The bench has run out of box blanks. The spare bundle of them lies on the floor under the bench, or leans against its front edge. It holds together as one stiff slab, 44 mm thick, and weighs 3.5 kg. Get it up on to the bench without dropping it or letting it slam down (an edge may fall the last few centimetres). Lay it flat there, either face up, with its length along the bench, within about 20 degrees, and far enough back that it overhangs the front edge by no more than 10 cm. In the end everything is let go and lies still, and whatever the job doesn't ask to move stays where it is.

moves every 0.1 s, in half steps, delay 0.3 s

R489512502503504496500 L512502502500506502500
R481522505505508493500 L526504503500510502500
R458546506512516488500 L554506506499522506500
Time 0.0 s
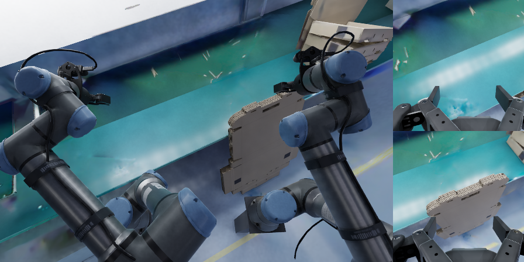C561 R582658379498587550600499505087 L400664372501589545600498503088

R448558509517520485500 L570510509497528506500
R424582512522528478500 L595512512496540509500
R416594515525532474500 L607516514496546509500
R405604517528536471500 L619518514498550512500
R406606515528536471500 L621518516496550511500
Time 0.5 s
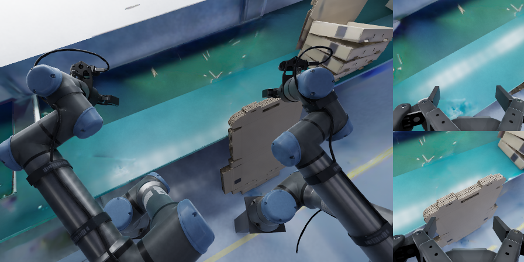C561 R573669380513581557599490492087 L412665373505590543599501486088

R401606516528536469500 L623518517496550511500
R402608514528536471500 L623516517496552511500
R404608515530536471500 L621516516498552512500
R406608513528536471500 L619514514496550511500
R418608515530536469500 L605514514496544509500
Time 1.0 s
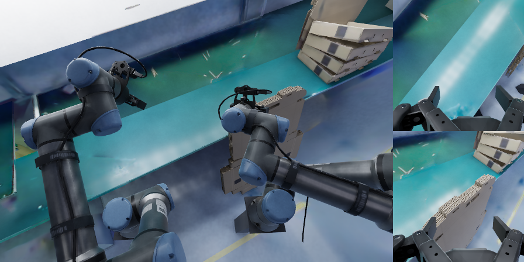C561 R551693384548560564588472460087 L439669376513592537585509449088

R430610515528536471500 L591510513497538507500
R457614512528536471500 L563508510499528506500
R475616512527536473500 L548504507499520506500
R494604509525532474500 L522502504500510502500
R496590509522528478500 L510500502
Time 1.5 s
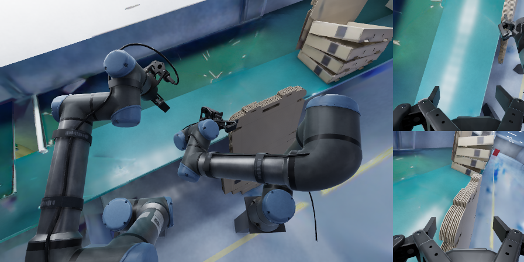C561 R534718387576532556565467431087 L462672379517594529563512423088

R499564506515520485500
R499548506510514490500
R502522502505506495500
R500510502
hold
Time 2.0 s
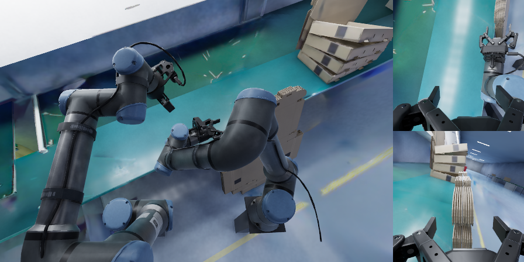C561 R534737389590510543544470415087 L464672379518594529559513421088

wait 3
R511500504
R525502507502502498500
R546502515
R554502518503502496500
R557502521
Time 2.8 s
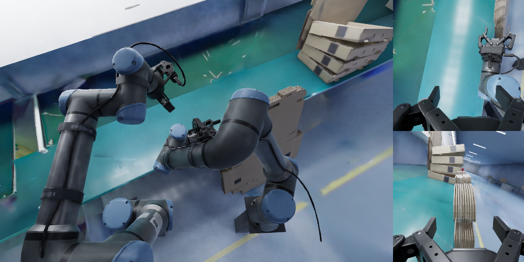C561 R535738390590509542543470414087 L464673379518594529559513421088

R553502522
R545502519
R539502518
R522502510500500500478
R511500504500500500478
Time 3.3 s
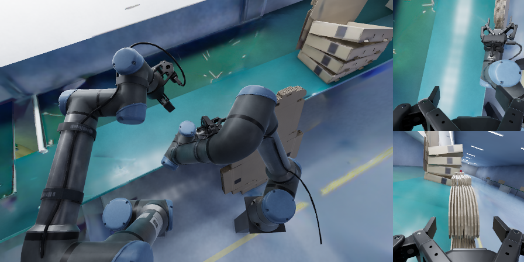C561 R547739394591507541541471414087 L464673379518594529559513421088

R500500500500500500479
R500500500500500500494
hold
hold
hold
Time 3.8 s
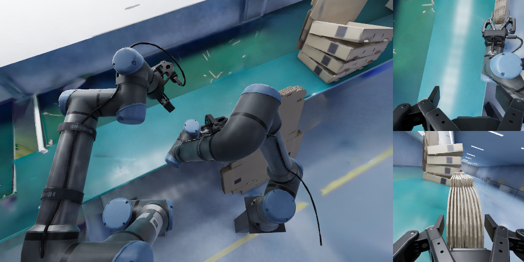C561 R550739395591507541541471414066 L464673379518594529559513421088

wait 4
R500498500500500500460
R500498500500500500460
R500500500500500500460
R500500500500500500460
R500500500500500500460
R500500500500500500460
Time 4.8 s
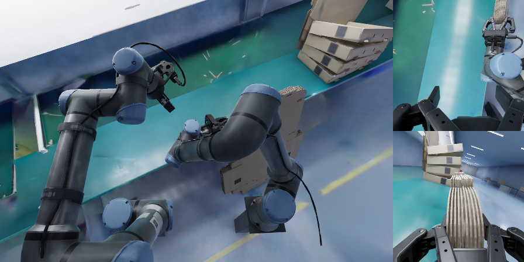C561 R550739395591507541541471414046 L464673379518594529559513421088

R500500500500500500460
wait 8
R512494502
R522488502500500502490
R544478506501502506490
R553472508501502508490
R575462514500502510490
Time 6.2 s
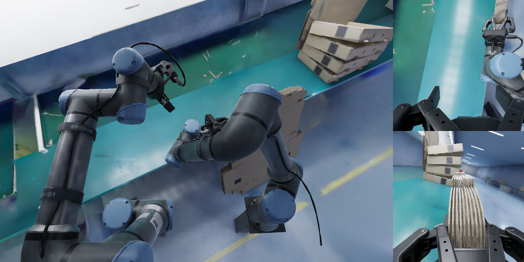C561 R551738396591507541541471414046 L464673379518594529559513420088

R585456514498502512490
R605448517499504514490
R611446517499504516490
R614448519499504516490 L506514501
R610452519499502516490 L512528500500502500500
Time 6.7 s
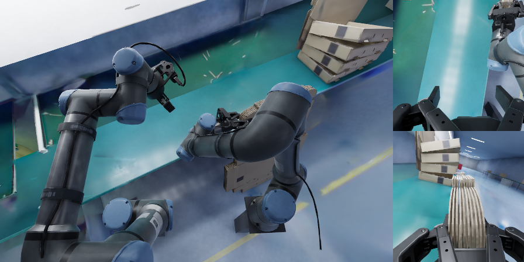C561 R567730398591515539542474413046 L464673379518594529559513420088

R603460517499502514490 L522558500500506500500
R597464516500500512490 L529576499500508500500
R587470514500500510490 L541606497498512500500
R583472513500502510490 L549622497498512498500
R577476512500502510490 L558642495498514498500
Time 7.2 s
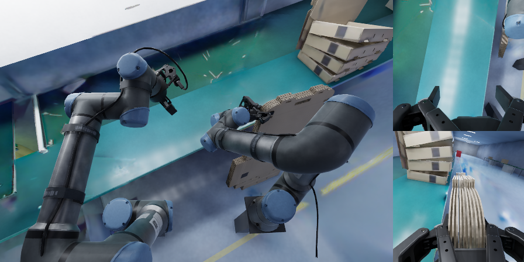C561 R592720402589527536542479412046 L467681379519594528557513419088

R575478514498502510490 L560646495498514498500
R575480512501500508490 L567646490499516496500
R575480512501500508490 L572644487499514494500
R577480510501500508490 L588632474502512490500
R577482512500502510490 L600622466502508488500
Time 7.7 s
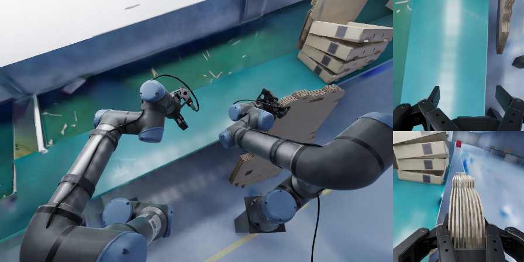C561 R608716404588534534542481411046 L478708378522594526549512414088

R583482511500502510490 L616604455503506484500
R585484514500502510490 L621594451504504480500
R591486513498500510490 L628586447504502478500
R593486513498502510490 L626586444504502478500
R599488514500502510490 L629584443506500481500
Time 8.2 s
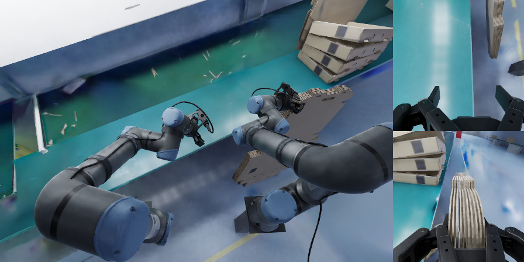C561 R628713406585542533543484411046 L503737371534590526544509410088

R605488515500502512490 L629584441506502481500
R612492519499502514490 L629584441506500481500
R614494519499502514490 L626582444504502478500
R622496521499502514490 L628582447506502479500
R626500521499502514490 L628582447506502479500
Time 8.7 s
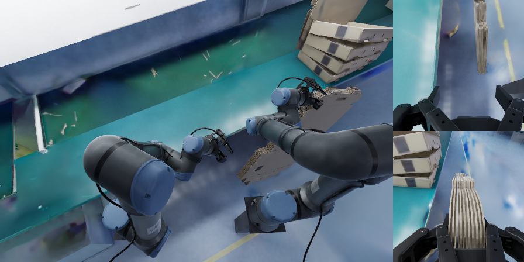C561 R650712409580551532543487411046 L532756358549582529544506410088

R632504523499502516490 L628586447506500479500
R630508524499502516490 L628588448507500475500
R629512526499502516490 L618600465510502467500
R629516528499502516490 L608608479514502460500
R619518526497502514490 L578612506517500454500
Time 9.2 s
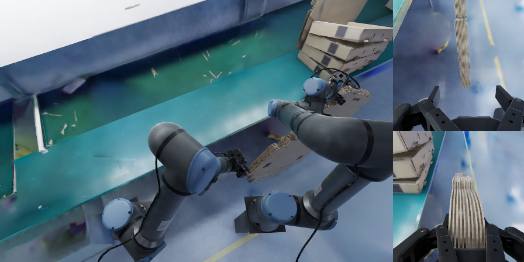C561 R678714414574561529544490411046 L560775346563571532544502410088

R609518524497502514490 L559608519519500451500
R587516522498500510490 L540606534520498449500
R576514520499500508490 L533602539520498449500
R554508518499500506490 L528598538519498453500
R542506514 L526594537519500455500
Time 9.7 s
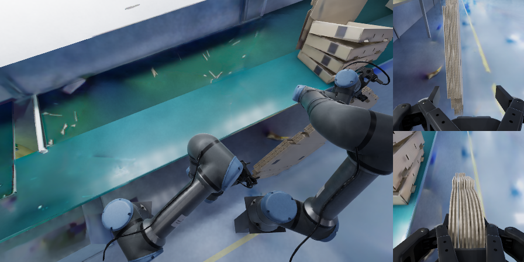C561 R704719419566570527543493410046 L579798348583539540544499410088

R523500508 L523580531516500460500
R511496504 L517568528512500466500
R502496502 L511548518508500477500
R502496500 L508538514507500483500
R502494500 L503520505504500491500
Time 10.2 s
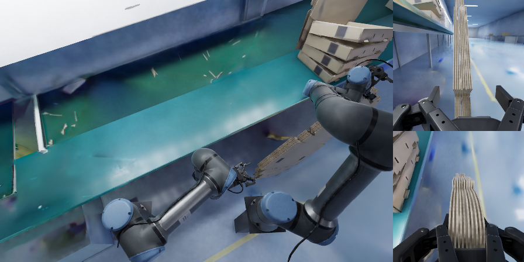C561 R712721422564572526544494410046 L585817356590503543544496410088

R502494500 L502510502
R502496500 L498502500
R502496500
R502496500
R502496502
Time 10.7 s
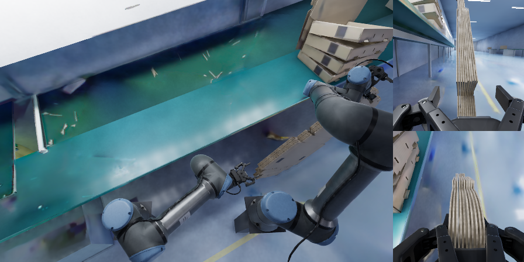C561 R712721422564572526544494410046 L586821358590495543543495410088

R500496502
R500496502
R500496500
R502496500
R502496500
R500496500
R500496500
R500496500 L516500503
R502496500 L531498508
R500496500 L552496514
R500496500 L559494519
R500496500 L563496524
R502496500 L559496523
R500496500 L551498522
R500496500 L545498519
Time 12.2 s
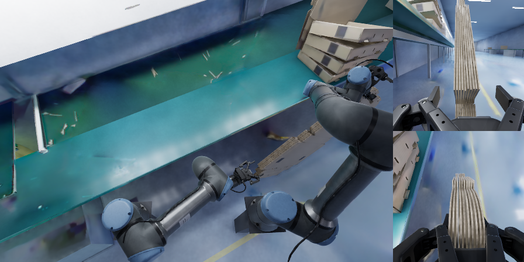C561 R712721422564572526544494410046 L596820361590495544543495410088

R500496500 L526500511500500500479
R502496500 L512500502500500500479
R500496500 L500502498500500500480
R500496500
R500496500
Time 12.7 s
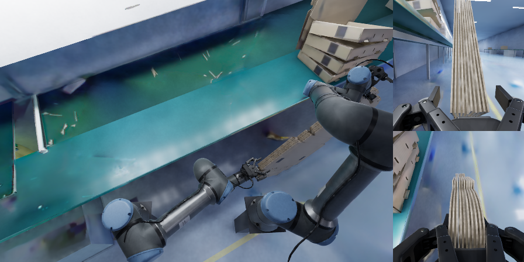C561 R712721422564572526544494410046 L604820365590495544543495410070

R500496500
R500496500
R500496500
R502496500
R500496500
R500496500
R500496500 L500500500500502500460
R500496500 L500500500500502500460
R500496500 L500500500500500500460
L500500500500498500460
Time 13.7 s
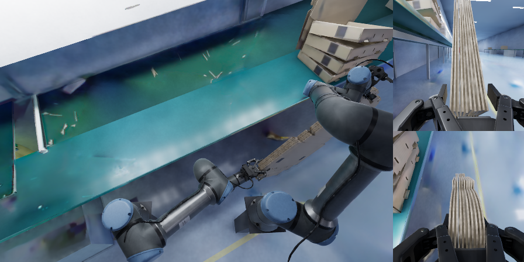C561 R712721422564572526544494410046 L604820365590495543543495410066

L500500500500500500460
L500500500500500500460
hold
hold
hold
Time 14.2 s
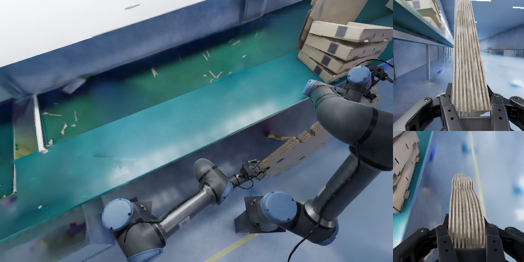C561 R712721422564572526544494410046 L604820365590495543543495410049

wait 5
R500496500 L500496500
R500494500 L500494500
R500492500 L500492500
R502490502 L502490500
R502488502 L502488500
R502486502 L502486500
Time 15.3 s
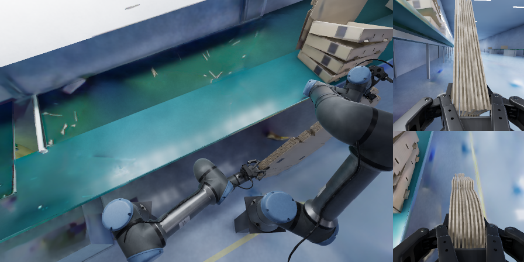C561 R712721422564572526544494410046 L604820365590495544543495410049

R502484502 L502484500
R502482502 L502484500
R502486500502500502490 L495478495500500502490
R501488496501500504490 L488472490499500504490
R501492492501500508490 L477458481499500508490
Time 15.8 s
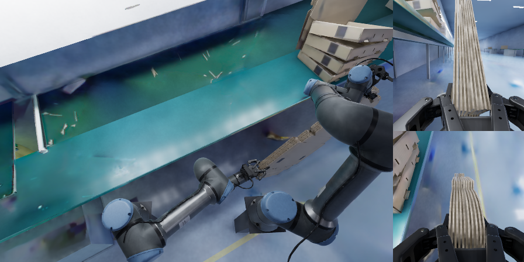C561 R712719422564572526544494410046 L604819365590495544543495410049

R500500500500500500490 L500500500500500500460
R500500500 L500500500500500500460
R499506516 L505512505500500498460
R499504516 L496498497
R502500521 L507502505
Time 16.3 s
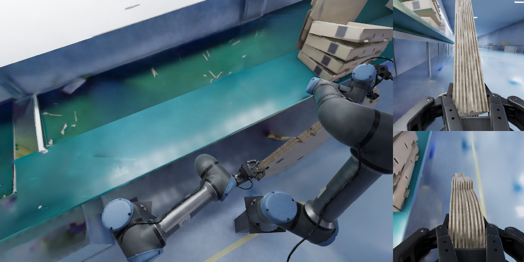C561 R712719421562574526544495410046 L603817364590497544544495410045

R500498531 L513508508
R500500531 L520516512
R500502543 L524520515
R499508528 L531532520
R497510550 L514528511
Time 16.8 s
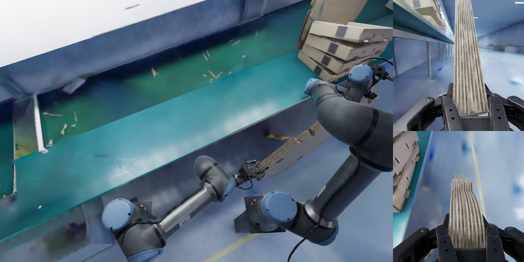C561 R712720425563573526544494410046 L601817363590498544544495410045

R499514526 L532538516
R501516539 L533532518
R497516506 L519520506
R498512498 L536530513
R498512498 L540530514
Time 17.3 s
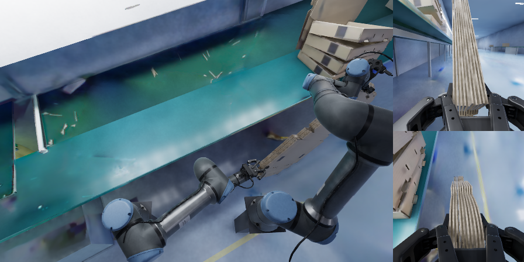C561 R712719432564572527544495410046 L602819365589498545545495411045

R498512498 L542532514
R498512498 L537528511
R498512498 L552524518503504496490
R498512498 L556524517500506498490
R496512499 L548520515
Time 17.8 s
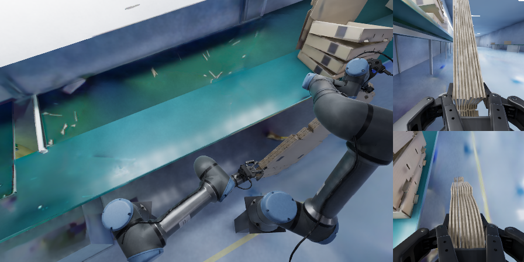C561 R712719432564572527544495410046 L599820364589499546546495411045

R494518497 L501504496
R496516497 L522504502500504500460
R496516497 L520504502500504500460
R496516497 L520500502500504500460
R496516497 L520502502
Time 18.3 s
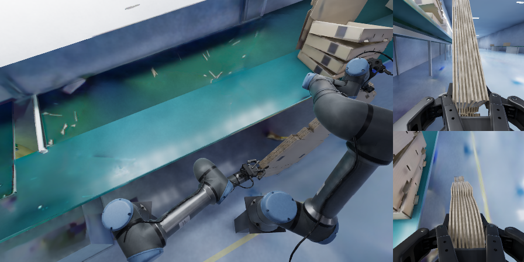C561 R712719432564572527544495410046 L604823366589498545545495411045

R498516498 L527498507
R501518496 L529498505
R503520496 L538500505
R502520498 L532498504
R494520499 L506496499
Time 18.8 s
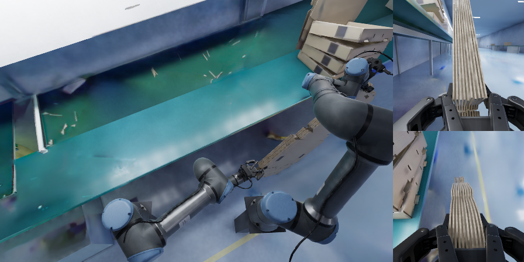C561 R711718432564572527543495410046 L602823366589499546546495411045

R494522497 L512494500
R494522497 L510492500
R494520497 L512494500
R494522499 L506494499
R494520497 L513494498
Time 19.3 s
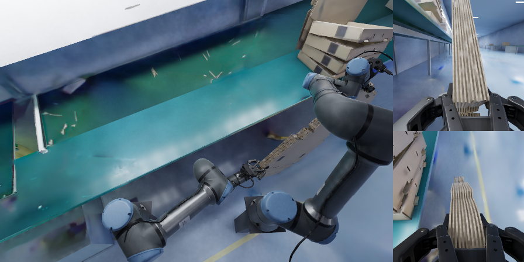C561 R712718432564572527543495410046 L605823367590499544544495410046

R496522497 L511494498
R494520497 L506494499
R496520497 L513496498
R496520497 L513496498
R494520499 L512494500
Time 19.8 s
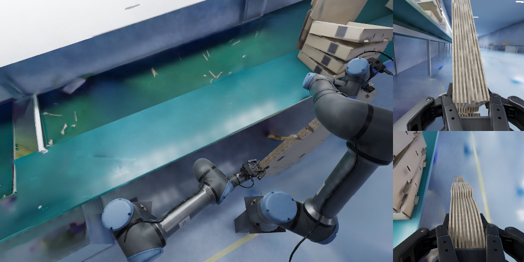C561 R712718432564572527543495410046 L605823367590499544544495410045

R496518497 L516496499
R496518497 L518492499
R496516497 L517494495
R499518496 L519494495
R498518498 L517494495
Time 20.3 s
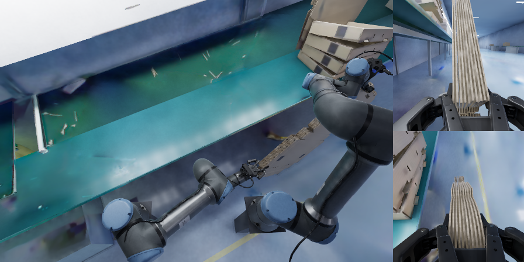C561 R712718432564572527544495410046 L604823367589499545545495411045

R498516498 L521494496
R501516496 L524494492
R496514497 L517492497
R494516497 L517492495
R498514498 L525490497
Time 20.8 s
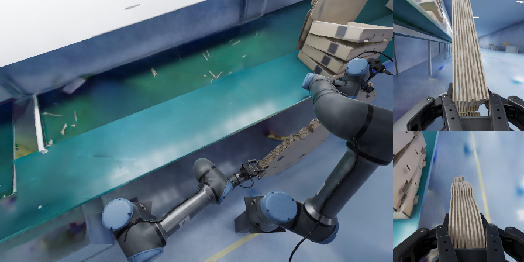C561 R712719432564572527543495410046 L604824367589499545545495411045

R496514497 L521490496
R499514496 L525490497
R496514499 L504496499
R496514499 L504496499
R496514499 L504496499
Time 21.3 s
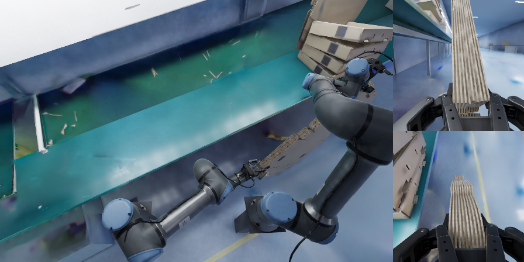C561 R712719432564572527543495410046 L606823367590499544544495410046

R496514499 L504496499
R496514499 L504496499
R496514499 L504496499
R496514499 L504496499
R496514499496494501490 L504496499501496494490
R496514499494490501490 L502496500500492490490
R500500500500500500490 L500500500500500500490
R500500500500500500490 L500500500
hold
R497500504
hold
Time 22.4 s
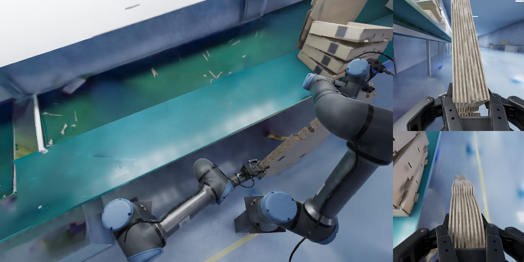C561 R712719431564572527544494410046 L606823367590498544544495410045

hold
L498502498500500500516
L498502498500500500516
L498502498500500500516
L500504500500500502509
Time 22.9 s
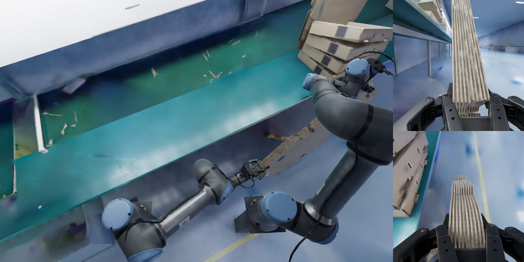C561 R712719432563572528546494411046 L605823367590498545544495411045

L500502500
hold
L502496500
L502494500
L502496500
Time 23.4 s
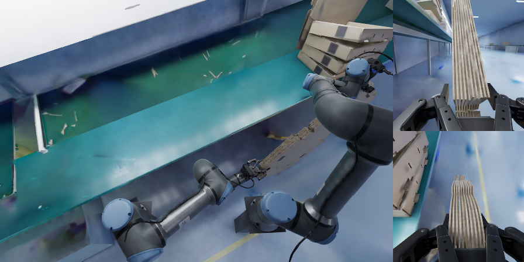C561 R712719432563572528546494411046 L605824366590499545544495411061

L502496502
hold
L491496496499496496500
L483490493498492491500
L485492493499492492500
L493500497
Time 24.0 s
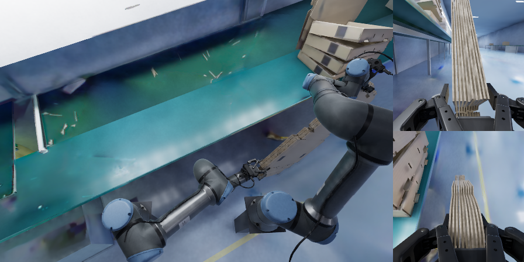C561 R712719432563572528546494411046 L605824366589499545545495411061

L498504498500500500460
L496506497498500500460
L496506497500500500460
L498502500500500500460
L498502500500500500460
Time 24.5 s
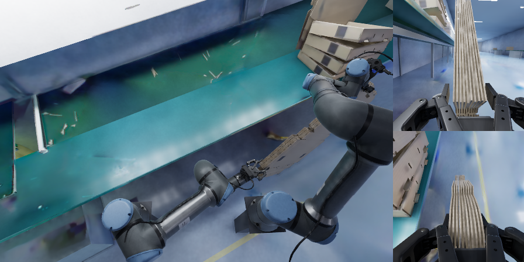C561 R712719432563572528546494411046 L603822366588495548548492412045

L498504498500500502460
L498502500
hold
hold
hold
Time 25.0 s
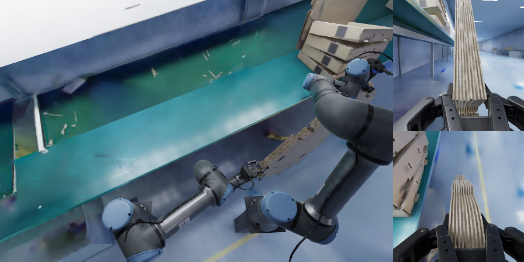C561 R712719432563572528546494411046 L603822366588495548548493412045

R500502500500500500514
R500502500500500500514
R500502500500500500514
R500502500500500500511
hold
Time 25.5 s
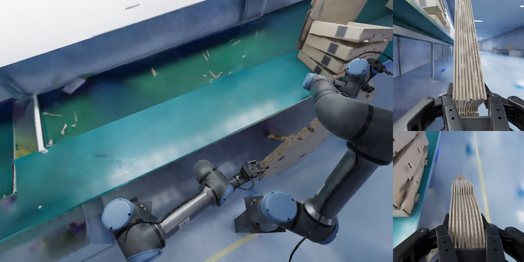C561 R712719432563572528546494411049 L603822365588496548548493412045

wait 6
R491504496498498500500
R483508491498496498500
R476508487
R478504488
R485500493
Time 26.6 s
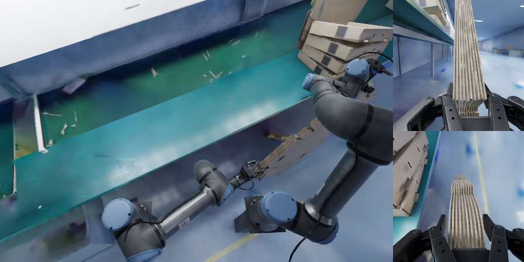C561 R710721431563573528547493412060 L603822365588496548548493412045

R494498497
R500494500500500500460
R500496500500500500460
R500496500500500500460
R500496502500500500460
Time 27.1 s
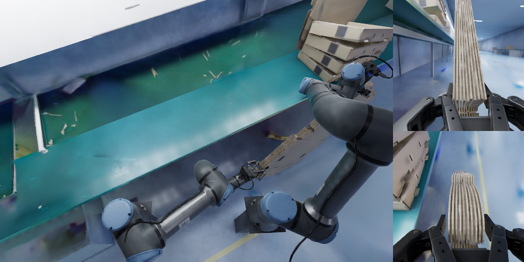C561 R708722429563572528547493412059 L603822365588496548548493412045

R500496502500500500460
R500496502500500500460
hold
hold
hold
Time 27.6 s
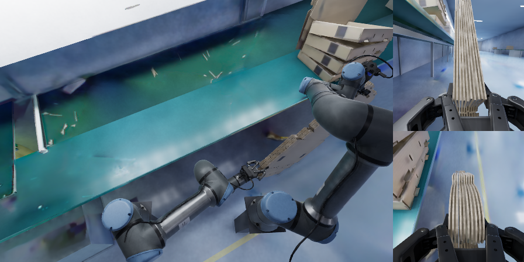C561 R708722429563572528548492412046 L603822365588496548548493412045

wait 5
R503496496 L500500498
R503496493502502500490
R506492487 L500498498500502500490
R510490481504504501490 L500496498502504500490
R510488478 L501492496
R511486476504504499490 L501492496502504500490
R500500500500500500490 L500500500500500500490
R500500500 L500500500
R491508525 L499500504
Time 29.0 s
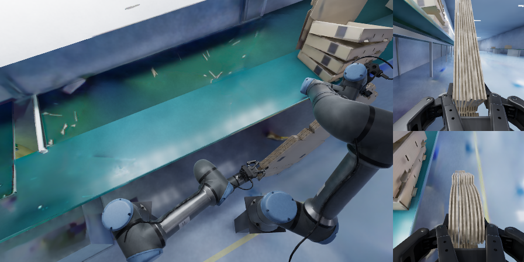C561 R708721427563573528547493412046 L603822365588496547546494412045

R492508519
R493512525
R493514525 L502508502
R492516523 L501518506
R490520522 L499528508
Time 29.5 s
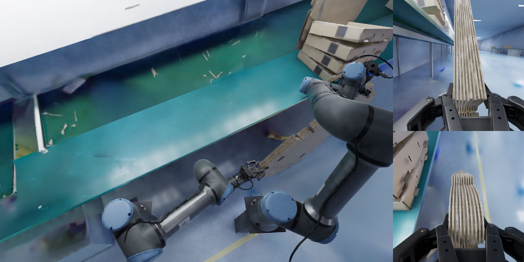C561 R707721429563573528547493412046 L603822365588496547547494412045

R491520515 L499526506
R497518506 L498520502
R499518496 L501530504
R495520505 L502546502
R495520505 L504540503
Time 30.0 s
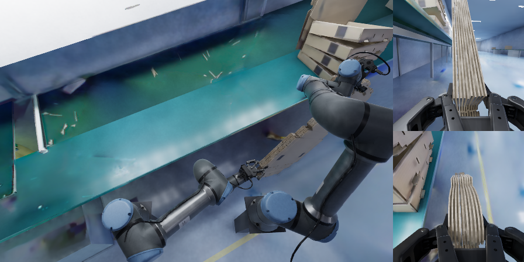C561 R706721435563572528546494412046 L602822367588495547547494412045

R497520504 L505538505
R499522504 L507536503
R497520493 L513540506
R497520493 L511536504
R497520493 L500516500
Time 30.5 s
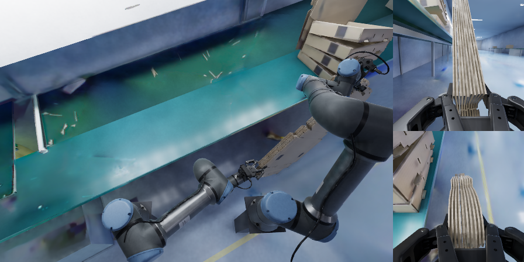C561 R705721436563572529546494412046 L601823367588496548547494412045

R497518495 L502518500
R497518495 L504518501
R497518495 L502514500
R499518496 L508518501
R499518496 L506516501
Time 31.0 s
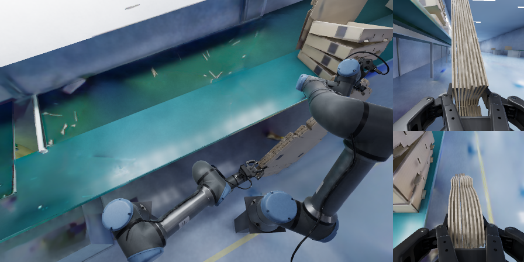C561 R705722436563572528546494412046 L602825367588495547547494412045

R499516496 L506514501
R499514496 L509516504
R499514496 L510512502
R498512498 L515516507
R496512497 L509508504
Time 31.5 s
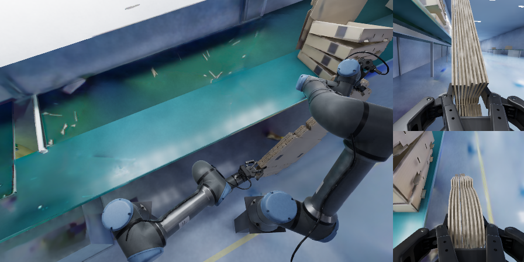C561 R705722435563572528546494412046 L601825367588494547547494412045

R498510498 L519512508
R498510498 L517510507
R498510498
R498510498 L508502501
R498510498 L508502501
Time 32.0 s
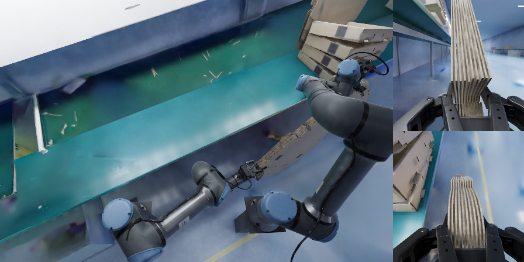C561 R705722435563572528546494412046 L602827367588496547546494412045

R498510498 L508502501500500502520
R500500500500500500490 L500500500500500500520
R500500500 L500500500500500500520
L504494499500500500512
hold
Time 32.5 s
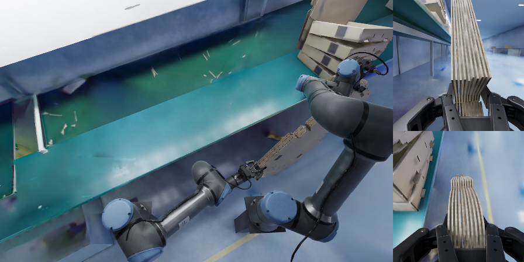C561 R705722435563572528546494412046 L601828367588496547547494412052

L504492503
L504494501
L504494501
L502496500
hold
hold
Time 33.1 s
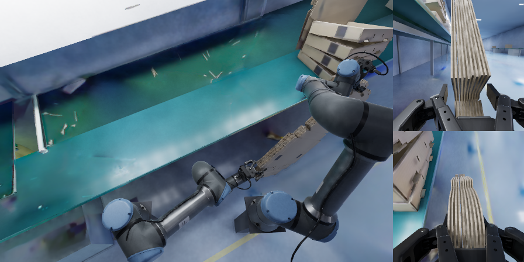C561 R705723435563572528546494412046 L601828367588496547547494412065

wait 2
L498494500
L496488499
R500500500498498500490 L496484499
L496486501498500500500
L496488501
L494490501
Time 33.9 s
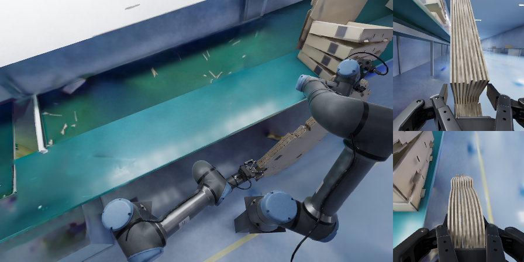C561 R705723435563572528546494412046 L601826367588496547547494412065

L496490499498498498500
L496492499
L498492500
R500500500498498500490 L498494500
L498494500
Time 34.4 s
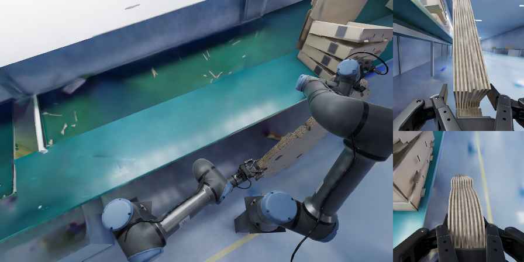C561 R705723436563572528547493412046 L600823367588496548547492412065

L496494499
L496494499
L496494501
L498496502
L498496502
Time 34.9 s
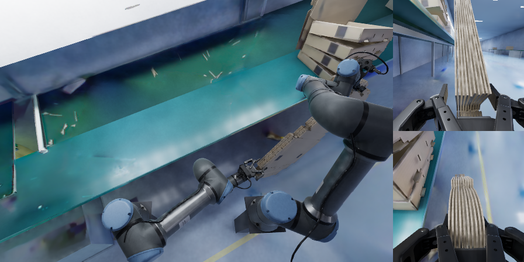C561 R705723436563572528548492412046 L600822366588496548547492412065

L498496500
L498494500
R500500500498498500490 L498494500
L498496500
L496496499498498500500
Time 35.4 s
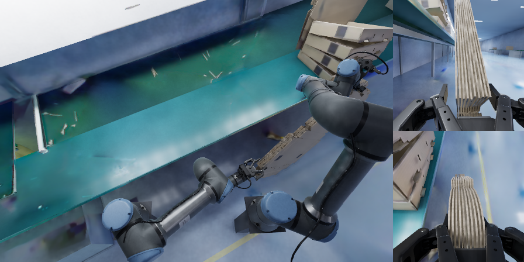C561 R705723436563572528548492412046 L600821366588496548547492412065

L496496501
hold
hold
hold
hold
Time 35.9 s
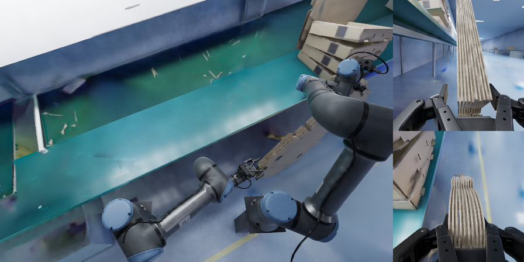C561 R705723436563573528548491413046 L599819367587496549548491413065

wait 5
L500500500500500500460
L500500500500500500460
L500500500500500500460
L500500500500500500460
L500500500500500500460
L500500500500500500460
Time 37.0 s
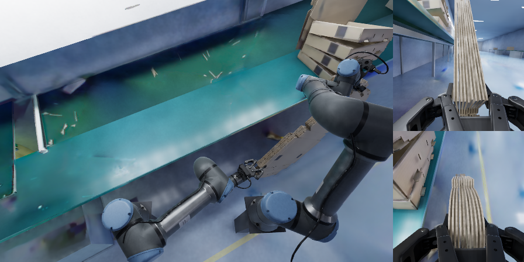C561 R705723436563573528548492413046 L599819366587496548548491413045

L500500500500500500460
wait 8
R501500496 L502500498
R503498494 L502498498
R503498493 L503498496
R503496493 L503498496
R503496493 L503496496
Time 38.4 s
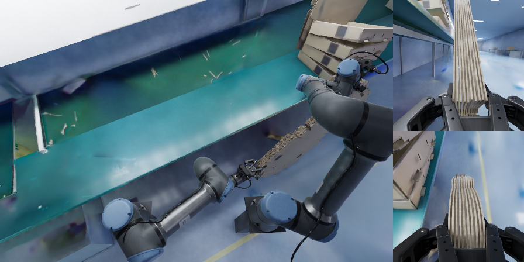C561 R705723435563572528548492413046 L599819366587496549548491413045

R503496493 L503496496502500500490
R503494494 L503494496
R503494494502500500490 L503494496
R503494496 L502494498
R503494496 L502494498
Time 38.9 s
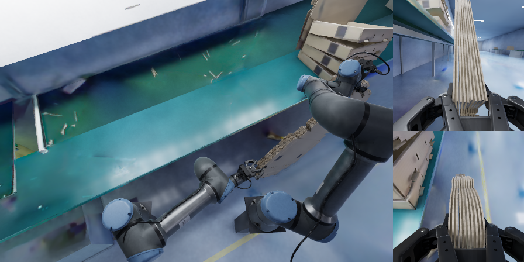C561 R706722434563573528548491413046 L599819366587496549548492413045

R502494498 L502494498
R502492498 L502494498
R503492496 L502494498
R503492496 L502494498502500500490
R503492496 L503494496
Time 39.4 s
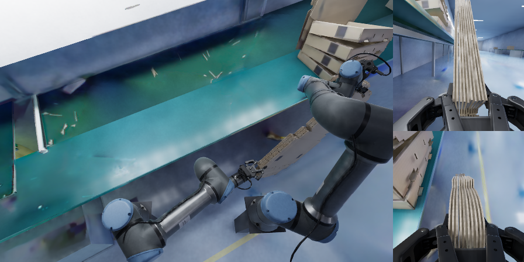C561 R707722433563573528549492413046 L600819365587496549548492413045

R502492498504500499490 L502494498
R502492498 L505494497
R502492498 L504494499
R500490498 L505492497
R500490498 L505492497
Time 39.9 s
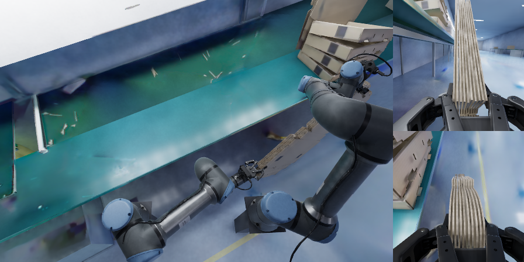C561 R707722432563572529548492413046 L600819365587496549548493413045

R500490498 L505494497
R502494500 L502494498
R500494500 L502494500
R500494502 L502494500
R500494502 L502496500
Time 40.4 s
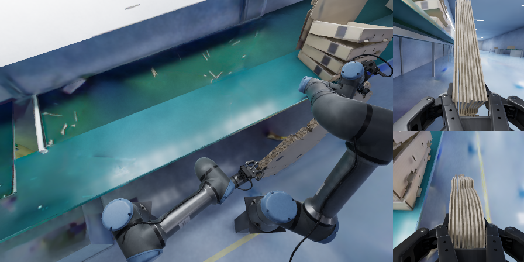C561 R707722431563572529548493413046 L600819364587496549548493413045

R500494502 L502496500
R500494502 L502496500
R500494502 L502496500
R500494502 L502496500
R500494502 L502496500
R500494502 L502496500
R500494502 L502496500
R500494502 L502496500
R500494502 L502496500
R500492500 L502494500502502500490
R503492496 L502494500
R503490493502502502490 L500490498
R504488489 L499488496502502500490
R505488487 L495484493
R505486485504502503490 L493480493502502502490
R505486483 L488476490501502504490
R503486482503502505490 L486472489501502506490
R503488486501500504490 L486470489
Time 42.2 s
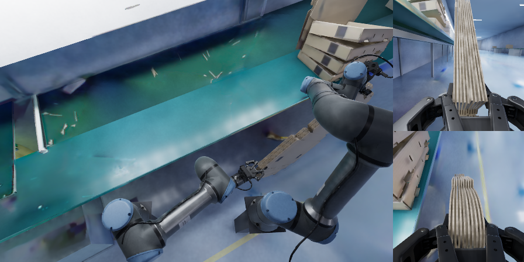C561 R708721429562573528548494412046 L599816363588497547547494412045

R502490488501500506490 L486472487501500504490
R502490490 L488476490
R501490492501500504490 L487474492501500504490
R501490494 L485472491499500504490
R501492494501500504490 L484470489499500506490
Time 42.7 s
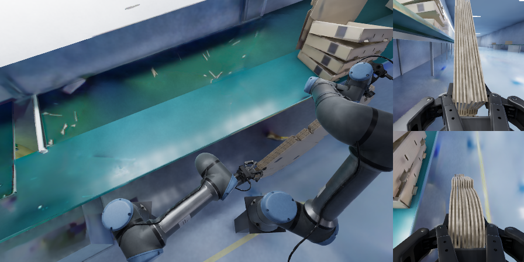C561 R709720425559576528547496412046 L595811360588500547547496412045

R500492498 L489480494
R500492498501500504490 L489480494501500504490
R498492500499500504490 L489478494501500504490
R498492498499500506490 L484470489499500506490
R500490500 L487474492
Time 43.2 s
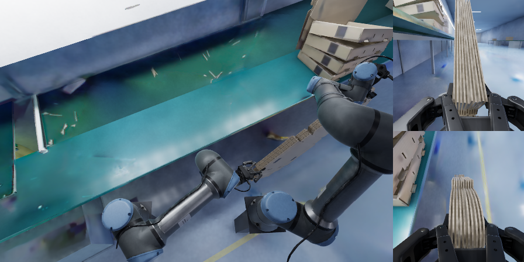C561 R709720423557577528548497412046 L593807358588504547547497412045

R500500500500500500490 L500500500
R500500500 L500500500
R504506511 L506512503
R502504511 L504512503
R504496521 L516520511
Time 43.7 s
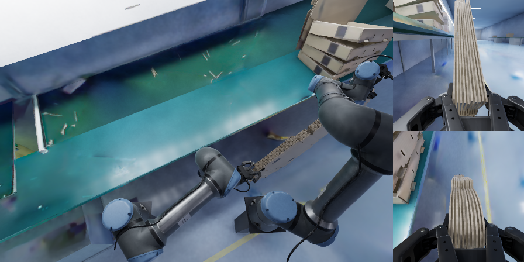C561 R709720423556578528547497412046 L591804357588506547547498412045

R504496523 L515524509
R504496521 L509518504
R502494513 L504512499
R501492504 L499508496
R501492504 L499508496
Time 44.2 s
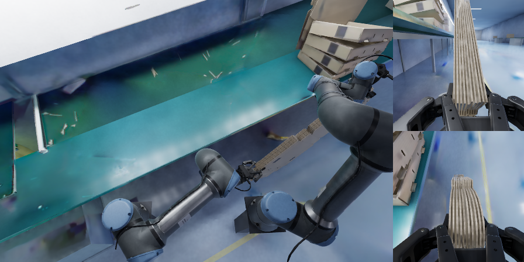C561 R710722426555579527548497412046 L593807359588506547547498412045

R503492505 L499506496
R503492505 L497504495498500502490
R501490504 L495500495
R501490506502500500490 L493494495497500504490
R503488507502500502490 L491490496
R503490507 L487484495499500506490
R503490507502500502490 L486480497499500506490
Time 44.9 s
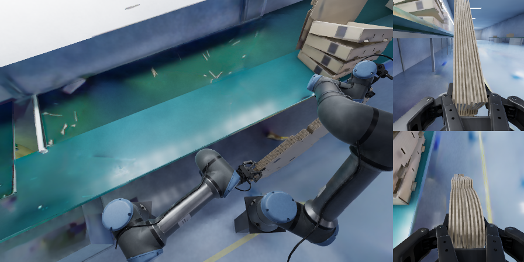C561 R709723426555579527548496412046 L592807358588507547547498412045

R503492507501500504490 L483478495499500508490
R500500500500500500490 L500500500500500500490
R500500500 L500500500500500500490
R503488496 L509510504
R506486491 L506512501
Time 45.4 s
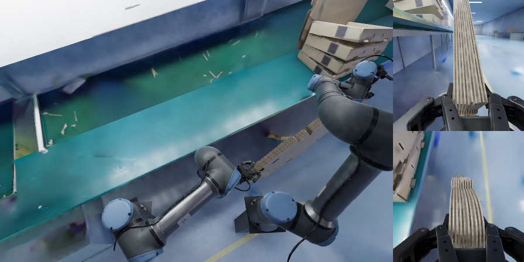C561 R709725425553581526548496412046 L589804356588512547547499412045

R512470492 L513510506
R512468492 L505504505
R512456490 L505506505
R516446489 L513510508
R518448491 L509512506
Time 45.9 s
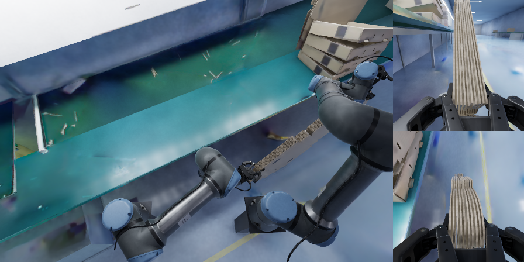C561 R710725424553581525548496412046 L591807357588512547547498412045

R523428488 L511512506
R524422482 L522524512
R528412479 L524526513
R518444491 L506520503
R526420482 L511516506
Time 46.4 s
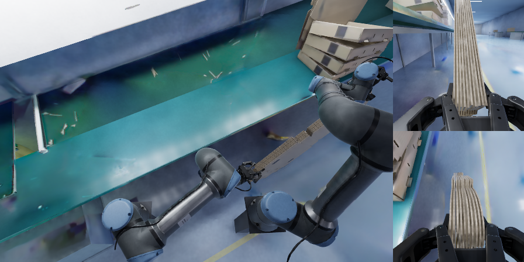C561 R712719421552581525548496413046 L594809359588510547547499412045

R523426486 L513518506
R519426485 L504514501
R521418486 L506514503
R516430489 L500512500
R515434495 L502510502
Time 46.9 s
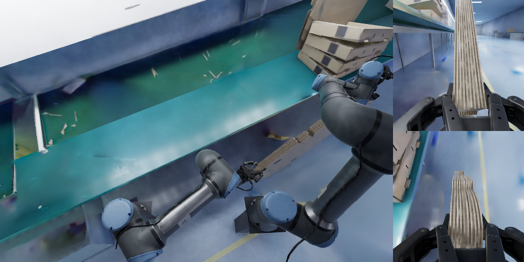C561 R713721421553581525548496412046 L595811359588511547547498412045

R511436496 L498504500
R513432494 L498506500
R511438498 L498504500
R506470503
R507466503
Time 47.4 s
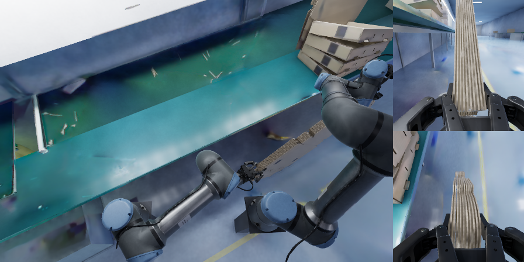C561 R714715420552581525548496413045 L595812359588511547547498412045

R509470504
R507468505
R507470505
R507466507
R507468507
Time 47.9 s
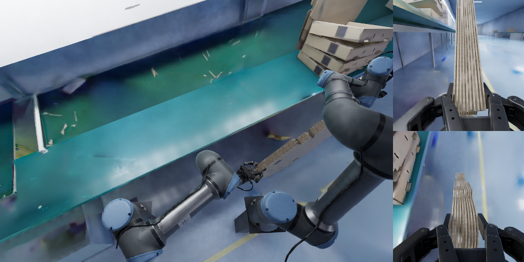C561 R714716419552582524548495413045 L595813359588511547547498412045

R507476505
R506470509
R507478505
R507478505
R505478505506502499532
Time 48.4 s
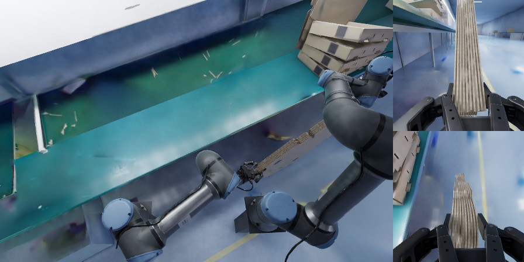C561 R714715419552582525549496413044 L595812359588511547547498412045

R505478505508506499532 L500500500502502500490
R505478507510506500532
R502492502506506501525 L500500500502504502490
R500508502504502503513
R498514498
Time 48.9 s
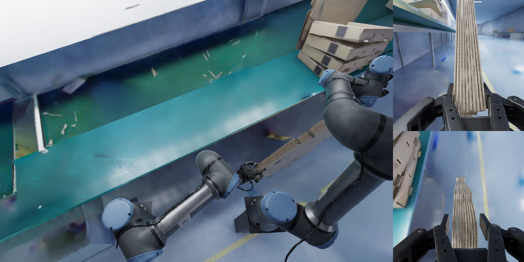C561 R715712420553581527546499411063 L595812359588511546546499411045

R498520500
R498522498
R498520500
R496516499
R498516500
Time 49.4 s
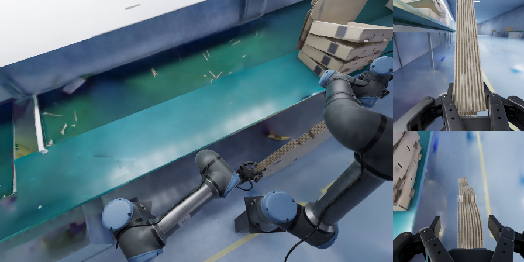C561 R715713420552580528545501411076 L595813359588511545546499411045

R498516500
R498516500
R496516499
R498514500
R498514500
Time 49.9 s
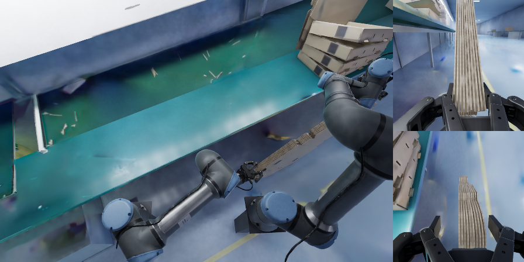C561 R714715420552581528545501411076 L595812359588511545546500411045

R498514500
R498514500
R498514500
R498512500
R498512500
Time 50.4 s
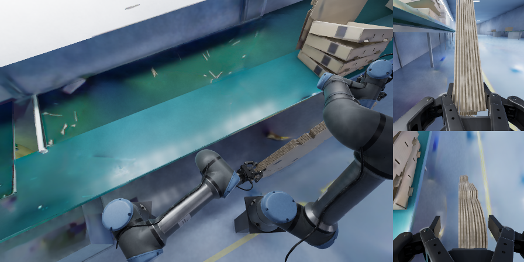C561 R714716420552581528545501411076 L595812359588512545546500411045

R498512500
R498514500
R498514500
R498514500
R498510500
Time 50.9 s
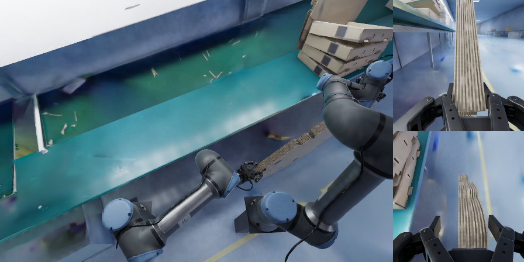C561 R714717420552581528545501411076 L595812359588512545546500411045

R498510500
R498508500
R498508500
R498506500
hold
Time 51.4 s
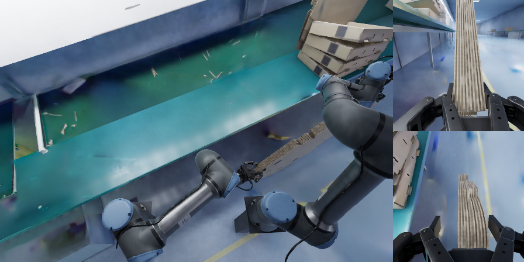C561 R714718419552581528545501411076 L595812359588512545546500411045

hold
hold
hold
R497508493500500502500
R495514485497502504500
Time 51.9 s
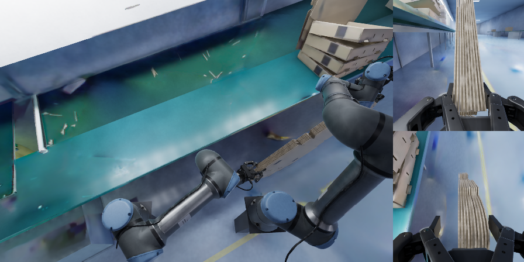C561 R714719419552581527545501411076 L595812359588512545546500411045

R493518480
R493512480
R498504487502500500486
R499498494502500500486
R502496500502500500486
R500496500
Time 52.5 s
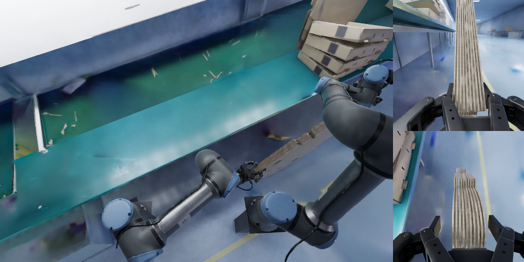C561 R712723416551582526545500411076 L595812359588512545546500411045

R500496500
R500496500
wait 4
R500498500500500500460
R500500500500500500460
R500500500500500500460
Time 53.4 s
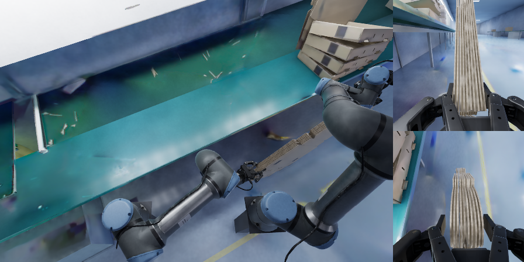C561 R712722416551582527545501411061 L595812359588512545546500411045

R500500500500500500460
R500500500500500500460
R500500500500500500460
hold
hold
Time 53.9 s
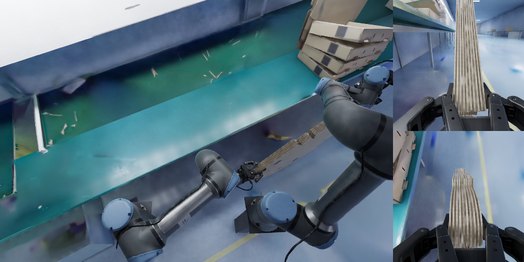C561 R712722416551582527545501411046 L595812359588512545546500411045

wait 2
L500500500502500500528
L500500500500500500528
L500500500500500498528
L500500500500500498520
L500500500500500500507
L498504500
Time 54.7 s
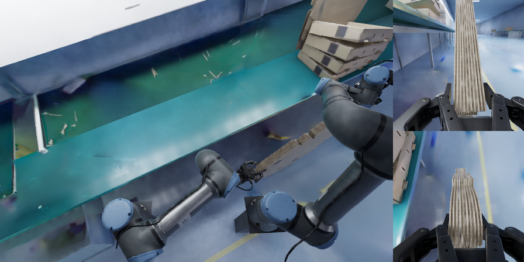C561 R712722416551582527545501411046 L595812359588511545546500411065

L498504500
hold
L502496500
hold
hold
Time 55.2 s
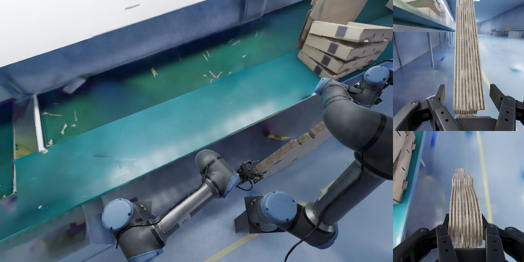C561 R712722416551582527545501411046 L595812359588511545546500411073

hold
R502500500 L502496500501502504500
R504500501 L504492501501502508500
R506502501500502502490 L506486503497502514500
R508502501 L505482507495502515500
R510502502 L509478508492502519500
R510502502 L513478508490502521500
R510502502 L511484506491500515500
R510502500 L515486505494500513500
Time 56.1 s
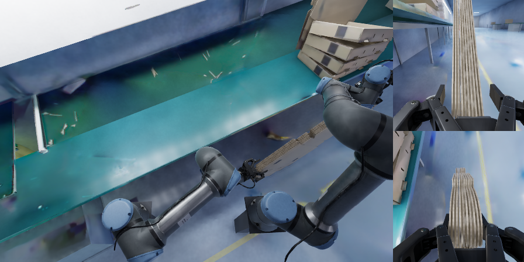C561 R713722416550582526544502410046 L596809360588521543544502410073

R510502500498500502490 L519488506493500515500
R512502500 L525484507492500519500
R510502502 L517490505495500513500
R510502502 L516490501496498509500
R510502502500498502490 L518490501496498509500
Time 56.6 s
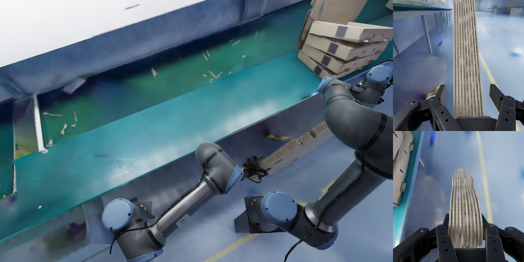C561 R715723416550583525544501410046 L601805362584535541544502410073

R514504503 L526484501494498513500
R514504503 L526484503494498513500
R510502502 L522486500496498511500
R510504502500498502490 L520488502496498509500
R511504504 L522488502497498507500
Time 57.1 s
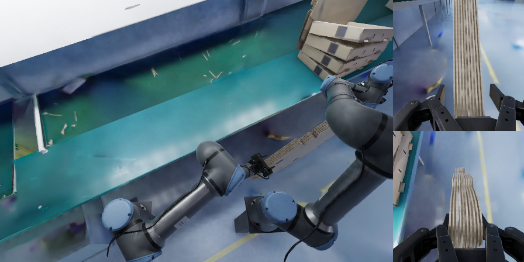C561 R718723417549583526545502411046 L606802363580543541545502411073

R513504505 L528484505497498507500
R511504504500498502490 L528484503497498507500
R513504505 L528482503496498509500
R513504505499498504490 L528482503496498509500
R509504504 L520488502499498506500
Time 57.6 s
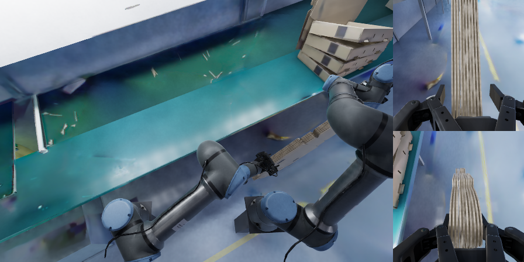C561 R720723417548584526545502411046 L611799363576550541546503411073

R509504506 L517488505497500504500
R509504508 L519488508497500504500
R513504508 L524484511497500507500
R513506506500498502490 L524482513497498507500
R515506509 L524482511497500507500
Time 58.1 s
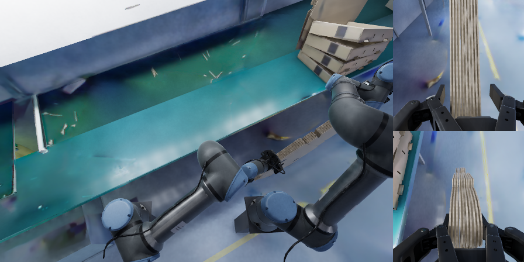C561 R722724419546585527546503411046 L616796364574554540546503411073

R513506508497498504490 L526482511497500506500
R513506508 L526484511497500506500
R511506506 L521486508
R511506506 L520486512497500506500
R511506508 L520486512
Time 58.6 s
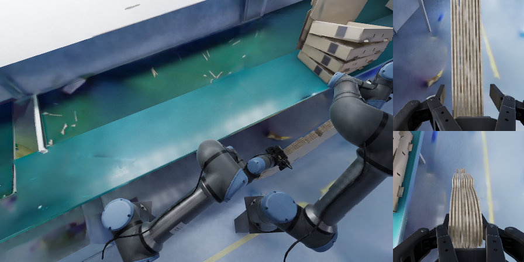C561 R725725420544586526547503412046 L622792367570559539547503412073

R513506508498500502490 L526482515497500506500
R513506508 L524484515497500506500
R513506508497500504490 L524482515497500506500
R515506509 L524484515497500506500
R515506509 L523484517
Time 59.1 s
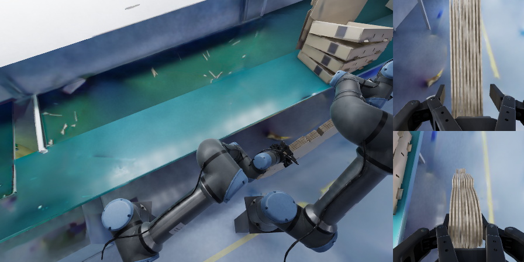C561 R727725422544586526547502412046 L626789370568562538547503412073

R513506508498502502490 L523484517497500506500
R509506508 L518486512
R511506508 L518488512
R511506508 L520486514498500502500
R513506508498500502490 L523486517497502504500
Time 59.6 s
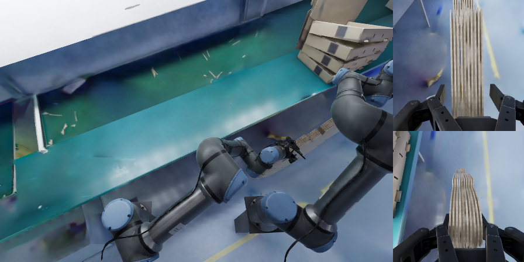C561 R730726424543587524546502411046 L632785374566566537547503412073

R513508508 L521492516495502505500
R513508508497500504490 L521492518
R513508508 L521494518497500506500
R513508508 L521496518
R509506508 L514498513
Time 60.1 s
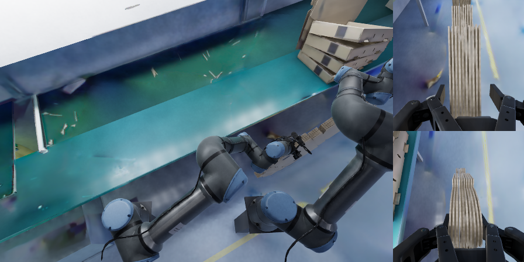C561 R733727426542588523546502411046 L637780377565568535546502411073

R509506508498502502490 L512502510497500504500
R509506508 L514500513
R511506508 L519496518497502504500
R509506508498500502490 L515500515
R509506506 L514502513497502504500
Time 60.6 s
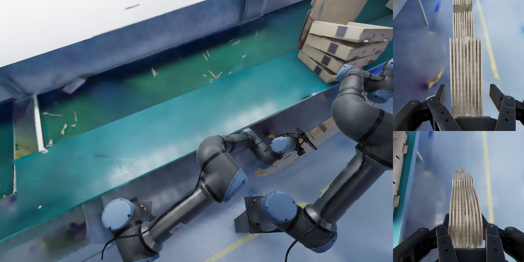C561 R735728428541588522545501411046 L641778380563570534546502411073

R509506506 L512502510
R507506505 L510502510
R505506505 L509504508497500504500
R505506505498502502490 L509504508
R506506503 L507504507
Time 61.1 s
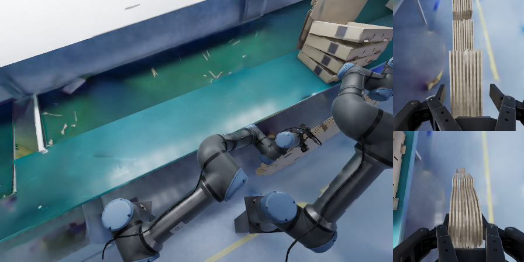C561 R737728429541589521545501411046 L645775383563571533545501411073

R506506503 L507506507
R504504503 L505508507
R504504503 L505508505
R504504503 L503508505498500502500
R504504503 L503506505
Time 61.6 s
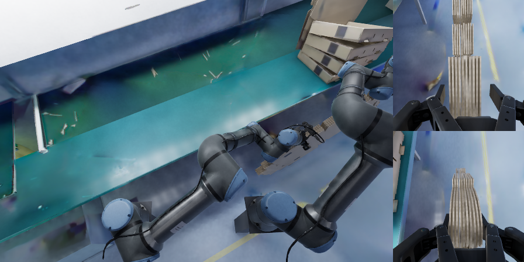C561 R738729430540589520544501410046 L647774385562572532545501411073

R504504503 L503506505
R504504501 L504508503
R502504500 L502510502500502502500
R502504500 L502510502
R502504502 L502508502
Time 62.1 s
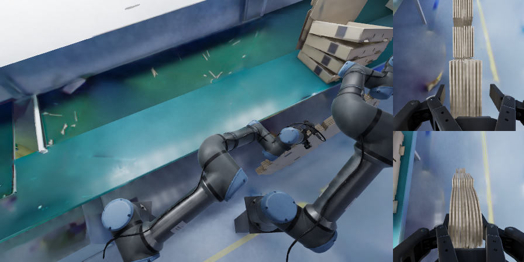C561 R738729431540589520544500410046 L648773386562572532545501411073

R504504503 L502508502
R502504502498500502490 L502508502497500504500
R502504500 L502508502
R502504500 L501508504
R502504500 L501510504
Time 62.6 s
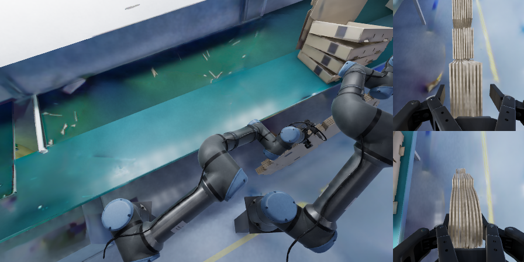C561 R739729431540589520544500410046 L649773387561572531544501410073

R502504502 L501510504
R502504502 L502508502
L500510500
L498510500
L498512500
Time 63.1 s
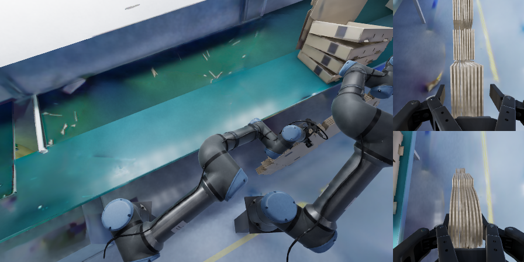C561 R740729432540590520544500410046 L650772387561573531544501410073

L498510500
L498508500
hold
hold
hold
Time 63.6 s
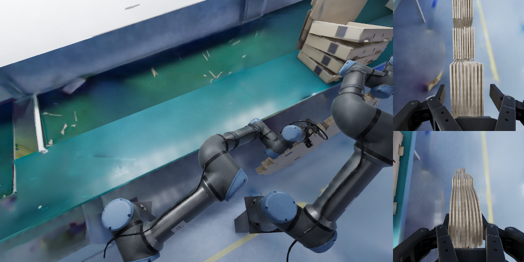C561 R740729432540590520544500410046 L650773387561573530544501410073

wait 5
L502504502500500500488
L503508507500500500488
L505506507500500500460
L503500505500500500460
L502496500500500500460
L500496500500500500460
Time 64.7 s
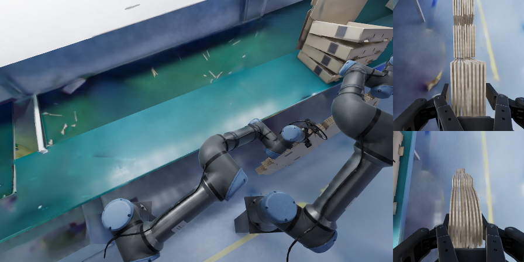C561 R740729432540590520544500410046 L650775388560574530544501410059

L500496500500500500460
L502496500500500500460
hold
hold
hold
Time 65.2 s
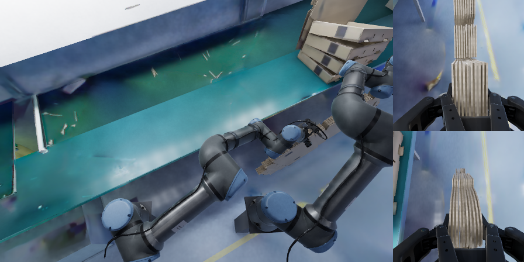C561 R740729432540590520544500410046 L650775388560574530544501410045

hold
R498502502 L500496502
R497502504 L499494504
R495500505 L499494506
R495500507 L499494506
R494500509 L499492508498500498490
R494498511 L499492508
R494498511498500500490 L499492508
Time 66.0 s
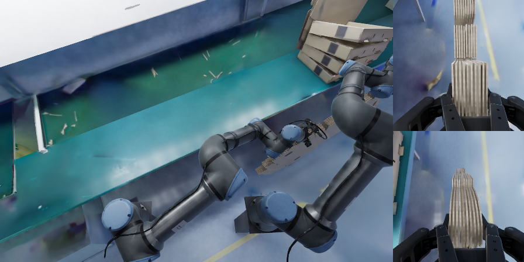C561 R739729432540590519544500410046 L650775389560574530544500410045

R494498509 L499490508
R494496509 L499490508
R495496507 L499490508
R494496509 L499488508
R494494511498500500490 L499488508
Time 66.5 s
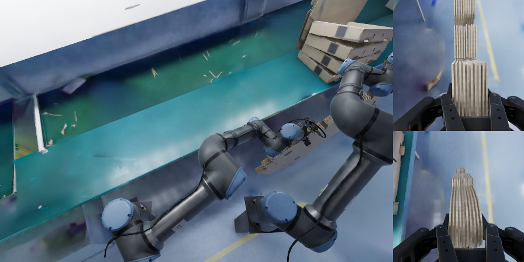C561 R739729434540590519544499410046 L650775390561574529544499410045

R494494511 L496488509498500498490
R494494511 L498486510
R494492511 L499486508
R494492511 L498484510
R493490515498500498490 L498482512
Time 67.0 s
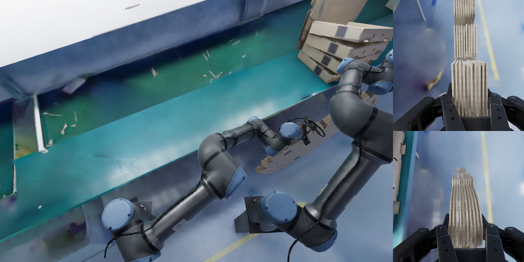C561 R738729435540590517544498410046 L649775391561574528544498410045

R493490515 L498482512498500498490
R496490511 L498482510
R499490506 L501482504
R501490504 L504482503
R501490504 L504482503
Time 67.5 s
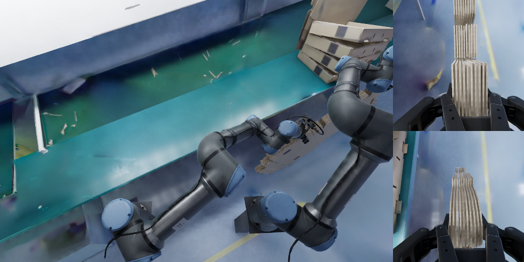C561 R736729437540590516544496410046 L648775393561574527544497410045

R502490502 L504482503
R502492502 L504484503
R500494502 L502486502
R500496500 L502490502
L502492502
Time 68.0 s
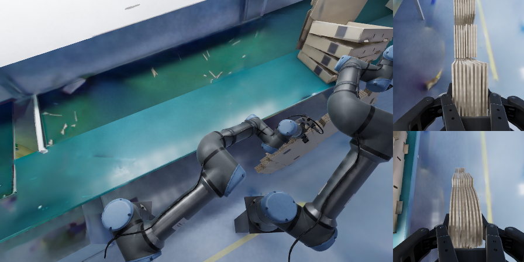C561 R736728438541590516544496410046 L648774393561574527544497410045

L502494500
L502494500
L502494500
L502494500
L502494500
L502494500
L502494500
L502494500
L502494500
L502494500
R500496500 L502492500
R500494500 L502492500
R496492499 L500490500
R494492497 L496490497
R487492494 L489490494
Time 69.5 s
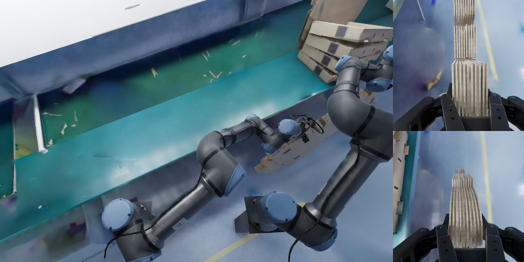C561 R737728438541590517544496410046 L648773393561574527544497410045

R479494490 L483492491
R470494484 L474494487
R467494482 L468492484
R457496478 L459492480
R452496475 L453494477
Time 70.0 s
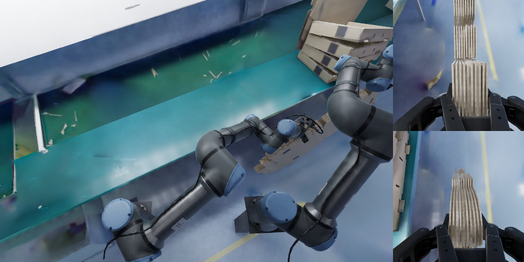C561 R734726437541590517544497410046 L645772392561574528544497410045

R444496471 L446496476
R441498469 L442498473
R433500465 L434498469502500500490
R429500464 L431498467
R424500461 L425500466
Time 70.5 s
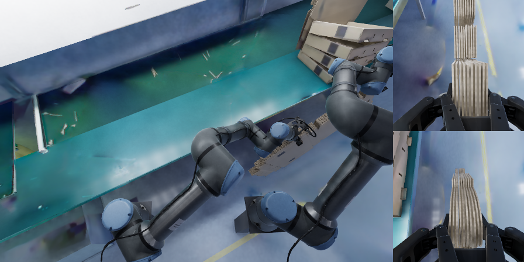C561 R724726432541590517544497410046 L635771387562574528544497410045

R424500461502500502490 L423500463
R422498459 L423498463
R424500461 L423498463
R422498461 L423500463
R422500459 L422502461
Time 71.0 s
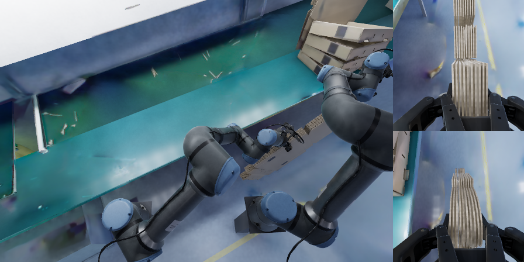C561 R706726423540590517544498410046 L617770378561574528544498410045

R422500459 L424502461502500500490
R422500459 L421502463
R424500459 L423502463
R424498459 L421502463
R424500459 L424502461
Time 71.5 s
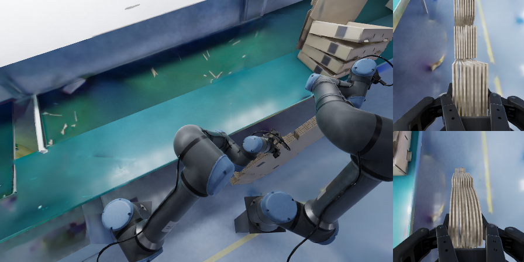C561 R688725414540590518544498410046 L600770370561574529544498410045

R422500459 L421502463
R424500459502500500490 L421502463
R424500459 L421502463
R424500459 L421504463502500500490
R424500461 L422504461
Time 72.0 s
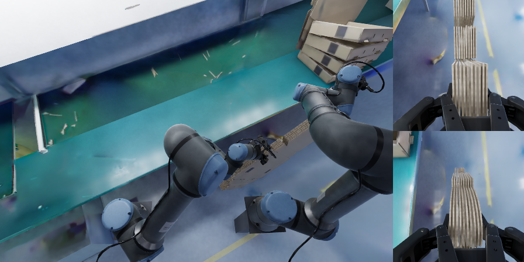C561 R671725405540590518544498410046 L582770361561573529544499410045

R424500459 L422504461
R426500460 L424504461
R428500460 L426506462
R430502462 L427506464
R436502464 L431506465
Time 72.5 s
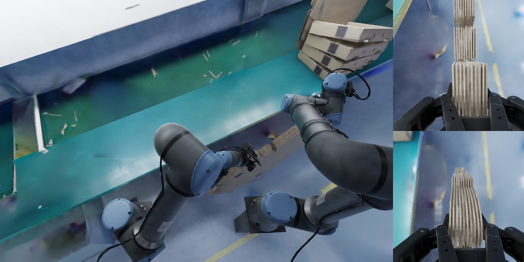C561 R655725398540590519544499410046 L567770354562573530544500410045

R439502466 L435506468
R445502469 L440506471
R448502472502500500490 L444508473500500502490
R454504473 L452508475
R460504476 L455508477
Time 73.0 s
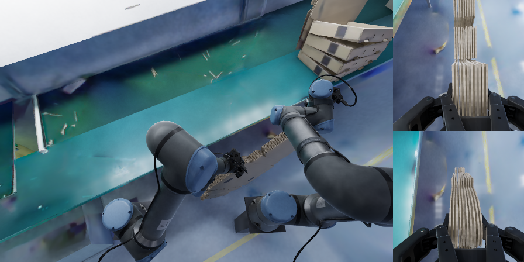C561 R639724389539590519544499410046 L550770346562573530544500410045

R467506480 L463508481
R473506483 L468508484
R480506486 L476510485
R484508489 L480512488
R489508492 L485514491
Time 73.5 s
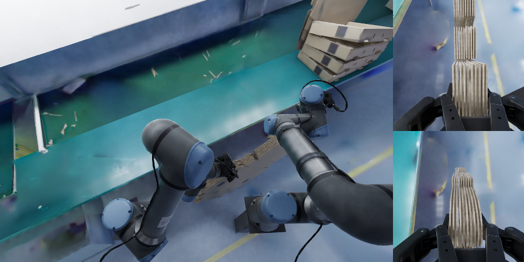C561 R630725385539590520544501410046 L541770341561573530544500410045

R493508493 L489514494
R497508493 L495512495
R499508496 L497512495
R500508498 L497512495
R500510498 L496514497
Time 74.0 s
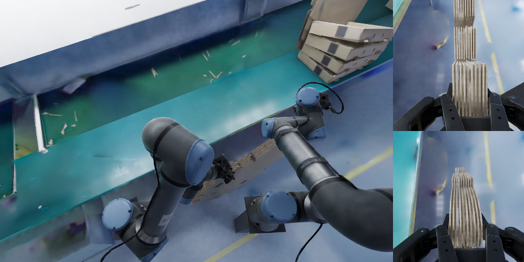C561 R627726383539590520544501410046 L539771340561573530544500410045

R501510496 L496514497
R501508496 L498514498
R500508498 L498512498
R500508498 L498512498
R500508498 L498510498
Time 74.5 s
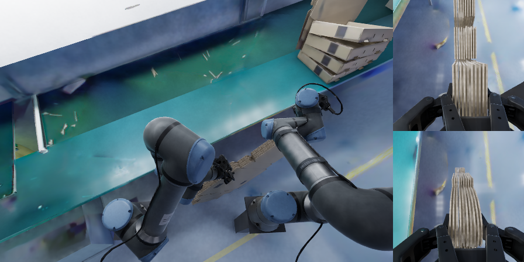C561 R627727383539590520544501410046 L538772340561573530544500410045

R500508498 L498510498
R500508498 L498510498
R501508496 L498512498
R501506496 L498508498
R502504498 L498506498
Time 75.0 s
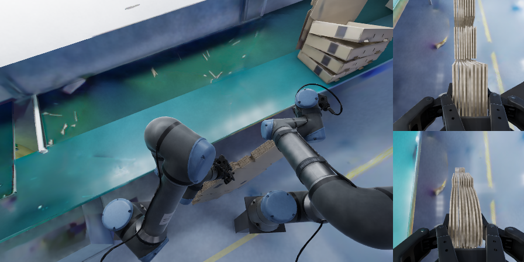C561 R627728383539590520544501410046 L538773340561573530544500410045

L498504498
L498504498
L498504498
L498504498
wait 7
L498502498500500502528
L498502498500500502528
L498502498500500502528
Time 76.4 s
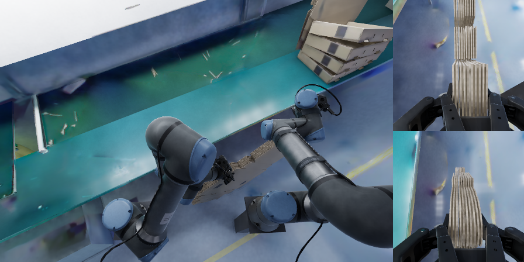C561 R627728383539590520544500410046 L538774340561573530544500410045

L498502500500500500520
L498502500500500500507
hold
hold
hold
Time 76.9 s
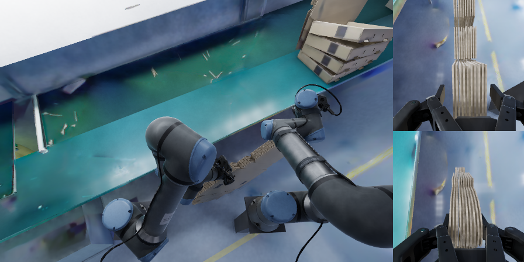C561 R627728383539590519544500410046 L538774340561573530544500410073

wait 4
R507502503 L504500503
R515504507500500502490 L506498503
R530510516497500504490 L513498508500500502500
R538514523497500507490 L519496510
R555522531496500509490 L528492515499500504500
R563526534496500511490 L530490516
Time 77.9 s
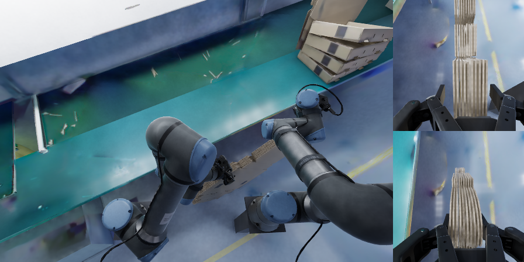C561 R630729384539590519544500410046 L539775340560574530544500410073

R574532540494500511490 L535488519499500504500
R579536543494500513490 L535490519
R589544547494500513490 L541490522499500504500
R593548548493500515490 L543494522
R592552550493500515490 L546494525498500502500
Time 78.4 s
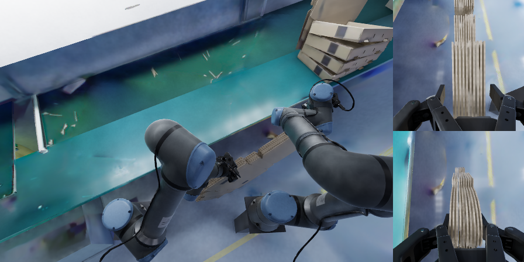C561 R645735392532594515544499410046 L545773344558576529544501410073

R593556548491500517490 L545498523
R593558548493500517490 L543500522
R591562547493500517490 L541502520500500502500
R589564545493500515490 L541502520
R587568545493500515490 L541502520
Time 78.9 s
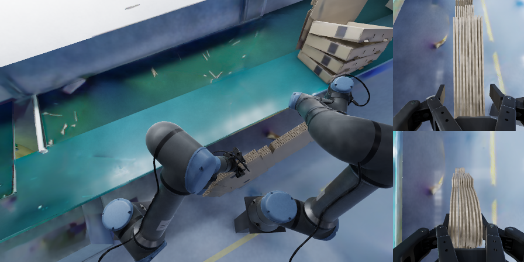C561 R667747403521597509544499410046 L555773349557577528544500410073

R588572543491500517490 L541502518
R586574540493500517490 L541500520
R582576540493500517490 L539500518500502498500
R581578537493500515490 L539500519
R578580539493500517490 L539502518503502496500
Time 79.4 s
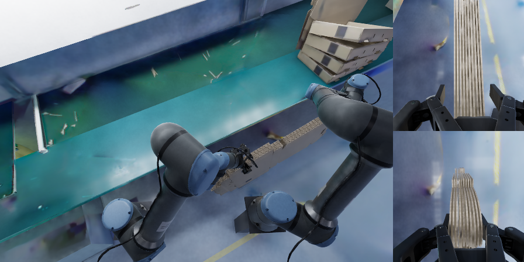C561 R688762413509599504544499410046 L563773353556578528544500410073

R575582536493500517490 L541502518503500494500
R569580533493502517490 L539504518503500494500
R565578532493502515490 L539504518501500494500
R556574529494500513490 L536504515503502494500
R550568526494500513490 L532506514503500494500
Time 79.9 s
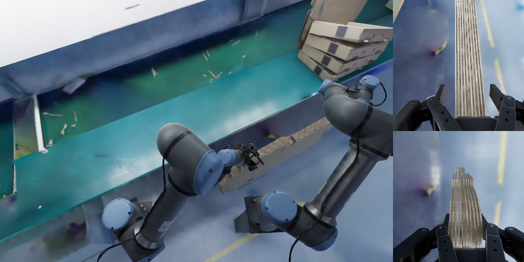C561 R707779421498600498544499410046 L572774358559575529544501410073

R541560520494500511490 L528506511503500494500
R536554517496500511490 L526508511501500494500
R524542513499500508490 L521508508
R518536512499500508490 L517506507
R511526508497502506490 L511504506502500498500
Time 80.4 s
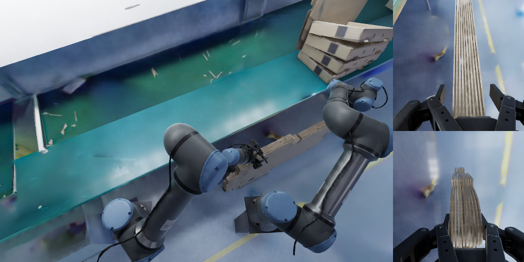C561 R719793427490599494543499410046 L578776361562572530544500410073

R507522507497500506490 L509504504
R503516505 L508502501
R502514502 L508500501
R498510502 L506500501
R496508499
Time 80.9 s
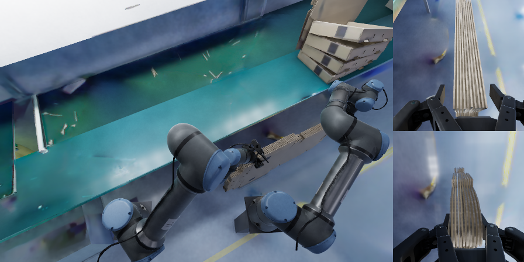C561 R723799429487599493543499410046 L581777362563571531544501410073

R494506499
R494506499
R492506499
R494506499
R494506499
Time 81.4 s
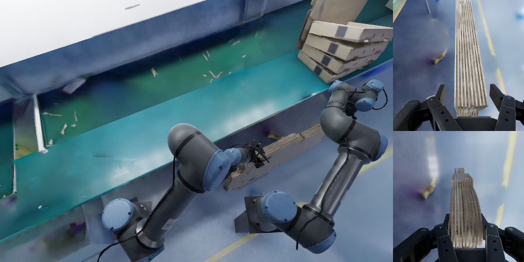C561 R724800429487599493543499410046 L582777362563571531543501410073

R494504497
R494504497
R494506497
R494504499
R494504499
R494504497
R494506497 L493506495500500498488
R494506497 L487510492500500498488
R494504497 L489510492500500498460
R494504497 L494504499500500500460
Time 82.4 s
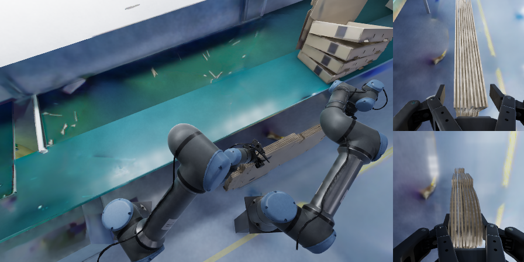C561 R724799429487599493543499410046 L582777362563571531543501410072

R494504497 L498502500500500500460
R494504497 L498500500500500500460
R494504497 L498500500500500500460
R494504497 L498500500500500500460
R494504499
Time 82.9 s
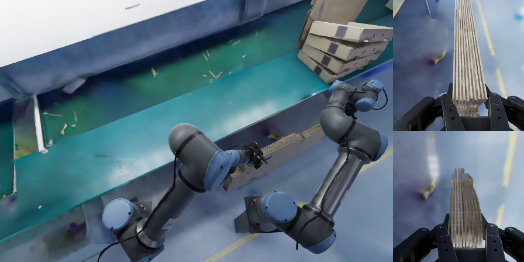C561 R724800429487599493543499410046 L580778361564571531543501410045

R494506499
R494506497
R494506497
R494506499500500502524
R494506499500500502524
R494506499500500502524
R498504498500500502519
R500500500500500502507
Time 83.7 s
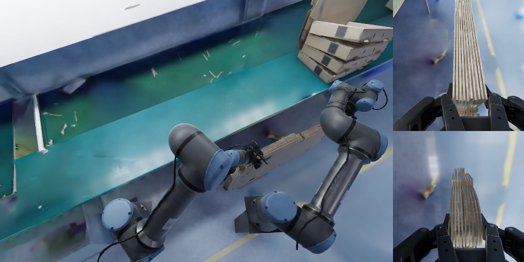C561 R723800429486599493543499410048 L580778361564571531543501410045

hold
hold
hold
hold
hold
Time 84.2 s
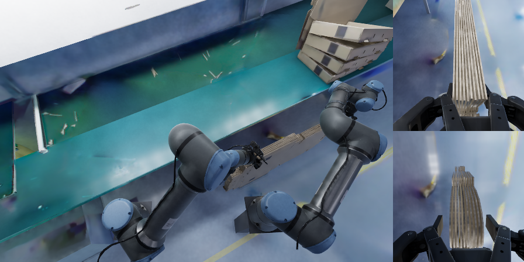C561 R723800429485599492543500410069 L580778361564571531543501410045

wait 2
R487500495500500498500
R476500489
R448498474503500494500
R433494469503500493500
R408496457504500489500
R402494457506500489500
R393494450506500489500
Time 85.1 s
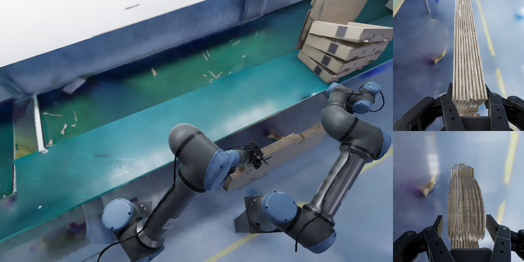C561 R715801425488599494543500410069 L580778361564571531543501410045

R393494450506500489500
R406494456504500489500
R419496463504500491500
R446498476503500494494
R461498482503500496494
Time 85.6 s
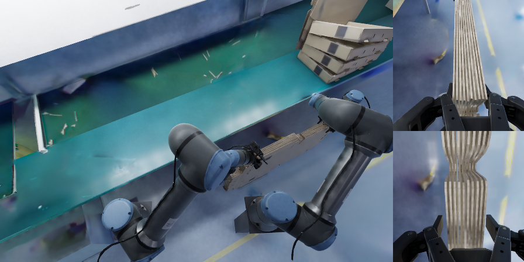C561 R692800414496600498543500410069 L580778361564571531543501410045

R485496493502500498491
R493496497
hold
hold
hold
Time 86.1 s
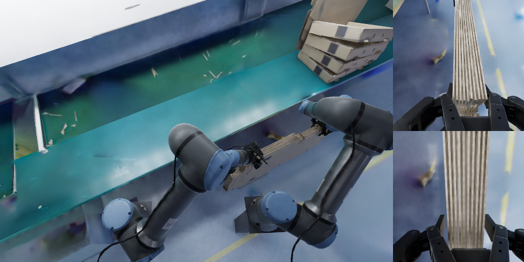C561 R684800410499600499543500410061 L580778361564571531543501410045

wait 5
R500500500500500500460
R500500500500500500460
R500500500500500500460
R500500500500500500460
R500500500500500500460
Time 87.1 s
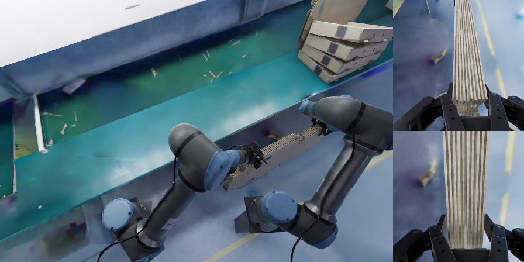C561 R684800411499600500543500410045 L580778361564571531543501410045

R500500500500500500460
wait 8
R500500498 L502498498
L502498498
R501498496 L503498496
R503498494 L503496494
R503498494 L505496493
R503498494 L505496495
R503496496 L505496495
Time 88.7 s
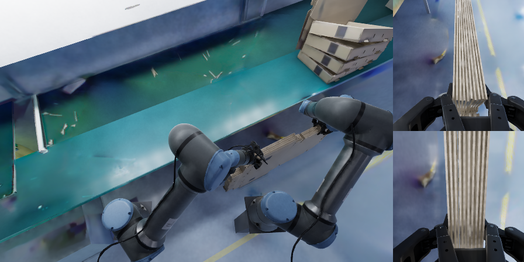C561 R684800410499600500543500410046 L580778361563571531544501410045

R503496496502500500490 L505494495502500500490
R503494496 L505494495
R502494498 L505494495
R502494498 L505494497
R502494498 L505494495
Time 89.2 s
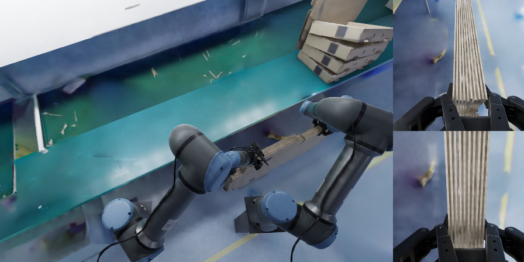C561 R685800409499600500543501410046 L581778359563571532544501410045

R503494496504500501490 L505492495502502500490
R505492497 L505492495
R505492497 L505492493504500501490
R504492499 L508494491
R505492497 L508492491
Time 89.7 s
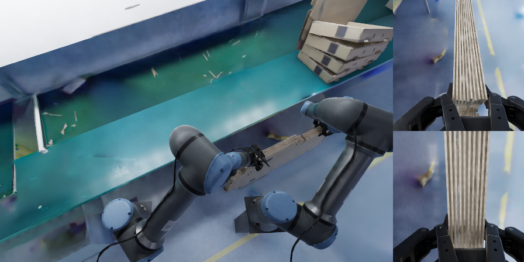C561 R685800407498600501543502410046 L581778358563571532543502410045

R505492495504500501490 L508492491
R504492499 L507492495
R502494500 L505494497
R501494504 L502496500
R501494504 L502496500
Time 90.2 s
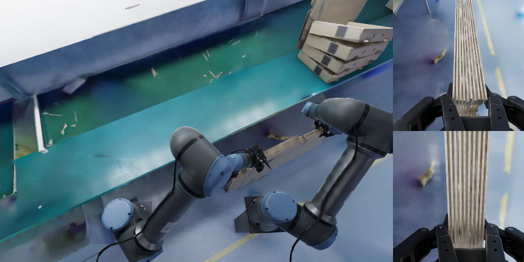C561 R686799406498600502543503410046 L582777356562571533544503410045

R501494504 L502496500
R501494504 L502496500
R501496504 L502496500
R501498504
hold
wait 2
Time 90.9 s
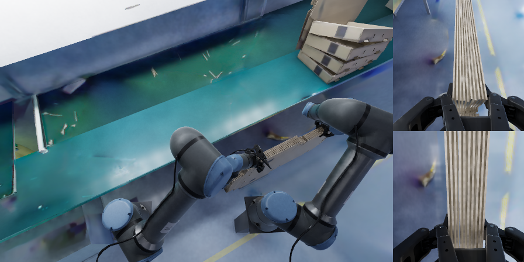C561 R686798406498600503543503410046 L582777356562571533544503410045

hold
R496498497 L496498497
R493496497 L491496496
R481494490 L481494492
R476492489 L475492491
R468486484 L468488486502502502490
R465482481 L462482485
R459474478498500502490 L457472482
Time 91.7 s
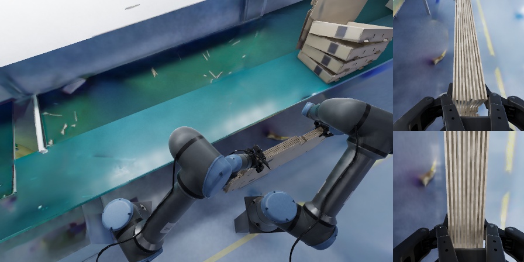C561 R684797405498600503543504410046 L580775355563571533544503410045

R455470477 L452464483
R459458478 L454452485498500502490
R463452479500502500490 L457446488
R469438482498502502490 L463432491497502504490
R471430482 L465426493
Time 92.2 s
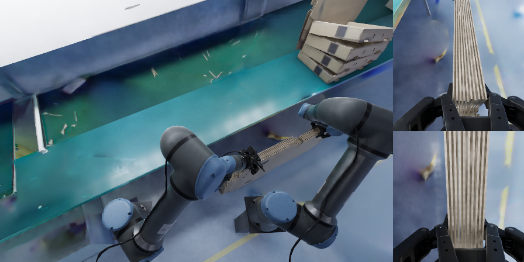C561 R674791401497600502543503410046 L571768351563571532542504410045

R475418483498502502490 L468412496
R477414483498504502490 L468408496498502502490
R479408484 L470400498
R480404486 L471398501497502504490
R484402487500502500490 L475398502497502504490
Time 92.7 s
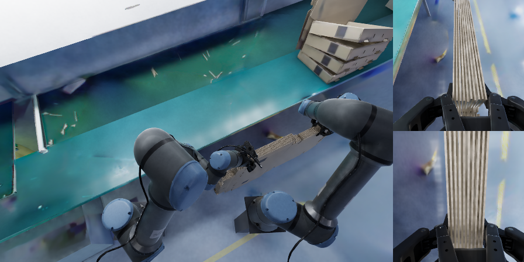C561 R668775397495600501541503409046 L564750349562572531541503409045

R486402489498504502490 L475398503
R488400490 L479396504498502502490
R487398494 L479396504
R489398492500502498490 L481396505498504502490
R489398492498504500490 L480396507
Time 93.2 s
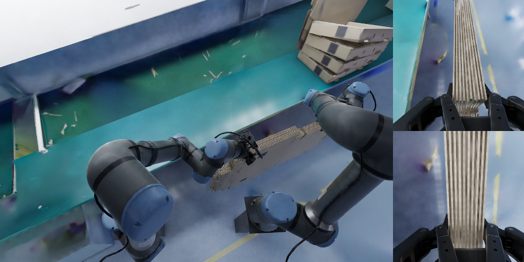C561 R664753395493600499539502408046 L558726349562574528539502408045

R489398494 L482396509
R489398494 L482396507498502500490
R489398496500502498490 L482396509
R489398494 L482396509498504500490
R489396496498504498490 L482398509
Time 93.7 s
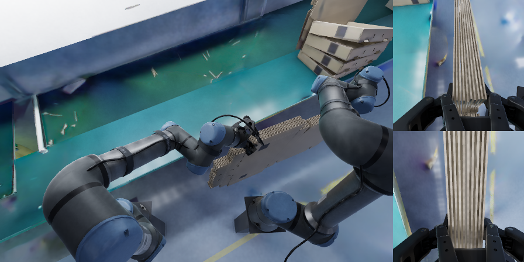C561 R661730393493600498537501407046 L554702350562574526537502407045

R489398496 L482398511
R488398498498504500490 L482398511500502500490
R487398495 L480396510
R484396497 L477398512500502500490
R484396497500502498490 L477398512498502500490
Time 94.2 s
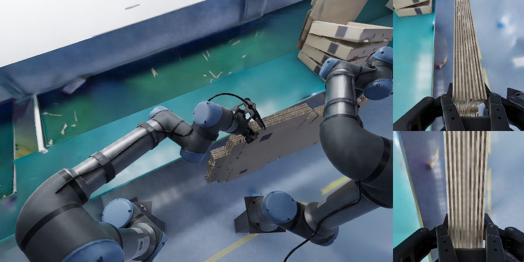C561 R658707392494600498535500406046 L550679352563574524535501406045

R484398499498504498490 L475398514
R482398499 L475398512498502500490
R480400500 L473400511
R480400500500502500490 L473398513500504500490
R477402502 L469400515
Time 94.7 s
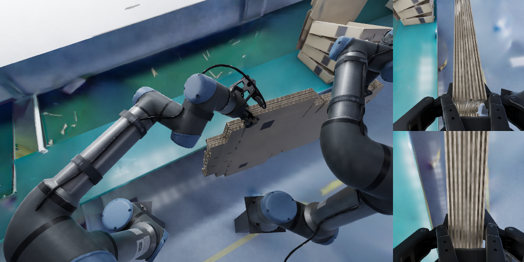C561 R654683392494600497533499406046 L545656354563574522533500406045

R475400503498502500490 L467400514498502500490
R471404505 L465402514
R469406504496502499490 L465402516496502499490
R464410508 L460404519
R462412509496504499490 L457406523
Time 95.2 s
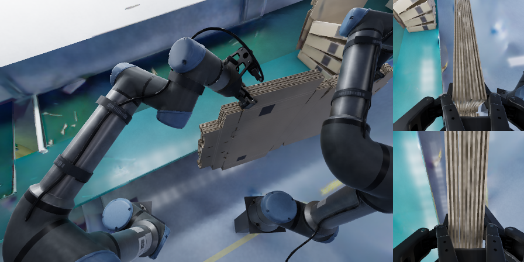C561 R648660392494600497532499405046 L539633356564574520531499405045

R457416514 L452410526498502502490
R454418518 L450412529
R451426523500502500490 L444422536500502502490
R450432527502504502490 L444430540502502502490
R449446533504506503490 L442442550504504503490
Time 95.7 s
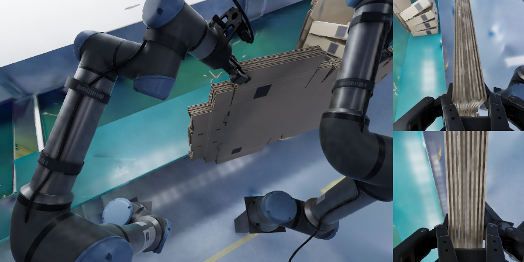C561 R638639394494600496530497405046 L529611361564574518529498404045

R448452537504506503490 L441450554504504503490
R447466545506506501490 L440464562506506503490
R448472549506506501490 L441470566506506503490
R444484559508506501490 L437482576508506501490
R443488565510506502490 L436488582508506501490
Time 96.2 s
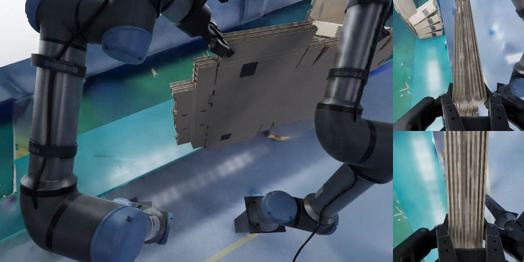C561 R627627401493600499527501404046 L517598370564575518527501404045

R442500573510506502490 L435502590510506502490
R443504577512508502490 L436508594512506502490
R442512581510508502490 L435518598512506502490
R442516581512508502490 L437518598510506502490
R447522580510506502490 L442522595508506501490
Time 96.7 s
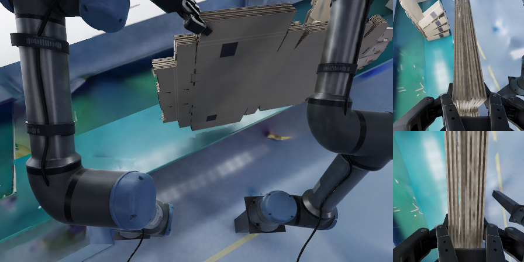C561 R613623416492599507521509403046 L502595389563574521521510403045

R449524578510506502490 L444524593508506501490
R454524573508504501490 L449526588508506501490
R454526571506504501490 L452524585506506501490
R462526564504504501490 L460522574504504501490
R464524560504504501490 L461520568504502501490
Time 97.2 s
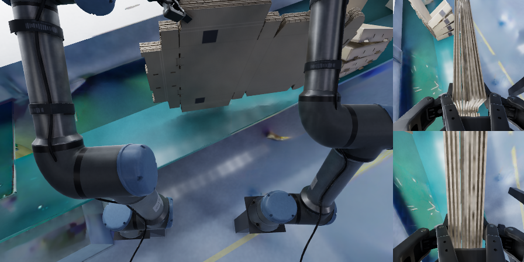C561 R601626433490598516516518403046 L488599409563573524516518403045

R470520551 L469520559
R473516546504502501490 L471516556504502501490
R479514537 L477514547
R480514533 L479512539
R485514528500500500490 L484512530
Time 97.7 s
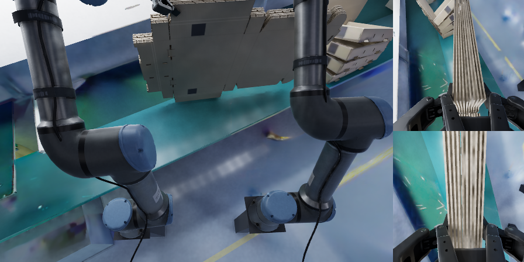C561 R593631446490598520513521403046 L480603424563573526514522403045

R488510522 L487508526500502500490
R494506513 L495506515
R497502506 L496504509
L499504504
hold
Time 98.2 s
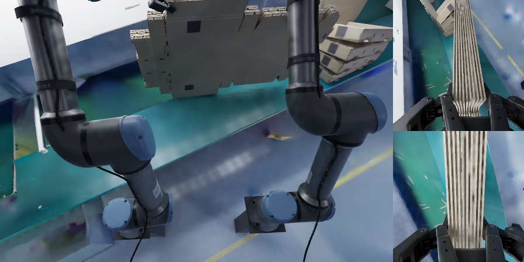C561 R590633451490597521513522403046 L477604430563573526512523404046

hold
L500504502
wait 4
R501508494 L501508494
R501514486 L503514486
R502518476 L502518476
R503512472 L504510470
R505514460 L506512458
R505514452502502500490 L508512449
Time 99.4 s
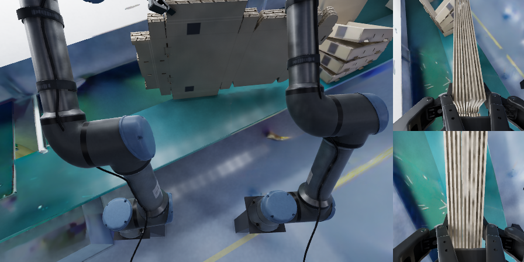C561 R590635449490597520513521403046 L477607429564573525512522403046

R507514442504500501490 L510514435504498501490
R509516443506500501490 L511516431506498501490
R512520437510496502490 L515520417510496502490
R512522433512498502490 L517524408512496502490
R516526426516496503490 L520528394516496503490
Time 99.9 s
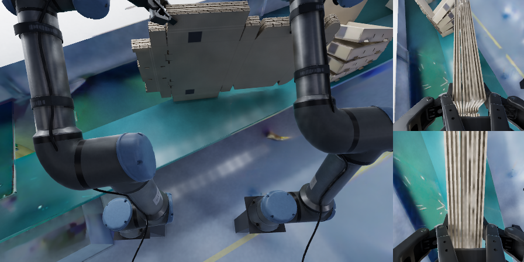C561 R591637439490597524513525404046 L479610417563572528513525404045

R517528422516496503490 L521532388518496503490
R520534416520496504490 L527538379519496506490
R522538413520496504490 L529542375519494506490
R525540411520496504490 L532544372519494506490
R524540413520494504490 L531546376520494504490
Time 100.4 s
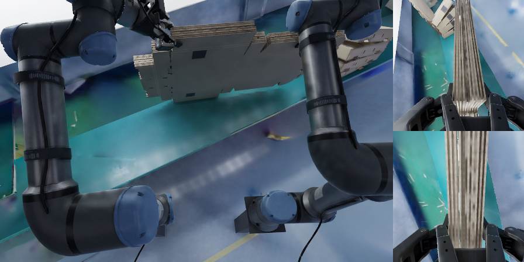C561 R595642423487593535515537408046 L484616394561569538515538409045

R523540421518496503490 L529544387520496504490
R523538429518496503490 L527544399518496503490
R522538439516498503490 L525542411516496503490
R523538443516496503490 L526544413516496503490
R520538447513498505490 L524542423515496505490
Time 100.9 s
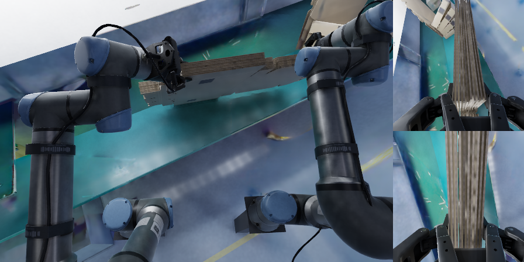C561 R600651404483586548517551416046 L491626368557564551516551416045

R521536451513498505490 L524542427513496505490
R519538453511498504490 L523540433513496505490
R520538457514498503490 L523542433514496503490
R520538459512498502490 L522544437514496503490
R518538461512498502490 L521542441512496502490
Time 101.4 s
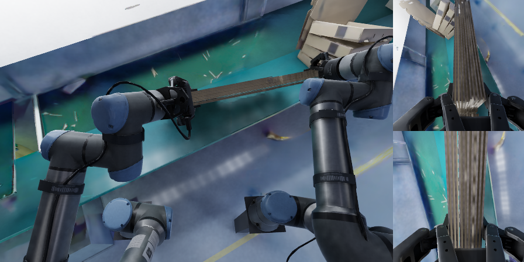C561 R604658393479579558517561423046 L497636350554560559517561423045

R517538463512498502490 L520542445512496502490
R519540463512498502490 L520542447511496504490
R518540467511498504490 L520544449512496502490
R518540469509498504490 L521542453511496504490
R518540471509498504490 L518542457512496502490
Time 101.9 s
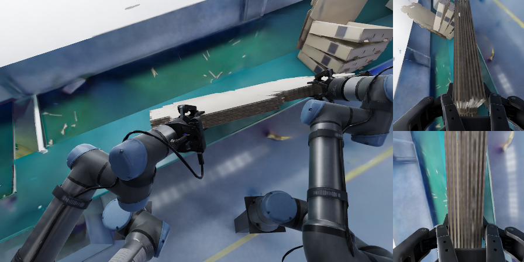C561 R608666384476572565517569430046 L502645337552555566517569429045

R518540471510498502490 L520542457511496504490
R515540472510498502490 L518544459512496502490
R517540473510498502490 L520544459511496504490
R515542474509498504490 L518544461512496502490
R517542475509498504490 L519544461509496504490
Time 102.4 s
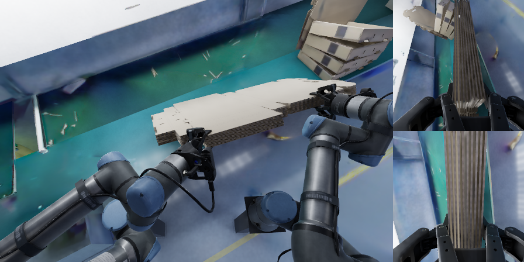C561 R612674377473566570517575436046 L507655326549550572517575436045

R517542477509498504490 L519546463510496502490
R517544475509498504490 L519546465511496504490
R517546475509498504490 L519548465512498502490
R517546477509498504490 L519550465511496504490
R516546479509498504490 L521552465511496504490
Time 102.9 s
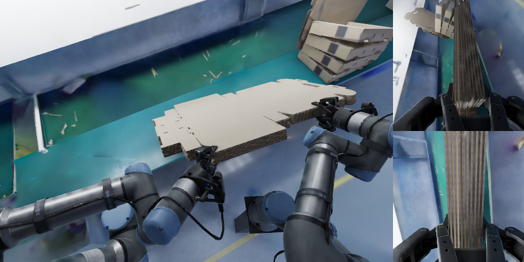C561 R615682372470559575517581443046 L512665317547545576517580443045

R516548479509498504490 L521554465511496504490
R516550479509498504490 L520554469511496504490
R516550481509498504490 L520556471511496504490
R512546492509498504490 L515552483511496504490
R508542501509498506490 L511550494511496504490
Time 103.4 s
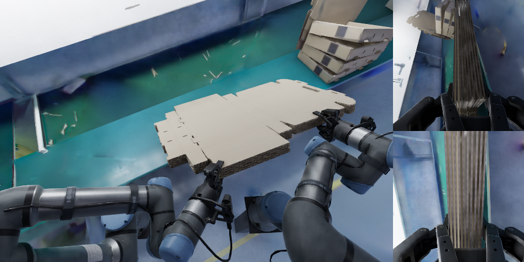C561 R619691367468552579516585450046 L517677309544539581515585450045

R502538525507498503490 L505544519509496504490
R499536538507498503490 L504542533509496504490
R494530564506498503490 L497536560507496503490
R494528576506498503490 L497532573506496501490
R500500500500500500490 L500500500500500500490
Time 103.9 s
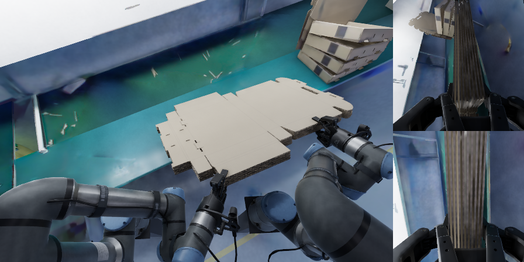C561 R621700370465545582515589457046 L521687309542534584514589457045

R500500500500500500490 L500500500
R494498509 L495498503
R498494500 L495494493
R501492486 L493490484
R498494489 L499492486
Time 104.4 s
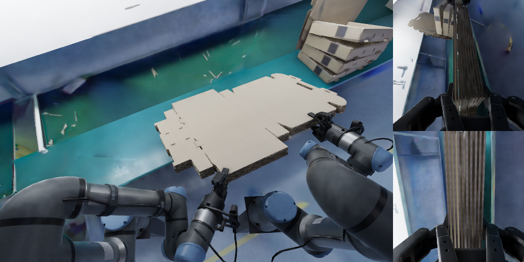C561 R620702376464543583514590459046 L522689309543534584513589457045

R498500491 L495492485
R498498477 L492488476
R496498479 L492486476
R504498470 L493488482
R499494463 L490480466
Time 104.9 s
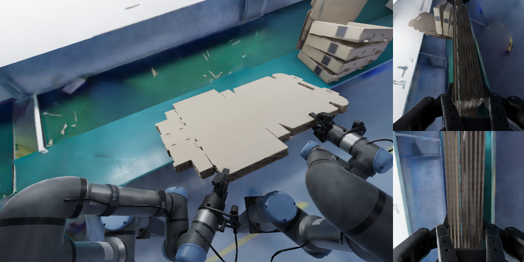C561 R620701374464543583514590460046 L522689307543533584513590458045

R497494471 L492476468
R502500480 L496488477
R500496469 L491478460
R503496464 L492478464
R494500491 L486472453
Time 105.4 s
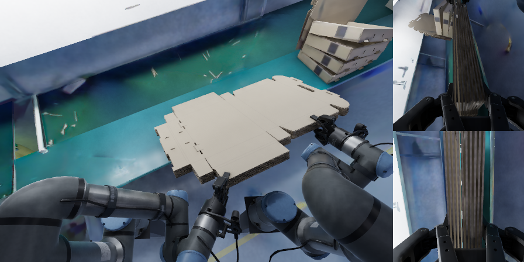C561 R620700371464543583514590460046 L523689305542534584513590457045

R497500483 L485474463
R492502499 L483470450502494500490
R494502497 L481468450504492501490
R498504498 L486468457504496499490
L488486490
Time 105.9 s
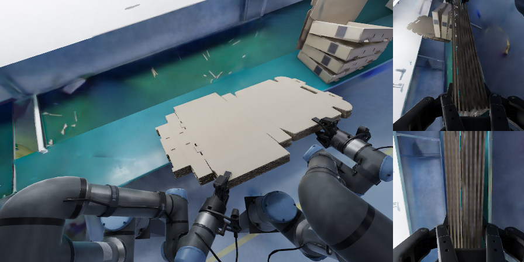C561 R621699367464543583515590460046 L523690305543535583512589456046

R498504502 L485480481
L487478481
L484478479504496499490
L484478487504496499490
R494496497 L479476482506494499490
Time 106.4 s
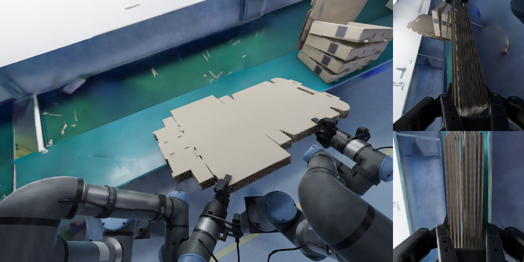C561 R621700367464543583514590460046 L523688302543535583513589456046

R495496495 L482478487506494499490
R491494496 L473474481506492501490
R494500497 L478476488506494501490
R492498499 L475480483506494501490
R491496496 L476478489506492501490
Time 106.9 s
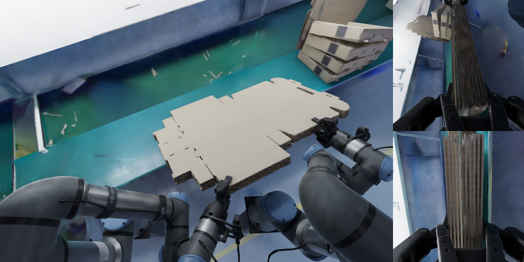C561 R621700367465543583515590459046 L525688302545535582513589455046

R482490497 L467476482507490503490
R482490497 L459474482509488506490
R483490495 L464472483507490503490
R480490496 L458474476507488505490
R477486494501498506490 L464474483507490503490
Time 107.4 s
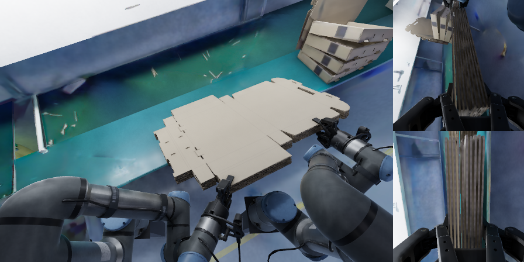C561 R623701367466544583516590459046 L527689303547535581514588454046

R476488496501496506490 L450472472509486506490
R471484493501498508490 L445472480511484508490
R476490496501498506490 L455470481509488504490
R494504497 L440472475511482508460
R491500496 L446472482509484506460
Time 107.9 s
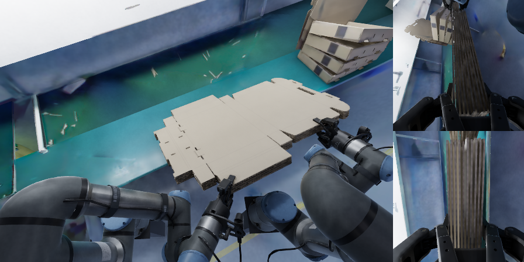C561 R621699367465543583515590459046 L529689303550535579514587453050

L496496501500498500460
L488494498502496500460
L488492500502496500460
L494494501
L486490501504496501490
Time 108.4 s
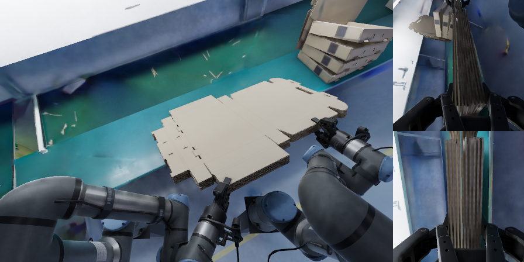C561 R620699367464542583515591460046 L522686300543534584513589457045

L482488501504494501490
R500504500 L485488503504494501490
R504504501 L496496501
R502504502 L494496501
R502504500 L491494502
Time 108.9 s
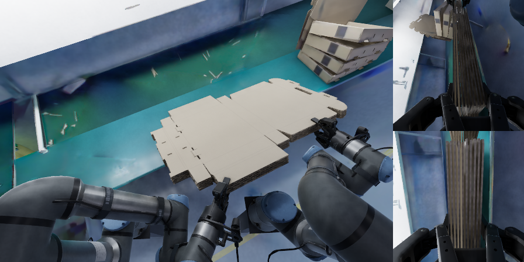C561 R620699367464542583515591461046 L522686300543534584513589457045

L487492502
R501504504 L487492502
L490492500
L487490502
L484488501
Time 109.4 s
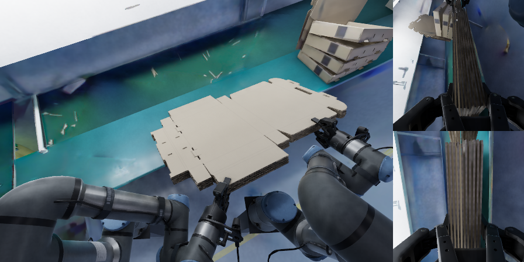C561 R620700367465542583515591460046 L523687300543534583513589457045

L484488499
L486490499
L484488499
R494500501 L482488499
R494500499 L478484500506494499490
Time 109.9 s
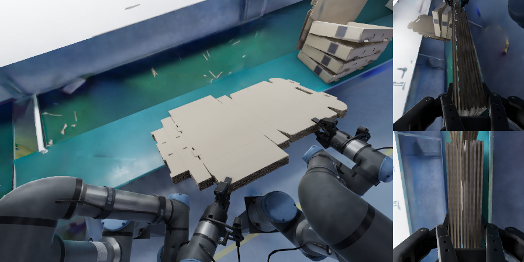C561 R621700367465543583516590460046 L524687300543535583513589456046

R496500497 L482486501504496499490
L491494496
R496500499 L482488497
R494498497 L480486498
R494498499 L478486496504496499490
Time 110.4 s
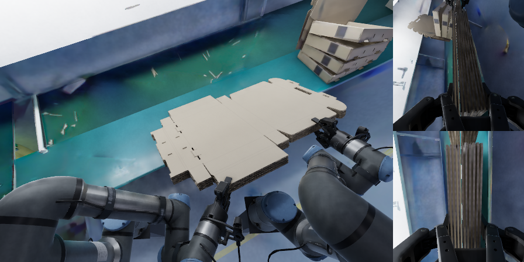C561 R621700367465543583515590460046 L524687300543535583513589456046

R492496499 L471482495506494499490
R493494497 L469480494506494499490
R496500497 L472482497506494499490
R493496495 L468480498506494499490
R491494494 L464480495508492501490
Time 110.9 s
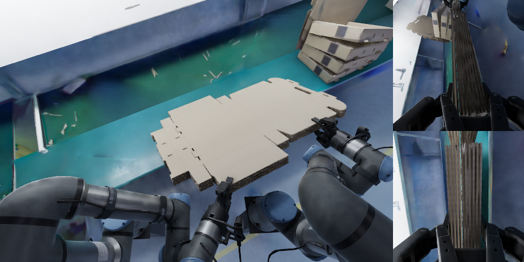C561 R621700368465543583515590460046 L525688300544536582512588455047

R494500499 L458476498510490502460
R491498494 L451470501512488502460
R493500495 L455472500510490500460
R500506498 L496498501500498500460
R500506498 L496500501500498500460
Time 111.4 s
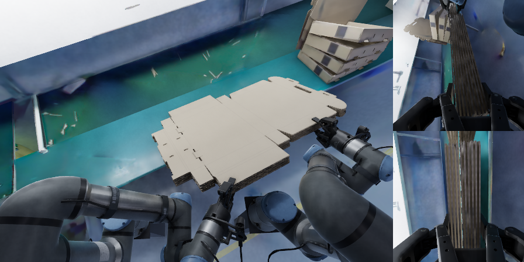C561 R620699367464542583515591460046 L522686300542533584514590458045

R500506498 L496500501500498500460
R500504498 L496498501
R500504498 L496498501
R500504498 L496498501502500500514
R500504498 L496498501502500500513
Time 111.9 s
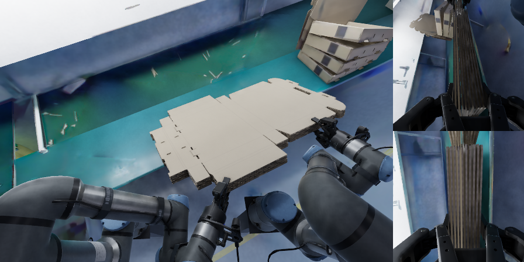C561 R620699367464542583515591460046 L522686300542534584514589457045

R500504498 L496498501500500500513
R500504500 L498500502500498500506
R500504500
hold
hold
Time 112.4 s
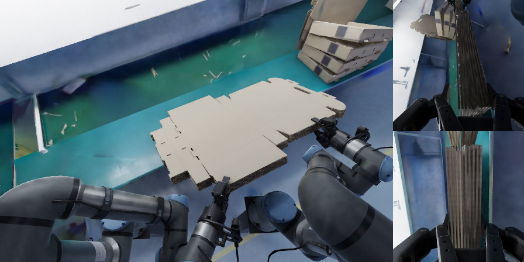C561 R620699367464543583515590460046 L522686300543534584514589457058

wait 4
L495502503
L493504505500500498500
L486508510501498496500
L483510513501496494500
L483512513
L486510512
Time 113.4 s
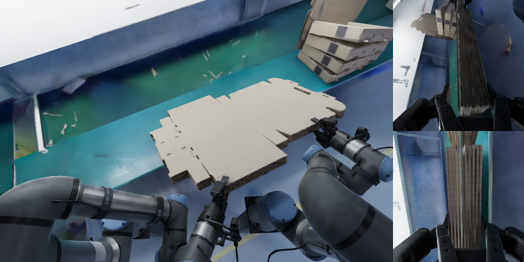C561 R620700367464543583514590460046 L521686301542532585515589458058

L491508506
L495506503
L498502502500500500460
L498502502500500500460
L498502502500500500460
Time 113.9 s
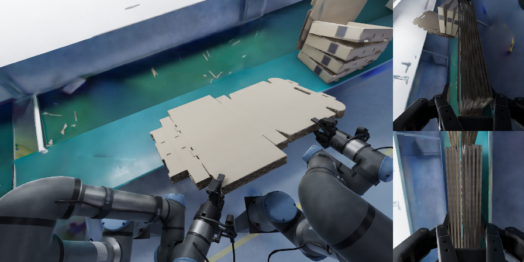C561 R620700367464543583514590460046 L518687303541531585518589459058

L498502500500500500460
L498502500500500500460
L498502500500500500460
hold
hold
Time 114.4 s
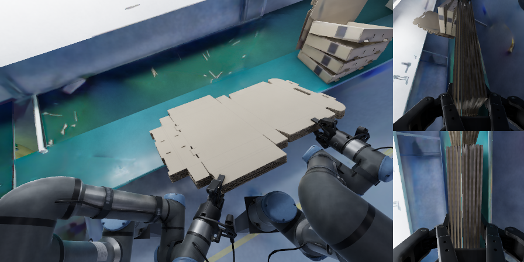C561 R620700367464543583514590460046 L518687303542531585518589459045

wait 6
R500500500500500500514
R500500500500500500511
R500500500500500500511
R500500500500500500508
hold
hold
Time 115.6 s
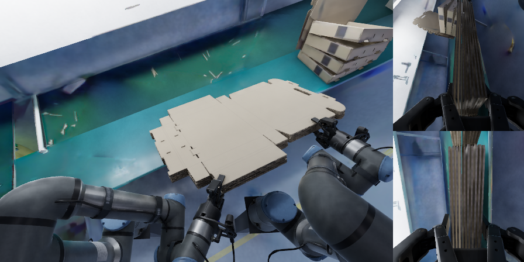C561 R620700367464543583514590460057 L518687303542531585518589459045

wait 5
R498502502498498502500
R493502503496496501500
R489504506496492501500
R484504509496492501500
R486506510496492501500
R486504508
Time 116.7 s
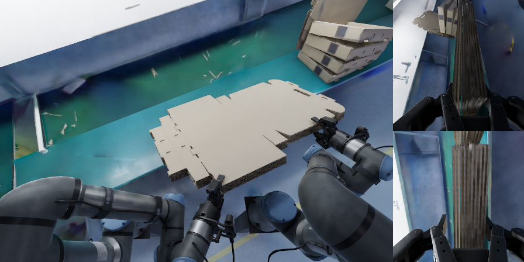C561 R620700367463544582514590458057 L518688303541531585518589459045

R493502505
R495500503
R498502500500500500460
R498502500500500500460
R498502500500500500460
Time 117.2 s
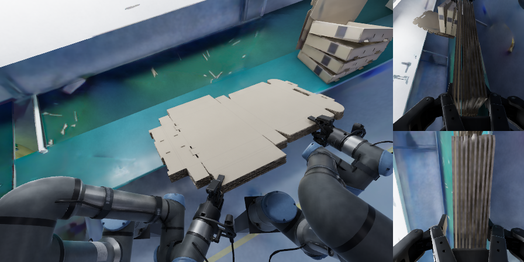C561 R617701369460546579516589457057 L518688303541531585518589459045

R498500500500500500460
R498500500500500500460
R498500500500500500460
hold
hold
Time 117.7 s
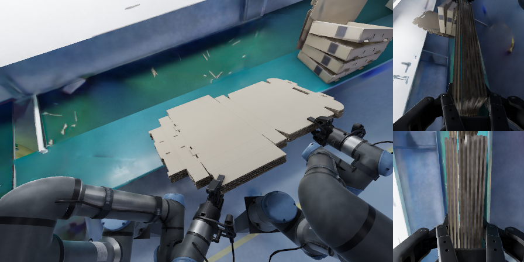C561 R617701369460546579516589457046 L518688303542531585518589459045

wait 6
R499508494502500502490 L501510496502500502490
R500516488504500503490 L500518490504502503490
R500526480507502503490 L499530484505502505490
R498528477509502504490 L497536481507502505490
R498530475511502504490 L498540479509502506490
R498530475509500506490 L498540479509502506490
R498530479509500506490 L497540485507502505490
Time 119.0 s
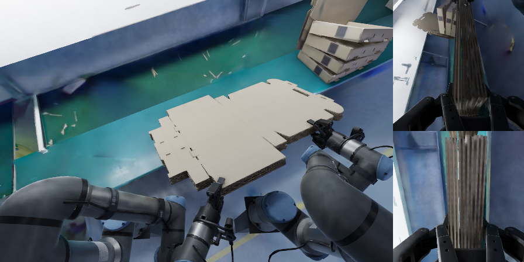C561 R618705366460542581514591460046 L518692300542530586515591461045

R497528483507500503490 L496540489507502503490
R491526502507500503490 L491538506507502503490
R486526520507500503490 L486534520507500503490
R482526533507500505490 L483532536506498503490
R483528536506500503490 L483534536506500503490
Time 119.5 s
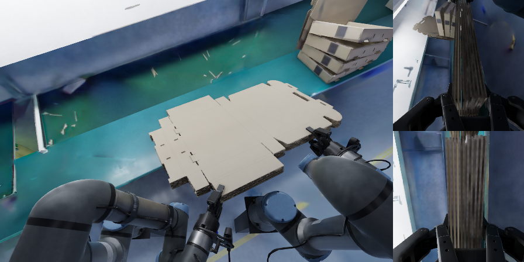C561 R618712362460536584512593466046 L518700297543525587512593466045

R482526541504500503490 L482532543506500503490
R479524547504500503490 L479532545506500503490
R478522555506500503490 L478530555506498503490
R477522559506500503490 L477530559506498503490
R479520567 L482524564
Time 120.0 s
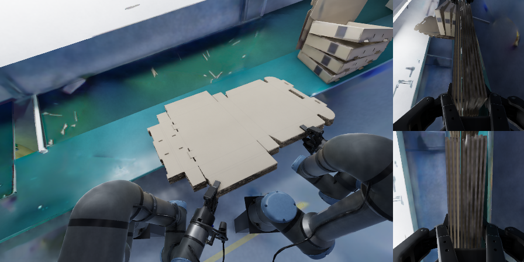C561 R614717371459531586510595470046 L514707306543522588510595471045

R483516570502498500490 L486520565
R486514573502496500490 L492520564502498502490
R488516573 L492522564502496502490
R488520573502496502490 L497526562504494503490
R490524573502496500490 L497526562
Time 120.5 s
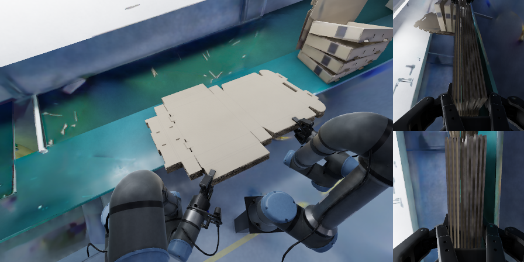C561 R610722386458528587509596473046 L511712319542521588509596473045

R493526572504496501490 L501528559502496500490
R493526572504496501490 L499528559502496500490
R500500500500500500490 L500500500500500500490
R500500500 L500500500
R499502504 L501498504
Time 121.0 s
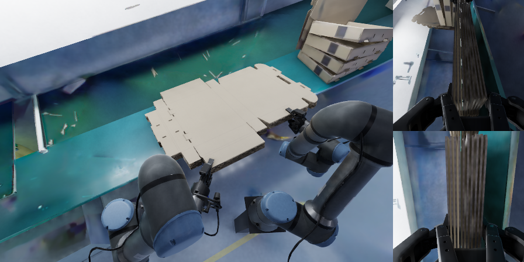C561 R608726400456526586509597476046 L511717329540520590508596475045

R503494486 L499492494
R502496488 L499494494
R500496490 L499496494
hold
hold
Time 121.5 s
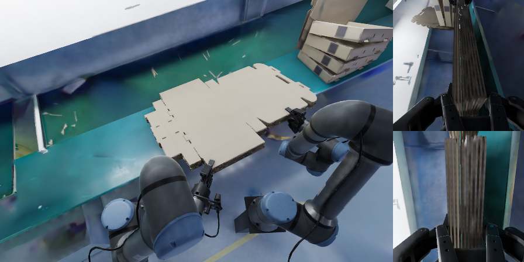C561 R608725399456527586509596475046 L512717329539520590509596475045

R496490499 L493492503498502500490
R492484499498500498490 L489484504
R488476498 L482476507496502497490
R488474498497502495490 L482474507495500495490
R488474500496502497490 L482472509495502495490
R487474502494502497490 L482472511495502495490
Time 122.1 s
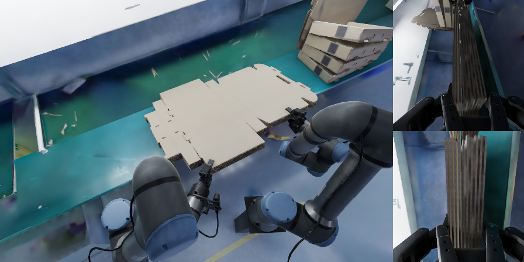C561 R607723399457528586510596474046 L510715329540521589509596474045

R489484514 L488484518
R491492527498498498490 L493494525498498498490
R493502539 L500504531
R494504542500496500490 L500504533500496500490
R494506546 L499506536
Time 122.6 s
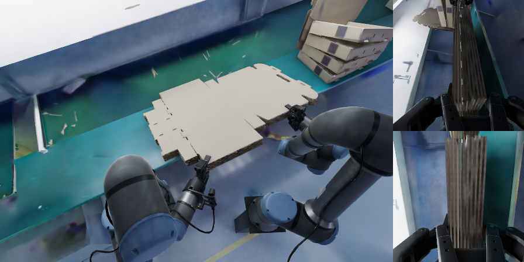C561 R605719400458531585512595472046 L507710332542522588511595471045

R493506548500496502490 L499506538500496500490
R490512551502496502490 L498514542502496502490
R492520553504496503490 L500520543504496503490
R492528555506496503490 L502532543506496503490
R494534556507496503490 L503540541507496503490
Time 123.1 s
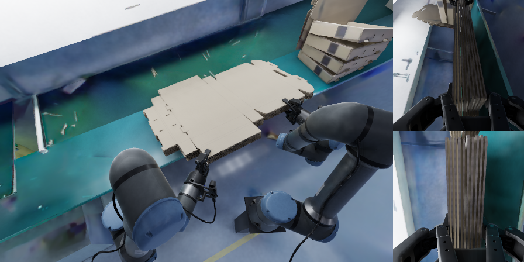C561 R604720410456531584513595472046 L508711340540522589512595471045

R491536557507496505490 L502542543507496503490
R489536557507496505490 L498542544507496505490
R487530559507498503490 L493536548506496503490
R485528558506498503490 L491534549506496503490
R481522559506498503490 L486528552
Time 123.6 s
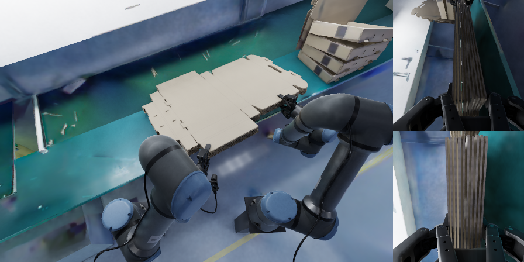C561 R603727423453525584511597477046 L509719349537519591510597476045

R479520559 L484526554504498503490
R475516556 L478520553
R476512552502500500490 L476518552504500503490
R478512543 L478514543
R482512533504500503490 L482516533
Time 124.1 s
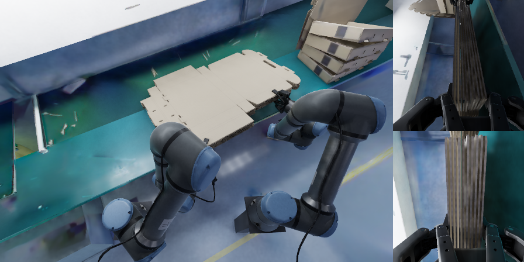C561 R599733437451521585509598481046 L506726362535516592509598480045

R491516517 L491518517504500501490
R497518506506500503490 L495524505
R500514498 L500518498
R498506498 L498508498
hold
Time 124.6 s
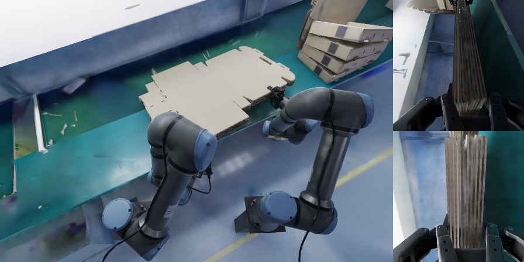C561 R595736444451519585508598483046 L503729368535514593508598482045

hold
hold
R500498500500500500524
R500498500500500500524
R500500500500500500524
R500500500500500500519
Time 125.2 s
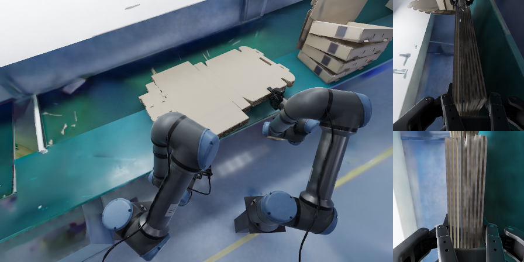C561 R595737444451517585507598484046 L503731368535514593508598483045

R500500500500500500507
hold
hold
hold
hold
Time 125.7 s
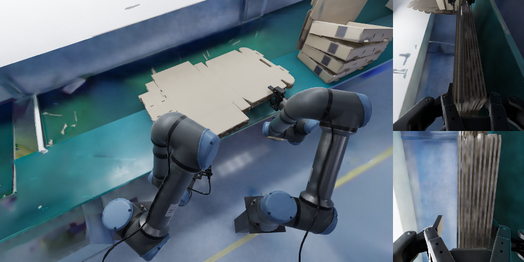C561 R595737444451517585507598484070 L503731368535514593508598483045

hold
hold
hold
R500500500500500500518
R500500500500500500518
R500500500500500500517
R500500500500500500505
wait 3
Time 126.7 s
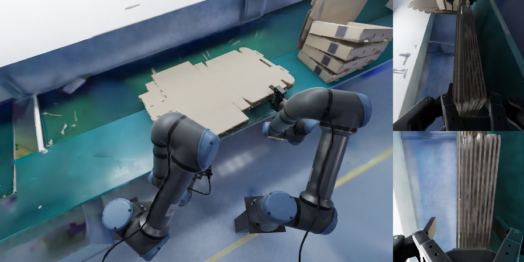C561 R595737444451517585507598484087 L503731368535514593508598483045

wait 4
R509496483
R518494469
R538488440500504500500 L502512498504500503490
R551484424500508500500 L503522496
R563480414500520500500 L505544493507500505490
R566480417500530500500 L506556491507500505490
R554484437500530500500 L506570489511500506490
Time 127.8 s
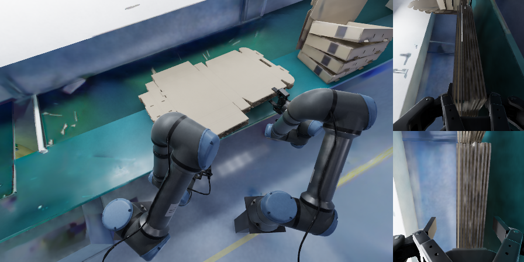C561 R601735435452518586506598483087 L503732368535512593507599485045

R541488455500522500500 L506572491509500506490
R518494479500510498500 L505568493509500506490
R508498491 L503560493507500505490
L503550494507500505490
L503546494507500505490
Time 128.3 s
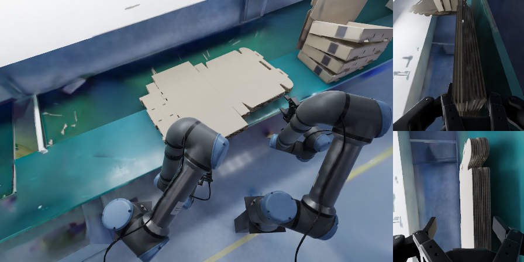C561 R611732421468518593504598483087 L504745366534506594503600492045

L503538494507500505490
L503534496506500503490
L501522496
L502516498
L502514498500500502524
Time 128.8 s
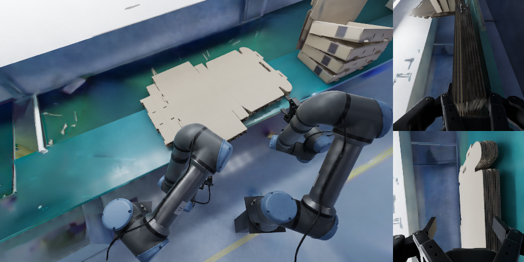C561 R611732421469518593504598483087 L504754365534501594500600498045

L502516498500500502524
L500518500500502502540
L500518500498502502535
L500514500498500502523
L502512498498500502510
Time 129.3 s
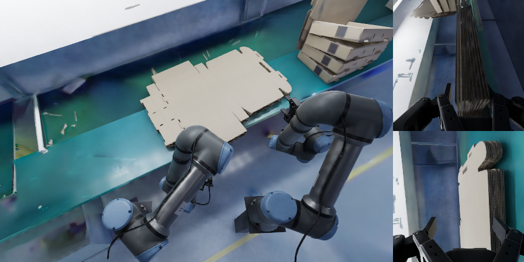C561 R611732421469518593504598483087 L504756364534500594500600500065

L496510479498506502500
L491508460498514502500
L505508432497526504500
L525508419498536502500
L536510427498534502500
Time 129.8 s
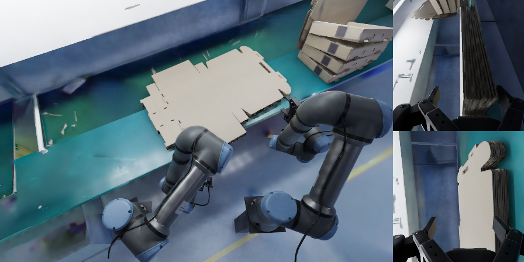C561 R611732422469518593504598483087 L504756362536500593501600500088

L532510447498526502500
L521510475497512504500
L510510488497506504500
L502510498
L500508500
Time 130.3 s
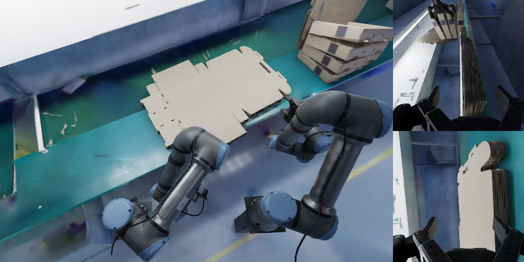C561 R611732422469518593504598483087 L509756348556500583500600500088

L500508500
L500508498
L500508498
L500506498
hold
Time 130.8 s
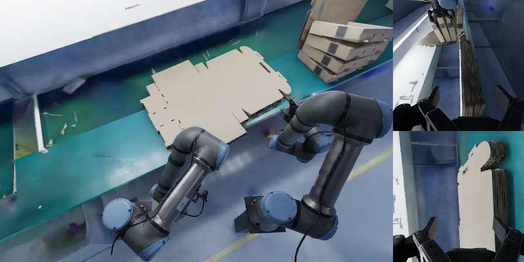C561 R611732422469518593504598483087 L509757348556501583499600499088

hold
hold
hold
hold
hold
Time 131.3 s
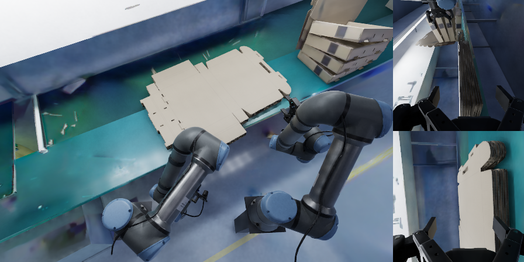C561 R611732422469518593504598483087 L509757347556501583499600499088

hold
hold
hold
hold
hold
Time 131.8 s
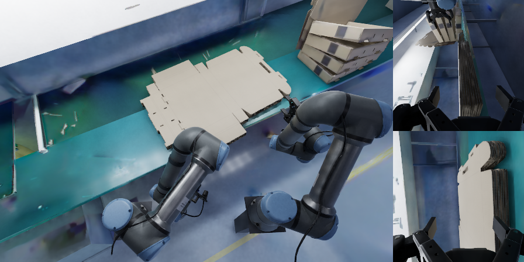C561 R611732422469518593504598483087 L509757347556502583499600499088

hold
hold
hold
hold
hold
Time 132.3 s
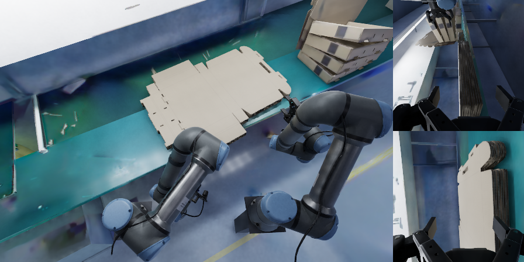C561 R611732422469518593504598483087 L509757347556502583499600499088

done
